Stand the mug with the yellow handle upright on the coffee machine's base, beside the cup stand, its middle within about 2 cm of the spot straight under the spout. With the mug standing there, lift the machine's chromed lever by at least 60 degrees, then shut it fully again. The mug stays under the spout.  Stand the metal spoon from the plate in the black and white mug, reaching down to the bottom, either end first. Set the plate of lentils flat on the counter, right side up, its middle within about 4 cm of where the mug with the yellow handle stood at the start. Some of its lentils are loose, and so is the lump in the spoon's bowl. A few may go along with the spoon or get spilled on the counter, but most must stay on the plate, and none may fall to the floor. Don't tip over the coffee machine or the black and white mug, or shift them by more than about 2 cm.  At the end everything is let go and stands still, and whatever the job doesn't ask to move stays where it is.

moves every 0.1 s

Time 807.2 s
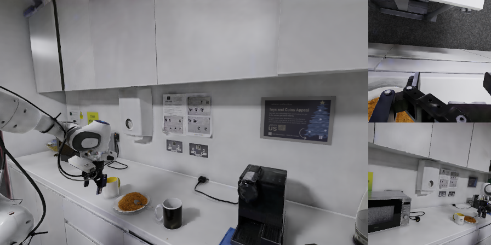C508 R387610461478598500413480546088e346510360

R499500508501507496500
R499500515502513491500
R498501522503519487500
R498501523504521485500
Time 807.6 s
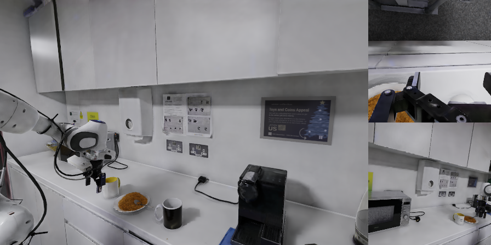C508 R386610466485599504418485555088e345510361

R500500522504523484500
R503499520504524483500
R504498519504524483500
R504498519505524483500
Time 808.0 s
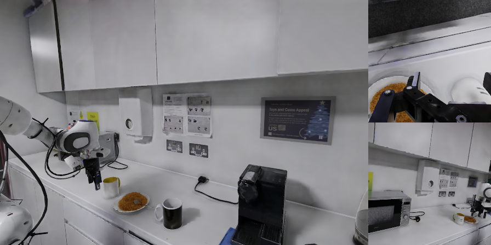C508 R385611474501600509431494572088e340510362

R504498519505524483500
R505498519505524483500
R505498520505524483500
R506497521504524483500
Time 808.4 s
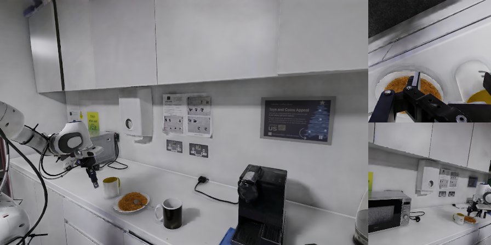C508 R384611480519598510449501586088e335511366

R505497523504524484500
R505496526504523484500
R504496529505523485500
R504497531505523486500
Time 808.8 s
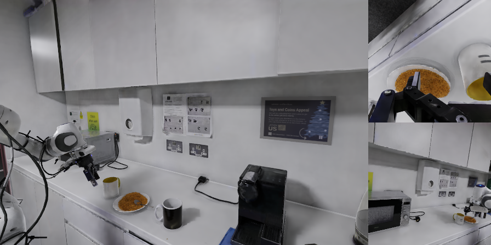C508 R384611485537592508471504596088e329512372

R503497530505522487500
R503498528504520489500
R503497523502517491500
R503496516501512494500
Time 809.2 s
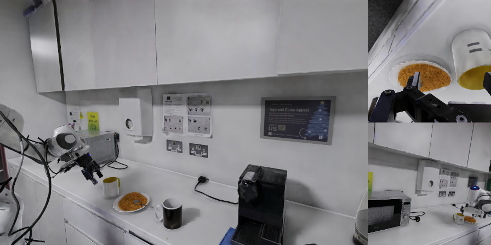C508 R384611491548587505487502599088e327512379

R502496514501510495500
R502496512501510495500
R501496512500510494500
R501496513500511494500
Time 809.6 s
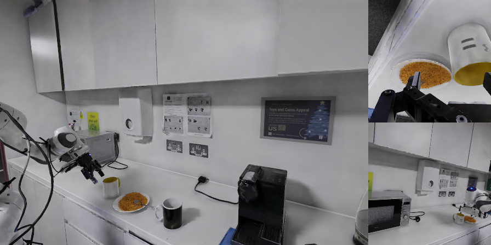C508 R384611495554584501497500600088e328512385

R501496513500511494500
R501496511500508497500
R502496508500505498500
R502496506500503499500
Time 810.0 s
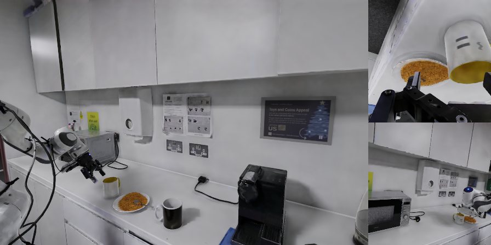C508 R384611497557582498504500600088e328512389

R502496504
R502496503
R501496502
R501496502
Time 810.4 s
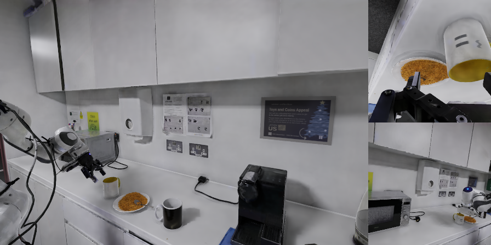C508 R384610497557582497505500600088e329512389

R501498502
hold
hold
hold
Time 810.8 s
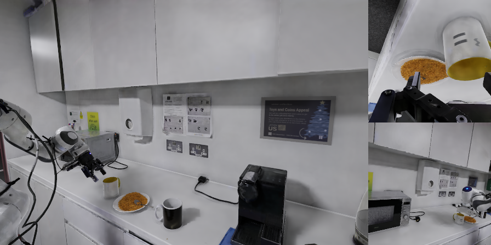C508 R384610498557582497505500600088e329512390

hold
hold
hold
R506507501500500500469
R513515502500500500469
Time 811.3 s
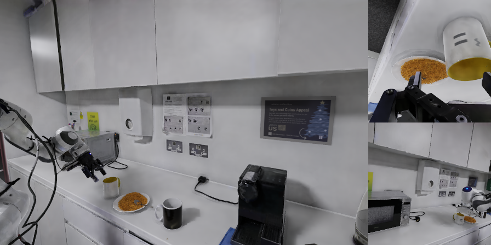C508 R385610498558581496506500600080e330512391

R517522502500500501471
R518527503501500502481
R516528503502499502490
R514528502
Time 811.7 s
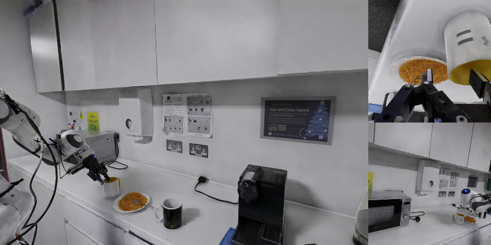C508 R391616498558581495507501600056e334511395

R510524501
R507521500
R504515500501498501460
R501511500501498501460
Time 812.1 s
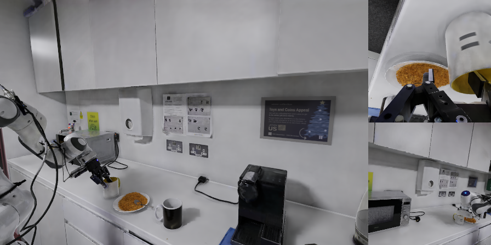C508 R393620498558582495507501600048e337511397

R500508501502499501460
R500506501502499500460
R500506501502499500467
R500505501502498500476
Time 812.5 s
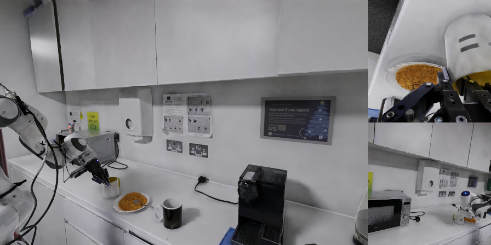C508 R393621498557582496507501600012e338510398

R500505500501499500485
R500504499501499500492
R500504498501499500492
R500504498501499500492
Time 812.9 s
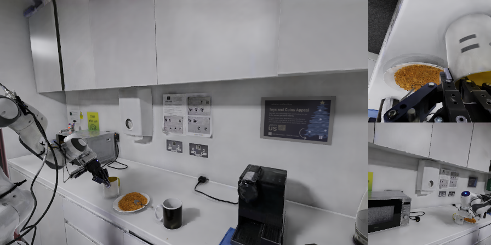C508 R393621499557582496506500600009e338510398

R500504498
R500504498
R500504498
R500504498
R500486498
R500468498
R499450498
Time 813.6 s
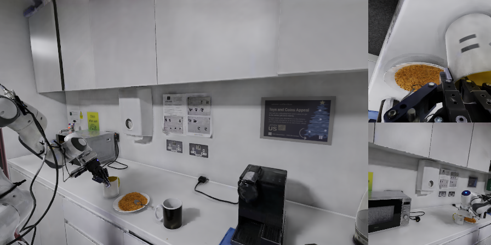C508 R393620499556583497506500600009e338510397

R500435499
R499443499
R497457498
R496473496
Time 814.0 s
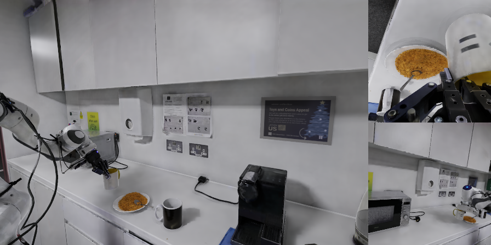C508 R393608499557582498506498600009e332511392

R497483495
R499486495
R499487496
R499487497
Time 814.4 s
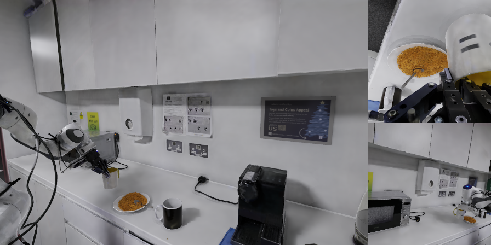C508 R393606498557582497506499600009e331511390

R498489499
R499493500
R499497500
hold
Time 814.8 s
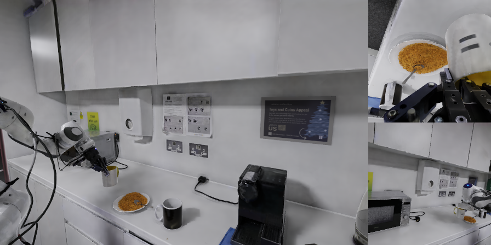C508 R393603498558582497505500600009e329512389

R501502500
R501503500
R501503500
R501503501
R501503501
R501503501
R501503501
R501502501
hold
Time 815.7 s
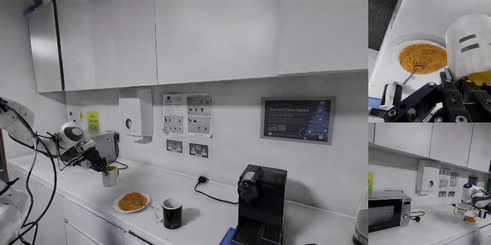C508 R393604498557582497505500600009e329512389

hold
hold
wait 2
R511493494500498500492
R523486487500497500492
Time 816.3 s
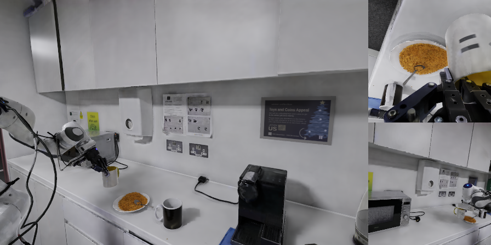C508 R394603498557582497505501600009e330511389

R532481481500495500492
R536479476501494499492
R534479473502494499492
R531479472502494498492
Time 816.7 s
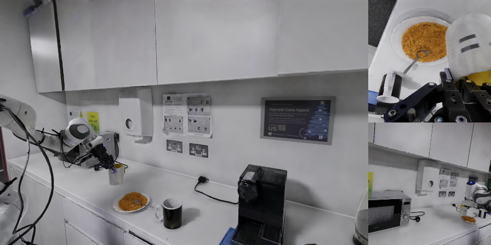C508 R407598492556583498501502600009e330511386

R530479471502494498492
R531480471502493498492
R531482472502493499492
R532485471502493499492
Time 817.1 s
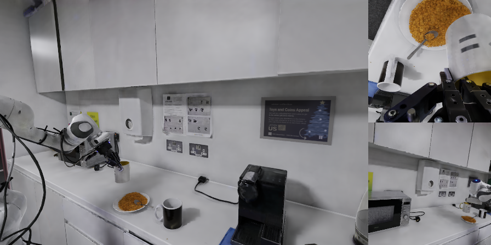C508 R418591485557582501495502600009e328512381

R532488471502493500492
R531490472502493500492
R531492473502493500492
R531494473502493500492
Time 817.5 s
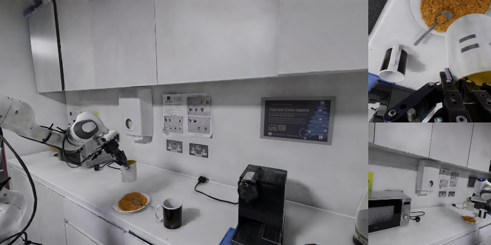C508 R430588477556582505490502599009e328512378

R530495474502493500492
R532497474502493499492
R533499474502493499492
R533500474501493499492
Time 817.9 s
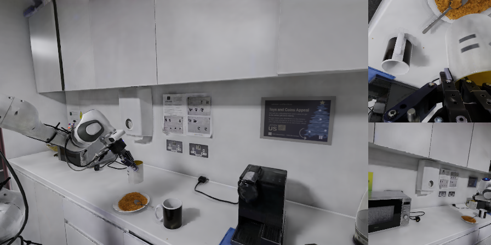C508 R442586470555583509484500599009e330511376

R535500473501494499492
R537500474501494499492
R538501476501493499492
R539503477500493499492
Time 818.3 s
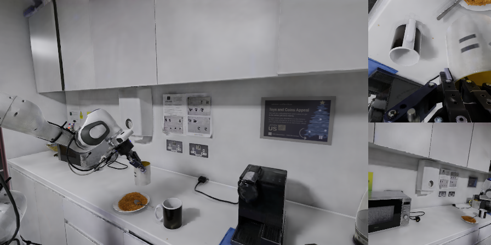C508 R453584461555583512479500598009e333510375

R540504478500493499492
R539504479500493499492
R540503480501493499492
R541502480501493499492
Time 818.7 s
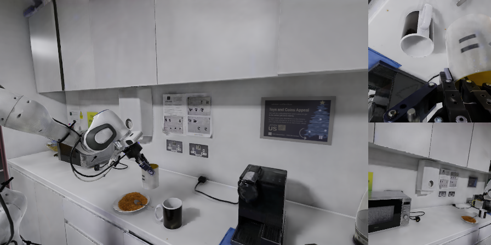C508 R465584452555582515473501596009e338509374

R542501482501493500492
R542501484501493500492
R542501486501493501492
R541501489501493501492
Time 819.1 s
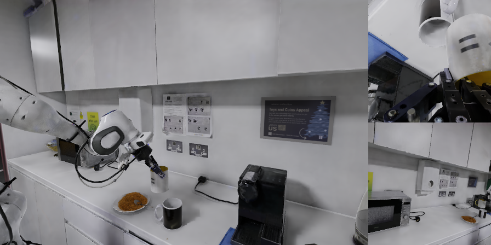C508 R478584443555582517468502595009e344508374

R541502489502493501492
R542503489502493500492
R542504489502493500492
R542507489501493500492
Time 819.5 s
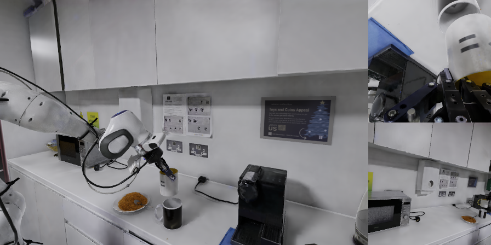C508 R488584437553582520464501593009e351507375

R543509489501493500492
R542510490501493500492
R543512490501493500492
R544514489501494500492
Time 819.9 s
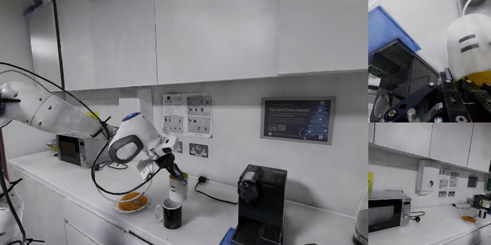C508 R501586429551582524457500590009e361506377

R543515490501494500492
R544517489500494499492
R544518489500494499492
R542518490499494499492
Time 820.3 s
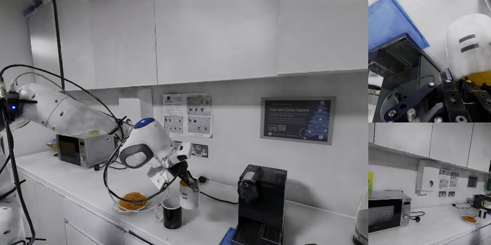C508 R513590422550582528452499588009e371507381

R532515496499496499492
R527513498499496500492
R522512501500496501492
R520510501500496501492
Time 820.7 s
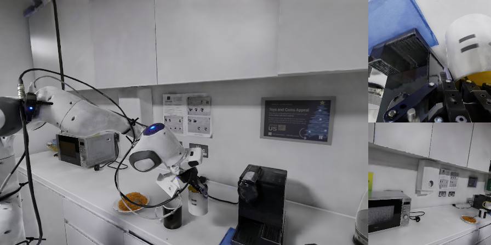C508 R520593419550582529450501586009e377509386

R518509500500497501492
R515508500
R513508501
R511507501501498502492
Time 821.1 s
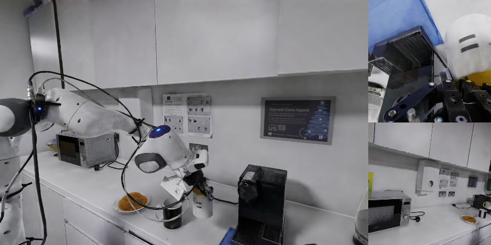C508 R525595417550582529448502585009e382510389

R510507501
R510507501
R509507501
R506506503
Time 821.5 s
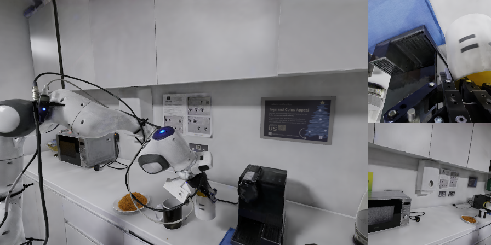C508 R527596415549582530447501585009e384511391

R504505504
R502504506
R501503506
R500503506
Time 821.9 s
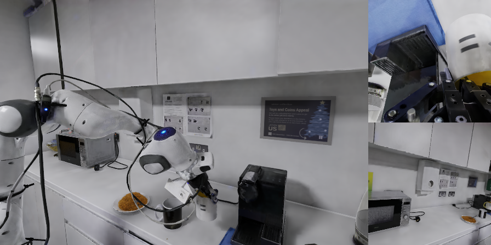C508 R528596415549582530447501585009e385512391

R500503506
R500503505
R501502504
R501501503
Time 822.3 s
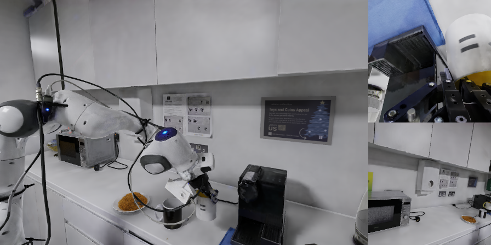C508 R528597416548582531446500584009e385512392

R500500502
hold
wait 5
R513505497500493500492
R526510494500486500492
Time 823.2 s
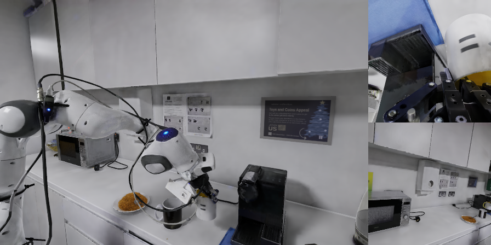C508 R528597417547582533443499582009e387513392

R532512491500485500492
R542517487499483499492
R548520488499481499492
R544519492499483499492
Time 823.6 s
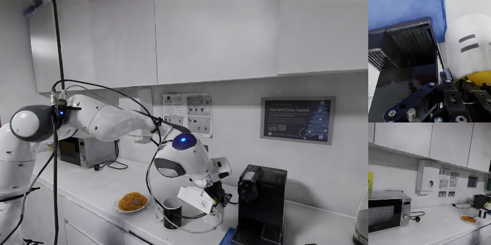C508 R537600414540581542429499571009e397518395

R548521491499483500492
R549521492499481500492
R545519493499483500492
R548520491499483500492
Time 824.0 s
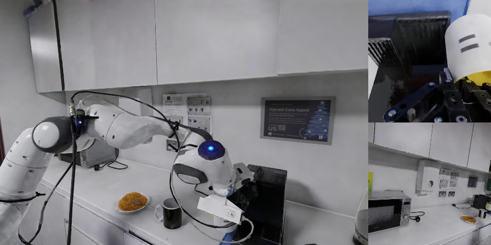C508 R548605412532582548417500556009e411528394

R547521491500483500492
R542518492500486500492
R540518493500490500492
R536516495500493500492
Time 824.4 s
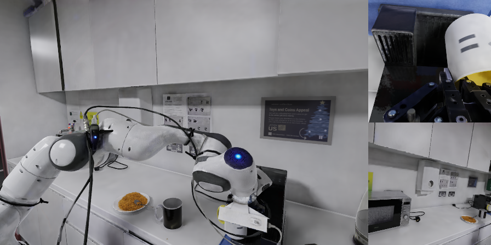C508 R558609411525582552410500544009e423540391

R530513498500495500492
R526512500501497500492
R522511499
R519510498
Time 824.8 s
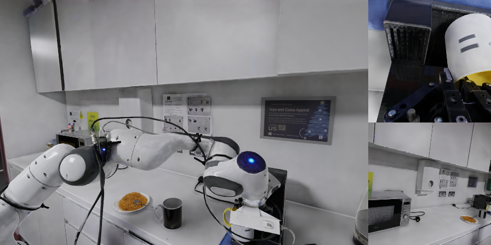C508 R564611412524582553408501539009e429550389

R516509497
R512510496501502502492
R509511496501503502492
R507512496501503503492
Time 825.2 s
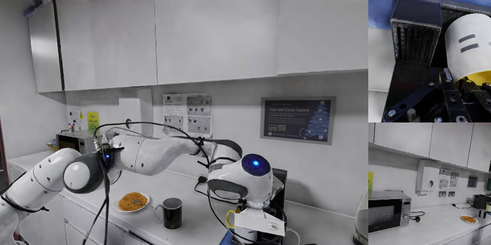C508 R567613412523582553407502538009e432554388

R505510496501504503492
R504508495502504503492
R503505494502504502492
R503504494502504502492
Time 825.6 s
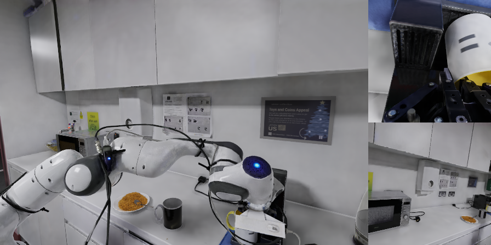C508 R567615413523582553407502538009e432556388

R503503494502504502492
R503503494501504502492
R503503495501503502492
R502503496
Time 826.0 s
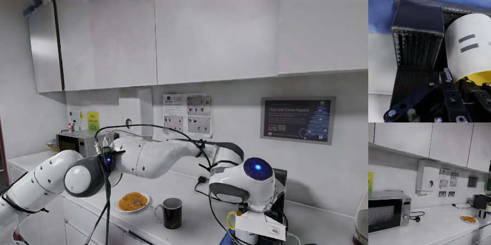C508 R568615412524581554408500540009e433556387

R501503498
R500502500
hold
hold
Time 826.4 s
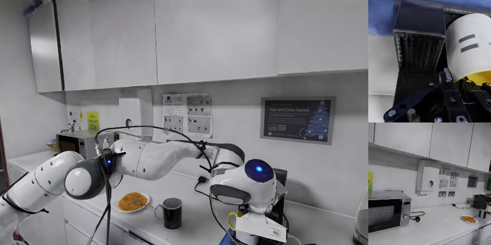C508 R568616411524581554409499541009e433557387

hold
R498500499
R498501499
hold
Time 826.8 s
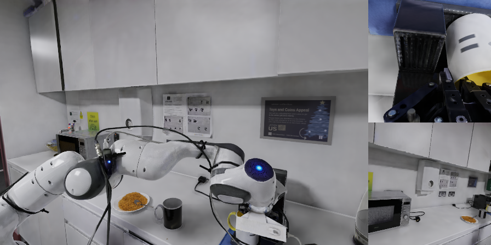C508 R568616411523581553409500541009e433557387

hold
hold
R499500500500500500525
R499500500500500500525
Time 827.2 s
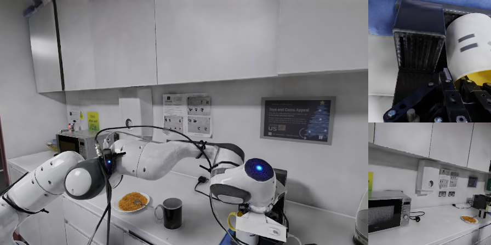C508 R568616411523581553409500541010e433557387

R499500500500500500524
R499501499500500500515
R498502499500500500506
R498502499
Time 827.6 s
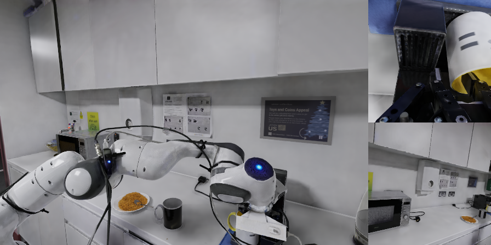C508 R568615411523581553409500541035e433557387

R498502499
R498502499
R499502499
R499501499
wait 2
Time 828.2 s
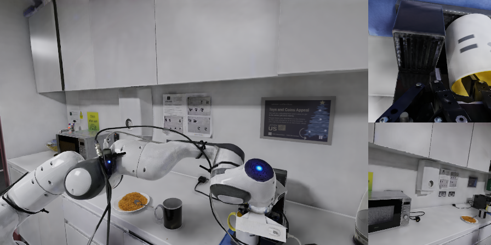C508 R568616411523582553409499541035e433557387

R496488493
R493477486
R489467481501500499500
R484461478503500498500
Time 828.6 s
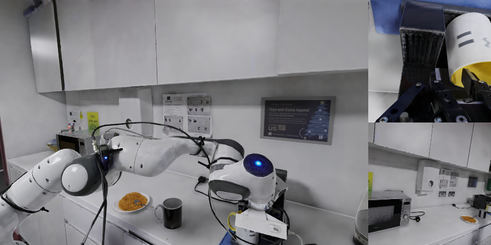C508 R567610408525581553409500542035e431553386

R475458482509501496500
R468457487514502493500
R463455493519503491500
R460455497522505489500
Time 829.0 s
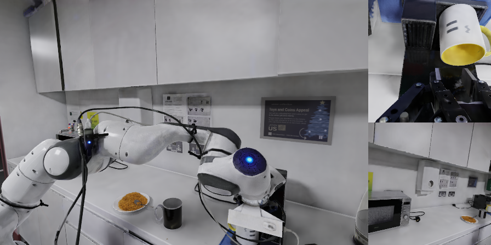C508 R561596402531572562410500545035e423540384

R463454502523506488540
R466454505522506487540
R477452510522507487540
R488450514521507487540
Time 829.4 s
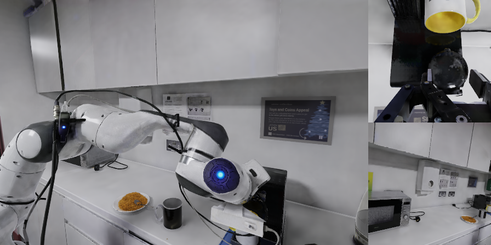C508 R553582404542551575413499549060e412527382

R500459518518506488532
R508469519514506490524
R514486520508504493515
R517497518504503496506
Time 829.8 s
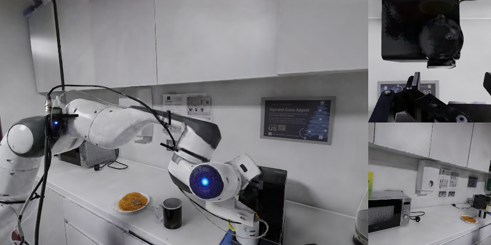C508 R553573411548536580415498553088e407523382

R518503515502502497500
R518503508501502498500
R519505506500502498500
R520505505500502498500
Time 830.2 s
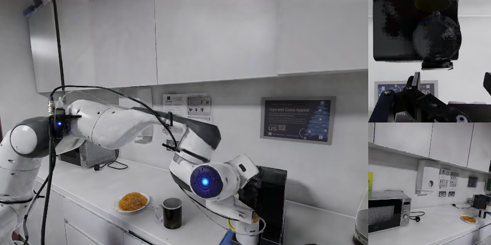C508 R554574415548536580415497553088e408523383

R521504505500502497500
R523503506500502497500
R524503506500502497500
R524502505499502497500
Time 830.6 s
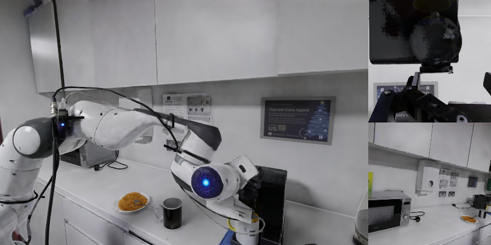C508 R554575417548535580415497553088e408524383

R524502505499502497500
R523501502500502497500
R521500500500502497500
R520499498500502497500
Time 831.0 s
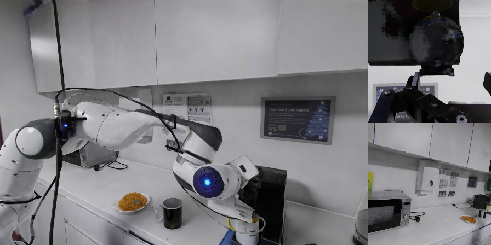C508 R555576419549535580415498553088e409525384

R519499498500502497500
R519498498500502497500
R519499498500502497500
R517498499
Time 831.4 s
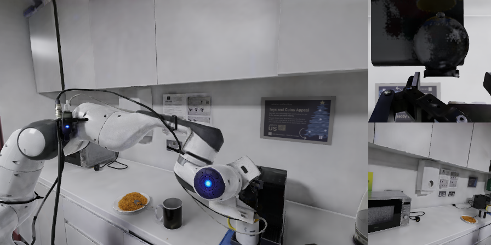C508 R557577418550535579416498554088e410526384

R513497500
R509495500
R504495499
R501496499
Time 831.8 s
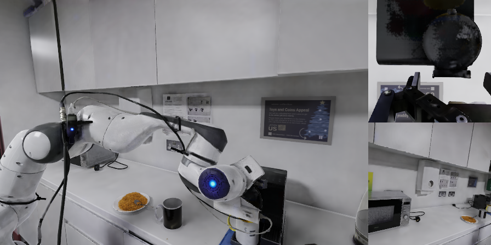C508 R561576419551534579416500554088e413528384

R498498499
R497499499
R497500500
R497500500
R497500500
R497500500
R497500500
R497500500
R497500500
R497500500
R497500500
R497500500
R497500500
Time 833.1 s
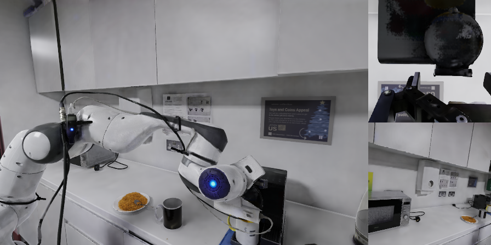C508 R561576418551534579416500554088e413528384

R497499500
R497499500
R498498500
R498499500
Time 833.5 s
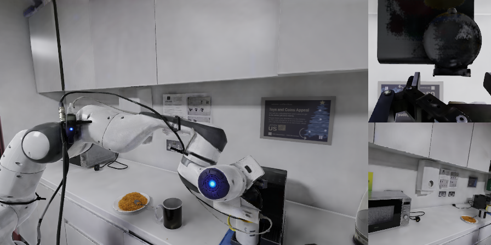C508 R560576418551534579416500555088e412527384

hold
hold
hold
hold
hold
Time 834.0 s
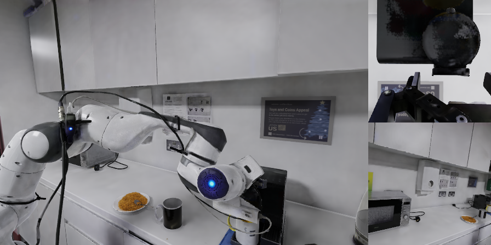C508 R560576418551534579416500555088e412527384

R501500501500500500478
R502500501500501500478
R502500501500501500460
R502500501499501500460
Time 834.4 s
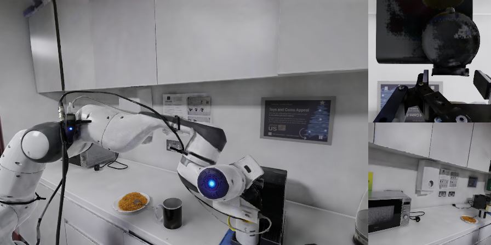C508 R560576418551534579416500554061e412527384

R502500500499501500460
R502500500499501500460
R500501503500500501460
R499501503500500501460
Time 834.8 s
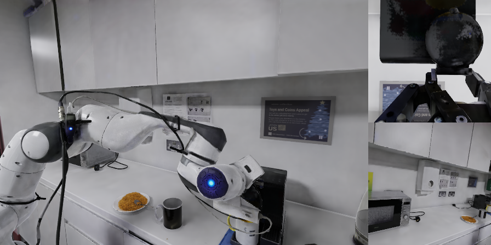C508 R561576417552534578417500556046e412527384

R499501503500500501460
R499501503500500501460
R499501503
R499501503
R499501503
R499501503
R500496503
R501491502
R503483503499500501490
R505474504498500502490
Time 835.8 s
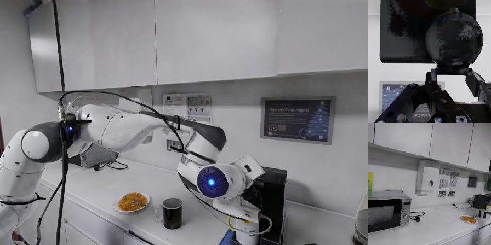C508 R561575418552535578417500555046e412527384

R508467508496500503490
R511459511495500504490
R514455516495500504490
R518453520496500504490
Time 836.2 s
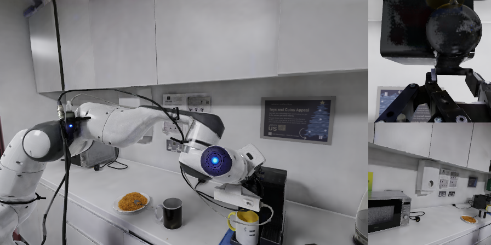C508 R561571418549545575416501555046e412527385

R521456524496501504490
R523461527496501504490
R525469529496500504490
R525474529496500504490
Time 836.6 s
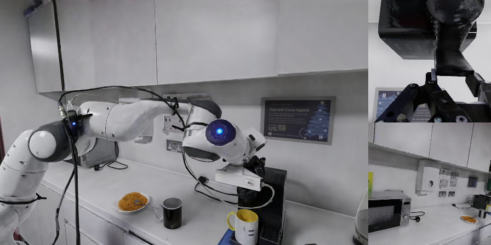C508 R563564422547552571417500555046e413528387

R524480527497500503490
R523485525498500502490
R522488524498500502490
R521491523498500502490
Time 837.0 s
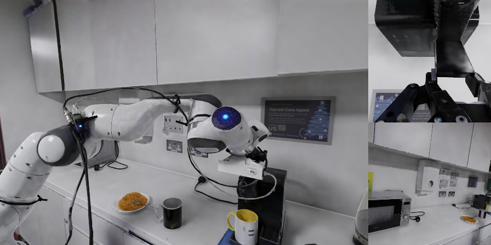C508 R566560426545557569416499555046e417533389

R520493521
R519495521497501501490
R517497521496501501490
R515499518496500502490
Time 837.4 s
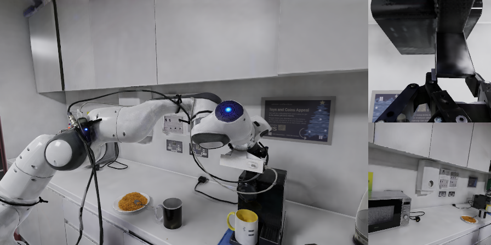C508 R568558430544559567417499556046e420537390

R513501515497499501490
R511502512
R509502510
R508503508
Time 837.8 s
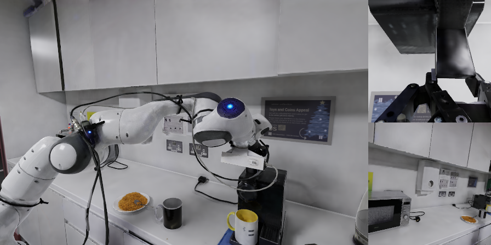C508 R569558431544561566417499556046e423539390

R507503507
R507503506
R506503505
R505503504
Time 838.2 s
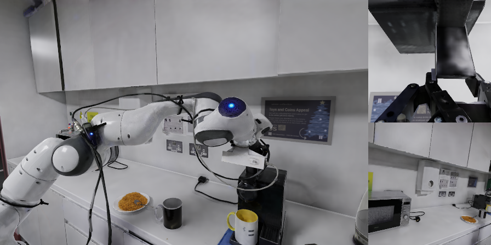C508 R570558432543561566417498556046e424541390

R505503503
R504503503
R504503502
R496506491500499498490
R487509479501499497490
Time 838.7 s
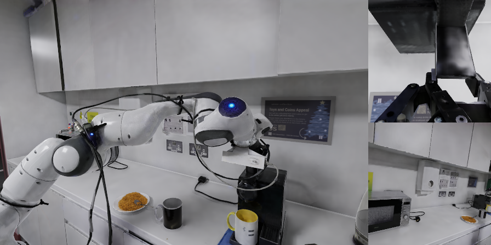C508 R570558432543561567417498556046e423540390

R481515470503499496490
R475521462505499495490
R474529460505500494490
R474535461505501494490
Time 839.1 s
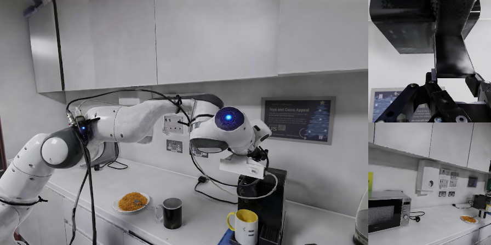C508 R566560427544554572416497554046e418534389

R478540466504501494490
R481544471504502493490
R486545478505502493490
R489543484504502493490
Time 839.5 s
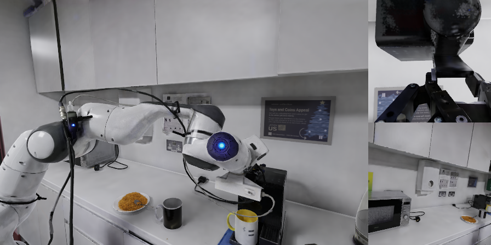C508 R561568420546546576416496553046e413529386

R493536490502502494490
R496530494502502494490
R498523498502502493490
R498518499502502493490
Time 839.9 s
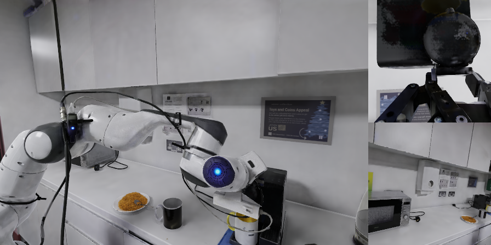C508 R560576418548540578416495554046e413528385

R498515499501502494490
R499516500500502494490
R499519500500502494490
R499522501501502494490
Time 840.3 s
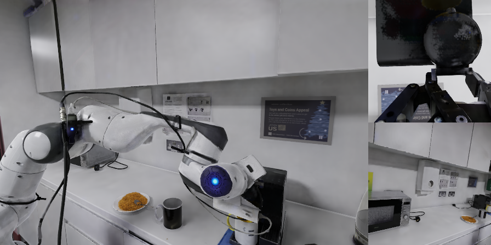C508 R560576418550535579416496554046e413528384

R499524501501502494490
R499524501499501496490
R499525501497501497490
R499525501496501498490
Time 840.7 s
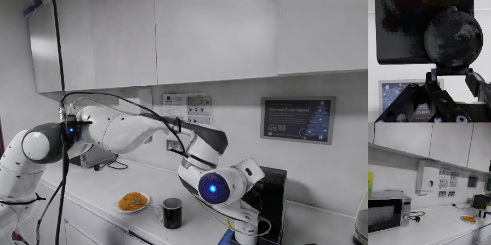C508 R560576418551531580416497554046e413528384

R499525501496501498490
R499525501496501498490
R499525501496501498490
R499525501496501498490
R499525501496501498490
R500515500495501499490
R501506500495501499490
R501506500495501499535
R501506500495501499535
R501506500495501499535
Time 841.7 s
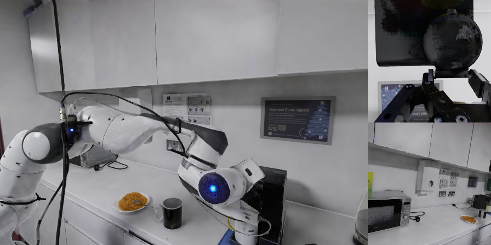C508 R560577419551532580416497554058e413528384

R501503499496501499527
R501499498497501499518
R500496497498501499509
R500495497
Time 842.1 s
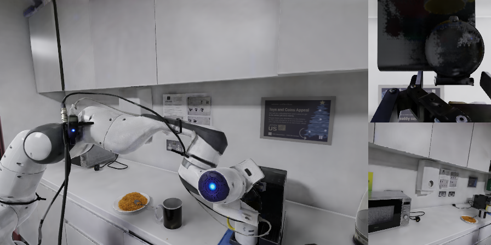C508 R561579419551535578417499555081e413528384

R499494498
R499494499
R499496500
R499498500
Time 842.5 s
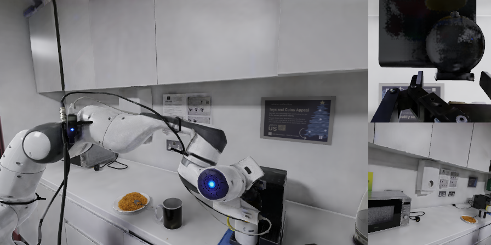C508 R561577418552535578417500555080e412528384

hold
hold
R491496488
R483491476
R481490474
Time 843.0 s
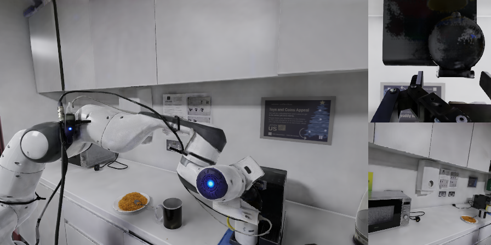C508 R560576415553535577417500556080e411526383

R472490476501501502500
R465492481500502505500
R457501497500505511500
R452508510499509516500
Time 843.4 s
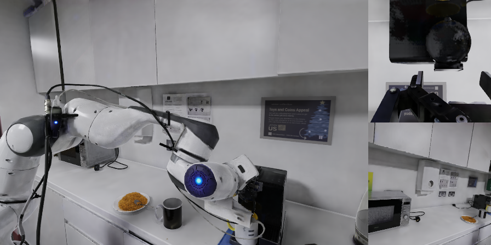C508 R553575410554539575419497559080e405521382

R461508513499509514500
R460511519499511516500
R458514519499513518500
R466512512499510514500
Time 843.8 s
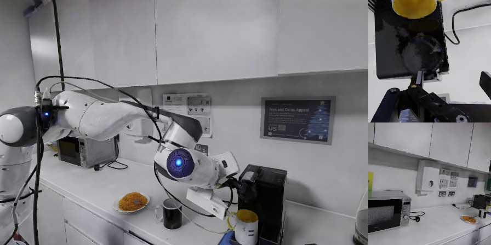C508 R543578415554549568427487567080e395516385

R463512514499511515500
R461514514499513517500
R468511510500511514500
R464512515500512515500
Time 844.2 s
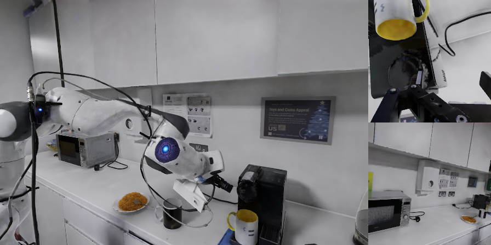C508 R535581420554558561437480575080e388512386

R461513516500513517500
R468511512500511514500
R465511515500512515500
R463513515499514517500
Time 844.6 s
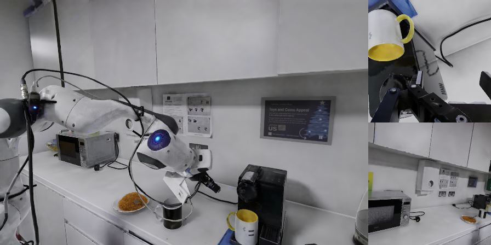C508 R527584424551566555447474581080e382510386

R469512511500512514500
R466512514500513515500
R463514515499514517500
R470512510500512514500
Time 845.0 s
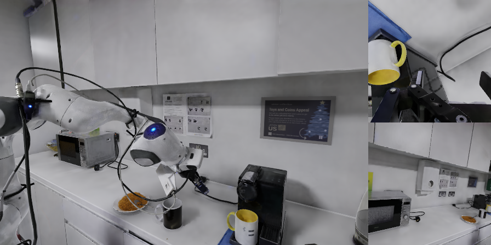C508 R517588430546576546463469587080e376509386

R467512514500513515500
R464514515499514517500
R471512510499512514500
R467514514500512516500
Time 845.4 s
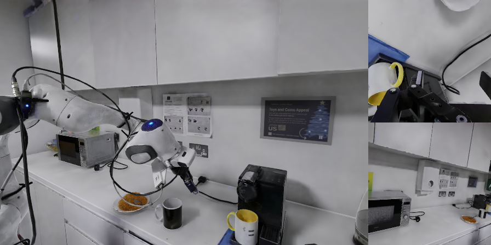C508 R509591435541582539477468592080e372508386

R462516514500514519500
R468513510500512516500
R465513512499513517500
R462515514499514519500
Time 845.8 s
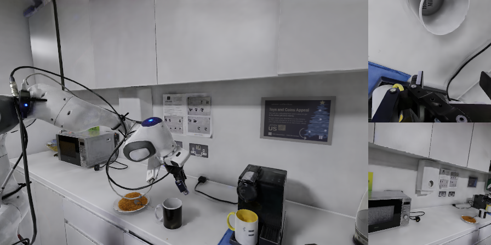C508 R500595440533588534492467594080e370507386

R468512510499512517500
R466513512499513518500
R463514513498514520500
R470512510499512516500
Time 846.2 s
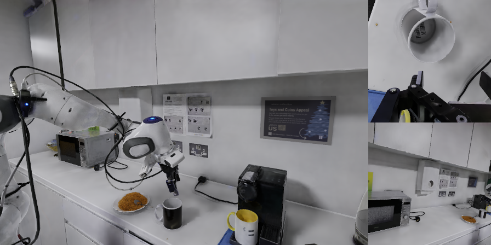C508 R492599444523593530505468595080e369507386

R468511513498513517500
R465512515498514519500
R472509511498512516500
R470509514498513517500
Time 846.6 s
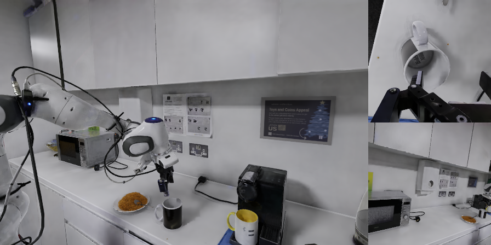C508 R481603450512596526521472594080e368507387

R468511515497515519500
R475509512498512517500
R473510515497513518500
R471512518497514520500
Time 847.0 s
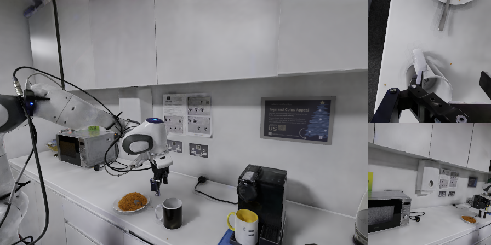C508 R472606453500597523535479591080e368507388

R478511515497512517500
R479515517498513517466
R481517517498513518466
R481517517499513518470
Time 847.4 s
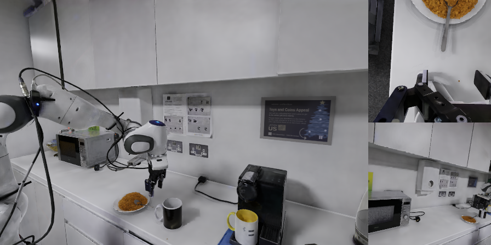C508 R464610457490598520546487588063e370508390

R486518515499511517479
R491517513499510515488
R495515511500509513500
R497512510500508512500
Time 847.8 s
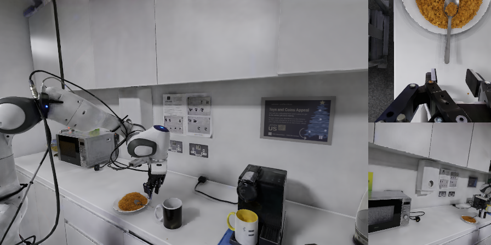C508 R461615459482597519553493584046e374509392

R497510509500507511500
R497509509500507510500
R497508509500507510500
R497508509500506510500
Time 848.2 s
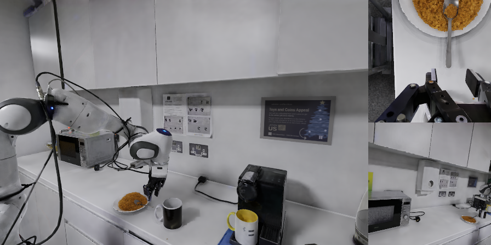C508 R460618459478596519557497582046e377509393

R497506508501505509500
R498503508501505508500
R499501507501504507500
R499499506501504506500
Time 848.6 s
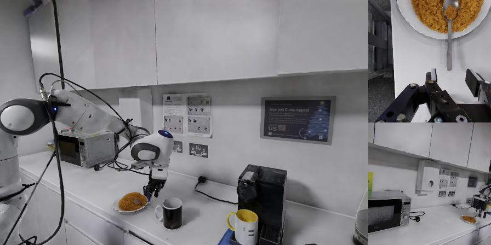C508 R460619460476595519558498581046e378510394

R500499506501503506500
R499499506501503506500
R501500504500503505500
R502501502500502503500
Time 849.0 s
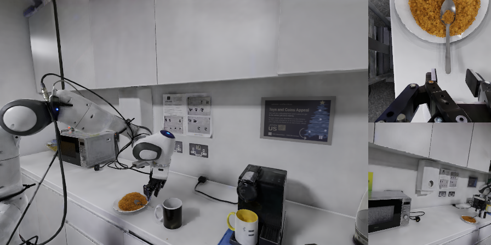C508 R459619461473594520560500580046e379510395

R502501501
hold
hold
hold
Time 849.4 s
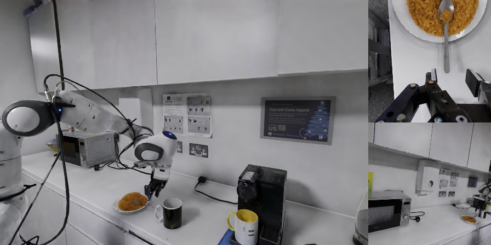C508 R460619462472594521561501580046e381511395

hold
hold
hold
R499499498
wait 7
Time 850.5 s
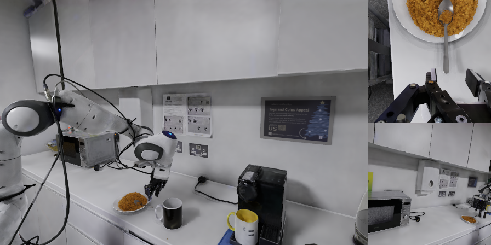C508 R460619462472594521561501580046e381511395

R499500499
R498501499
R498501499
R499501499
hold
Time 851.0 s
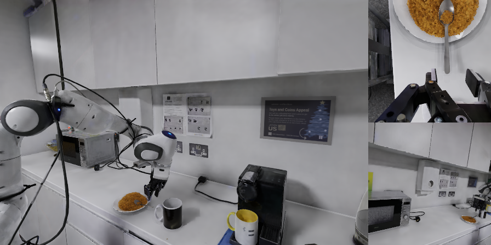C508 R459619462472594521561501580046e380511395

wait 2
R498511503
R495521505500501500500
R494529508
R494534511
R496533512
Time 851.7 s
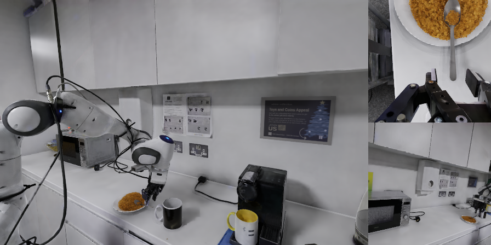C508 R456625462472594520561502580046e381511396

R498531512
R501526511
R502521510
R504515509502501499460
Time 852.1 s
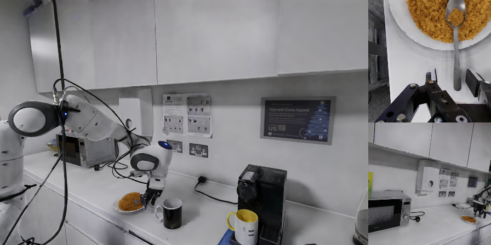C508 R454631463472594519561502579044e382512397

R505510508502501499460
R505507508502500499460
R505506507502500499467
R505506507502500499476
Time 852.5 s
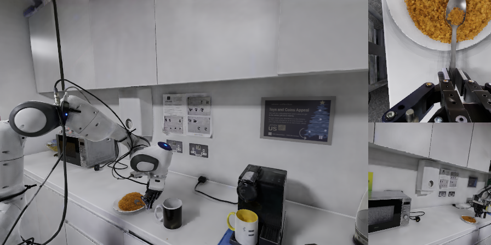C508 R455632463472594520561502579013e382512397

R505506507501500499486
R504506506501500500490
R504505504501500500490
R504504503501500500490
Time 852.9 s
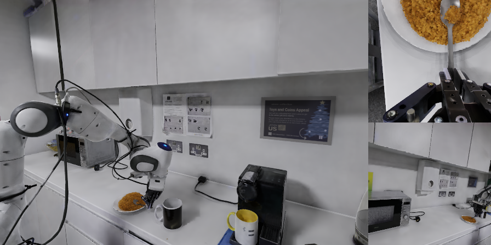C508 R455632465473594521562500579011e383512398

R504504501
R504503501
R504503500
R504503500
R504494500499499499490
R503485500498499498490
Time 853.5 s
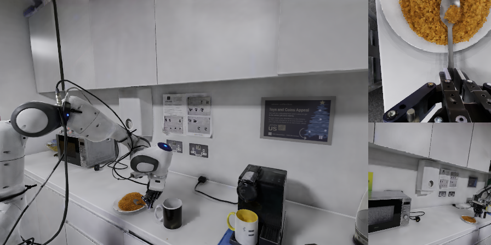C508 R455632465473594522562500579011e383512398

R502475500494499493490
R500465500490500488490
R496457501486501484490
R492451501485501481490
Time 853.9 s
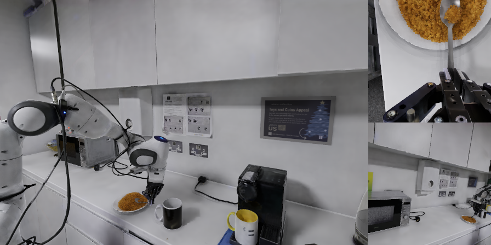C508 R457627467482598513560500580011e379511397

R490449500484502480490
R490450496484502480490
R491464492489503485490
R492477488493503491490
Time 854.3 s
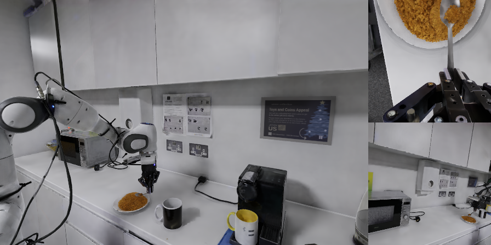C508 R455615470500600501560499580011e371509395

R494487485495503496490
R496492484496503498490
R497493485497502499490
R497492486497502499490
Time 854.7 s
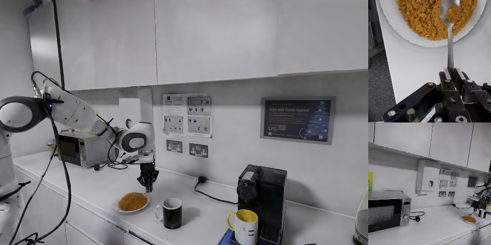C508 R455615469502600500560499580011e370508394

R496492488498502499490
R496493491
R497495494
R498498497
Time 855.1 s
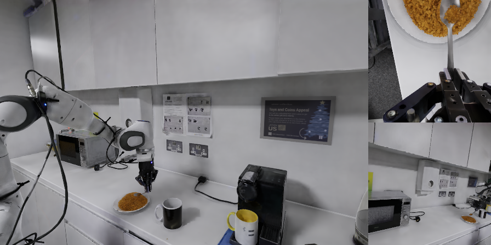C508 R454613466503600498562500579011e368508392

hold
R500502501
R501502502
R501501502
R502501503
R502501503
R502501503
R502501503
R502501503
R502501503
R502501503
R502501503
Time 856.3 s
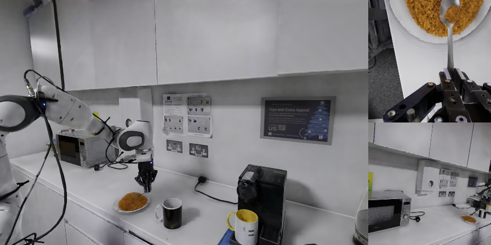C508 R454613466502600498562500579011e367508392

R502500503
R502499502
R501499502
hold
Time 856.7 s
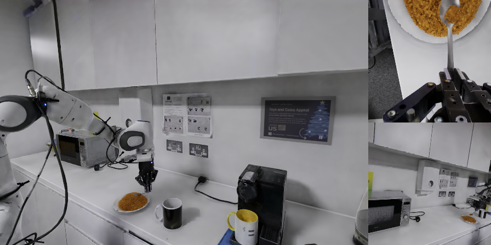C508 R454613466503600498562500579011e368508392

hold
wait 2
R514488489499500499490
R527475478498500497490
R539464468496500496490
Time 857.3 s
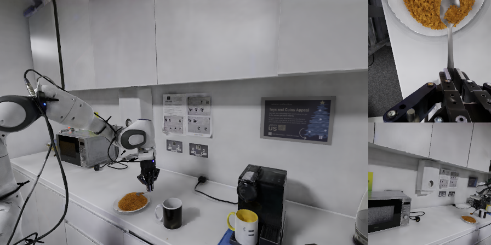C508 R459610464505600498562499578011e368508392

R543458462495499497490
R540460463496498497490
R536465466496498498490
R531471470496498498490
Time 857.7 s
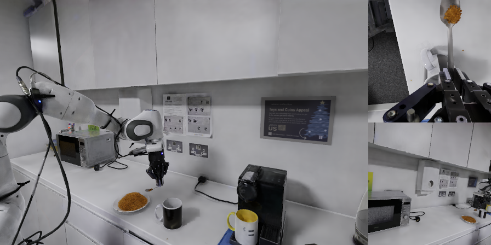C508 R472598454509599494563498578011e369508391

R530476471496498498490
R531479471496498498490
R531481472496498498490
R534484470495498497490
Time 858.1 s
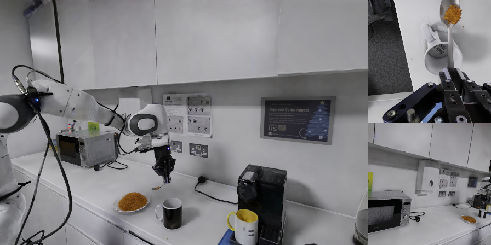C508 R480592447513599492563498578011e370508390

R535486470494498497490
R534489471494498497490
R536492470493498496490
R537494469493498495490
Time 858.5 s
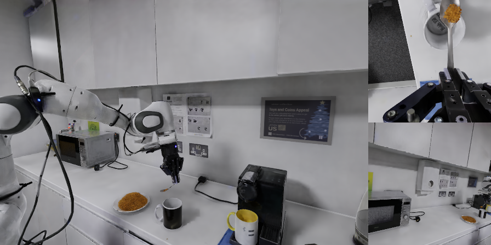C508 R492588437519597486563499577011e374508391

R537496470493498495490
R532504477492497492490
R526511483491497489490
R511523495489497487490
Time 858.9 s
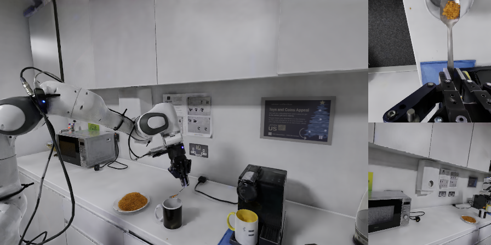C508 R502589430527594478562501578011e377509392

R496532504489499486490
R482537513489499485490
R475535517490499485490
R477525513493499489490
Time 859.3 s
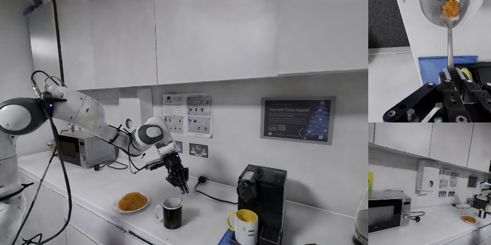C508 R500599433540585466562502578011e377510393

R479520508495499491490
R483515504496499492490
R485513502497498492490
R486512502497498494490
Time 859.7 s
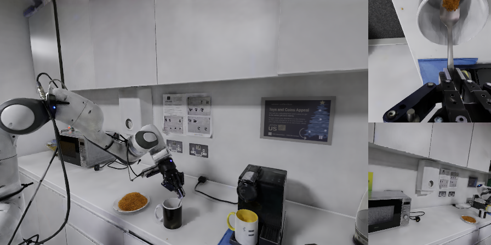C508 R497604436547579461562501578011e376510394

R486511502498498495490
R488509502499499496490
R489509502499499497490
R490508501499499497490
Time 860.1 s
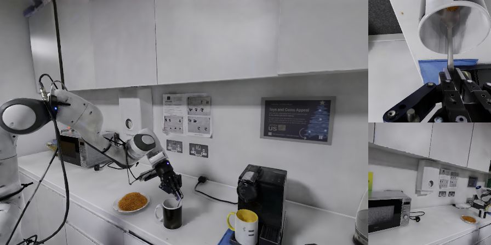C508 R495607437550577460562501578011e376510395

R491509501499498497490
R492510501498498497490
R492509501
R493508501
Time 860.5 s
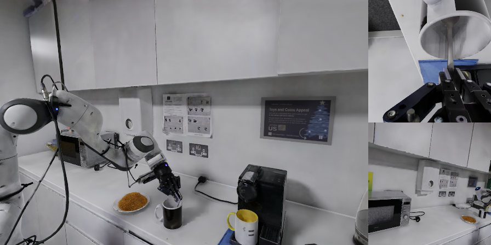C508 R494608437552575458562501578011e376510395

R494505501
R495503500
R495503500
R495503500
R496502500
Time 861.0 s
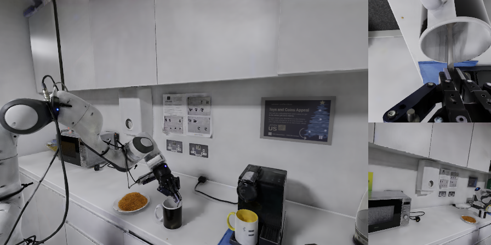C508 R493609437552574458562501579011e376510396

R497501499
R498499498
R499498497
R499497497
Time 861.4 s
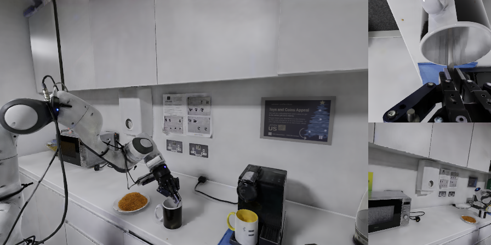C508 R493610437553574459561500579011e376510395

R499497498
R499498499
hold
hold
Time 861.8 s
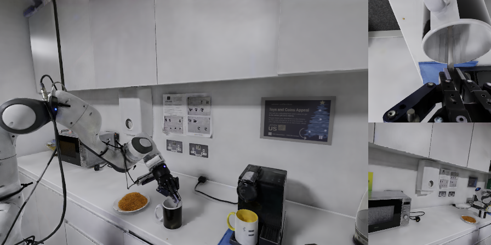C508 R492609437553574459561500579011e375509395

hold
hold
hold
R500500500500500500530
R500500500500500500530
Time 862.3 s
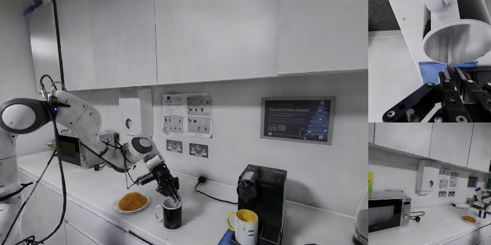C508 R492609437553574459561500579017e375509395

R500500500500500500528
R500500500500500500519
R500500500500500500510
hold
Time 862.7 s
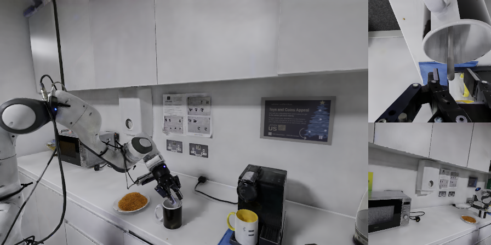C508 R492609437553574459561500579041e375509395

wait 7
R492488507
R483476514
R472475520502501503540
R463479523504501507540
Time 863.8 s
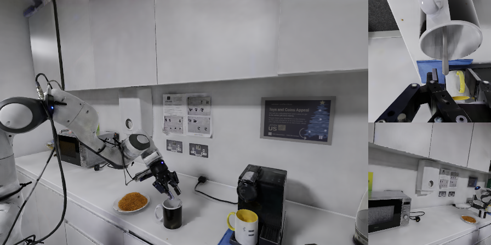C508 R489605441554575461561498579048e372509394

R458494523507501513540
R456508521509501516536
R464513514508501515527
R465519514508500516518
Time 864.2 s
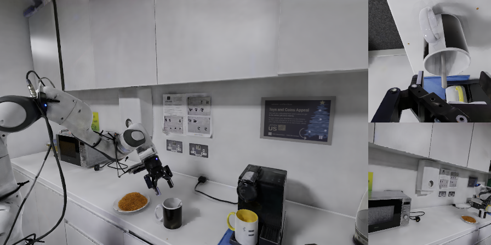C508 R478606448544584468562498579083e368508392

R463522518510500517509
R468519517509500515500
R466520520510499515500
R464521521512499516500
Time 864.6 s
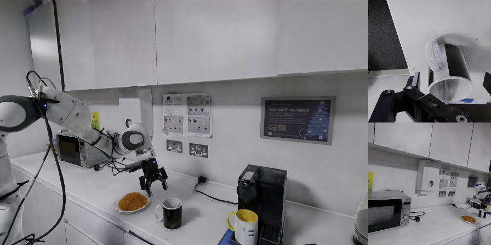C508 R469612453530592476562500578088e368508392

R467518519511499514500
R467518519511499515500
R467517518511499515500
R468517518511499514500
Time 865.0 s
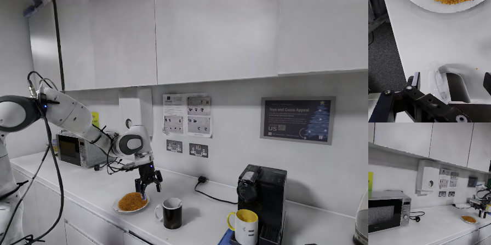C508 R460617458517598486562500578088e368508392

R477512513508499510500
R480510511507499509500
R481509511506499508500
R482508511506499508500
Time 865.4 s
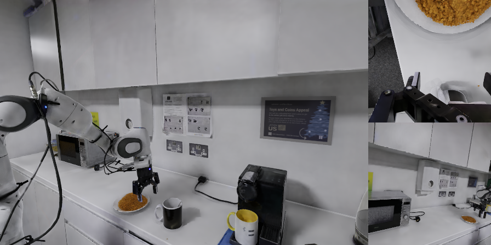C508 R455620461510599492562500578088e368508392

R483508511505499507500
R485507510505499507500
R486506509505500506500
R488506509505500506500
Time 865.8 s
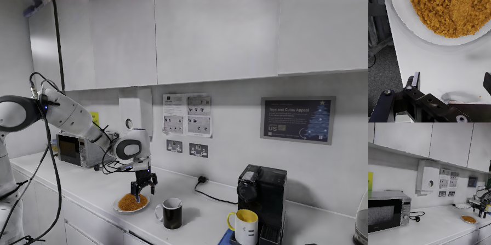C508 R452622462506600496562500578088e368508392

R488506509504500506500
R488506508504499506500
R490505507503499505500
R493504506502499504500
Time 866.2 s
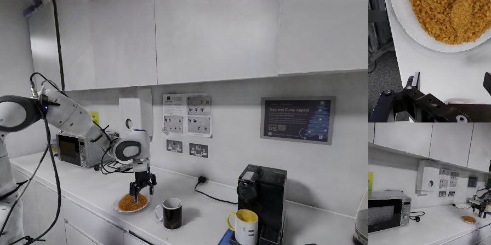C508 R450623463502600498562500578088e368508392

R495503506502499503500
R495503506502499503500
R495503506502500503500
R495503505502500503500
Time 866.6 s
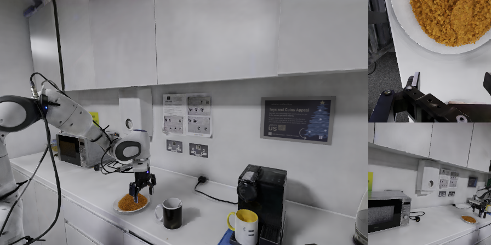C508 R449623464501600499562500578088e368508392

R497502504
R498502503
R500502502
R500502501
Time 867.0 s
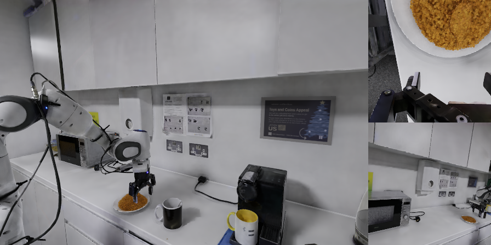C508 R448624465500600500562500578088e368508392

hold
hold
hold
R501499501
R502499501
R502499501
R502499501
R501499501
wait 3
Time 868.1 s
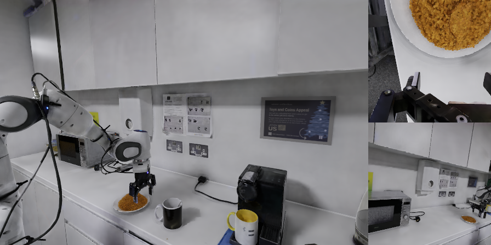C508 R448624465500600500562500578088e368508393

hold
R502514502500499500500
R505529504500497500500
R505528504
R504533503
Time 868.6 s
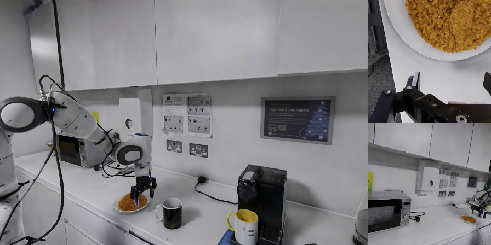C508 R449628466499600500561500579088e371508395

R502533502
R500530502
R497527502
R490518505
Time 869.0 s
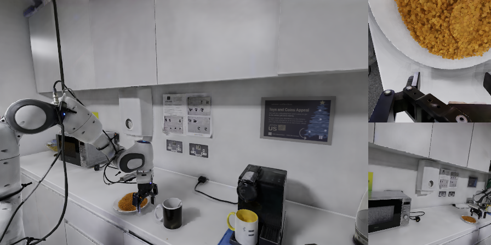C508 R450638467499600500560501580088e376510399

R485510507
R479504511
R474500514
R469500518
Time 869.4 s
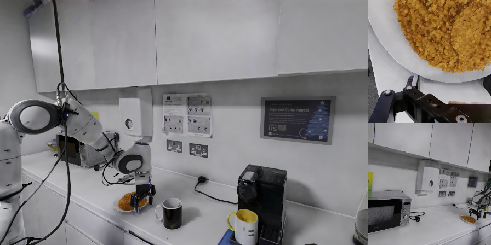C508 R446640471498600500558501581088e376511401

R465499520
R461499521
R459499521
R459498521
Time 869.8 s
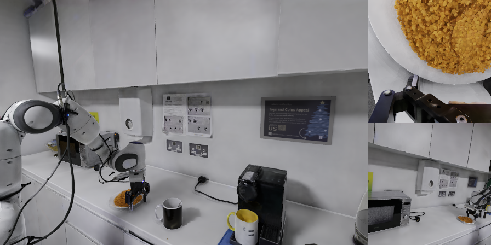C508 R437641479498600500558501581088e374511402

R459498520
R459497520
R459497519
R460497519
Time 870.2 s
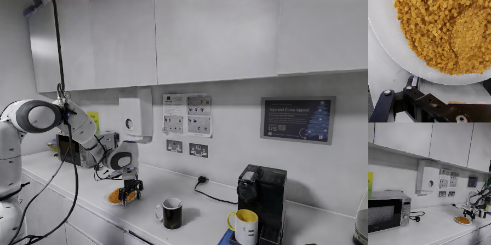C508 R426641487498600500558501581088e372511404

R461497519
R463497519
R464497519
R472497515
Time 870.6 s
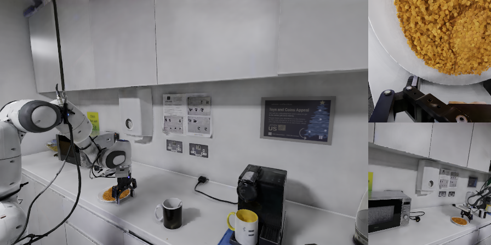C508 R415641493498600500559501581088e370511405

R479497511
R487497508
R491497506
R498495500
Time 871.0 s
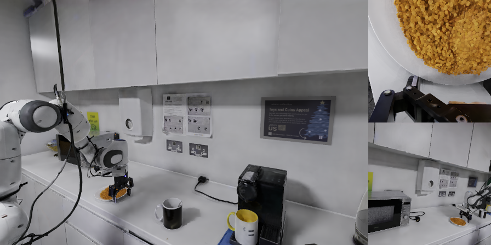C508 R411641496498600500559501581088e369511406

R505492496
R508472493
R510451491
R510432488
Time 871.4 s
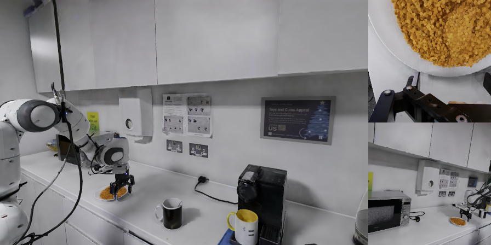C508 R413636496499600501560500580088e368510404

R508421485
R504439486
R500463487
R498485488
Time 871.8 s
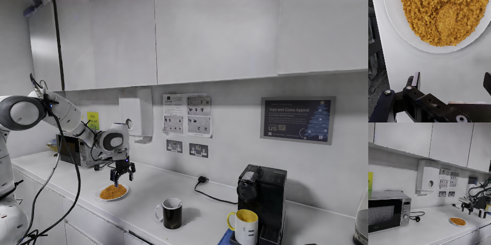C508 R415618495500600502560499580088e363508396

R497497490
R498501491
R498500491
R498500492
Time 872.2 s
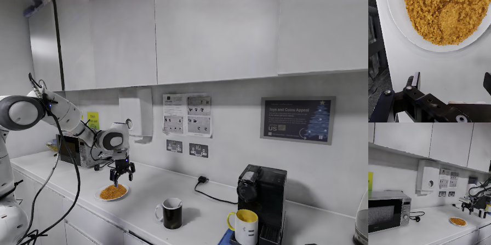C508 R415618494500600501560500580088e363508395

R498499494
R498498495
R498497497
R498497498
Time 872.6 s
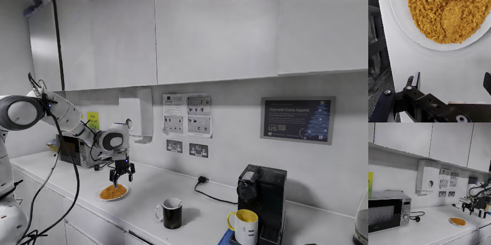C508 R415618493499600500560500580088e363508395

R498498499
hold
hold
hold
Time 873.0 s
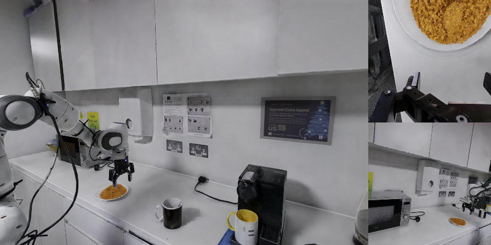C508 R414618492500600500560500580088e362507394

hold
hold
hold
hold
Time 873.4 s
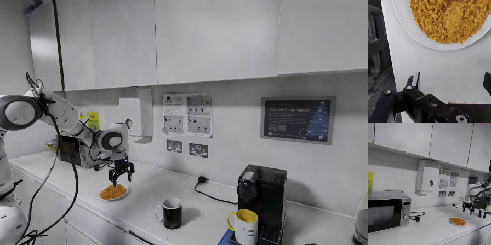C508 R414618492500600500560500580088e362507394

hold
hold
hold
hold
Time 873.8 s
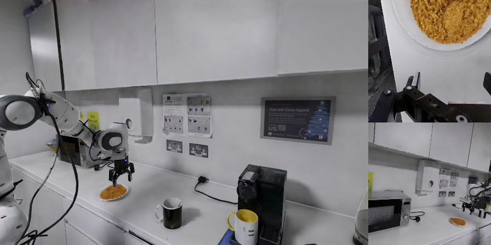C508 R414618492500600500560500580088e362507394

hold
hold
hold
hold
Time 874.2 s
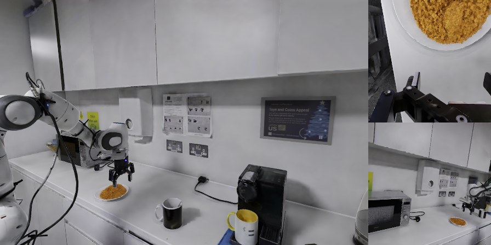C508 R414618492500600500560500580088e362507394

done
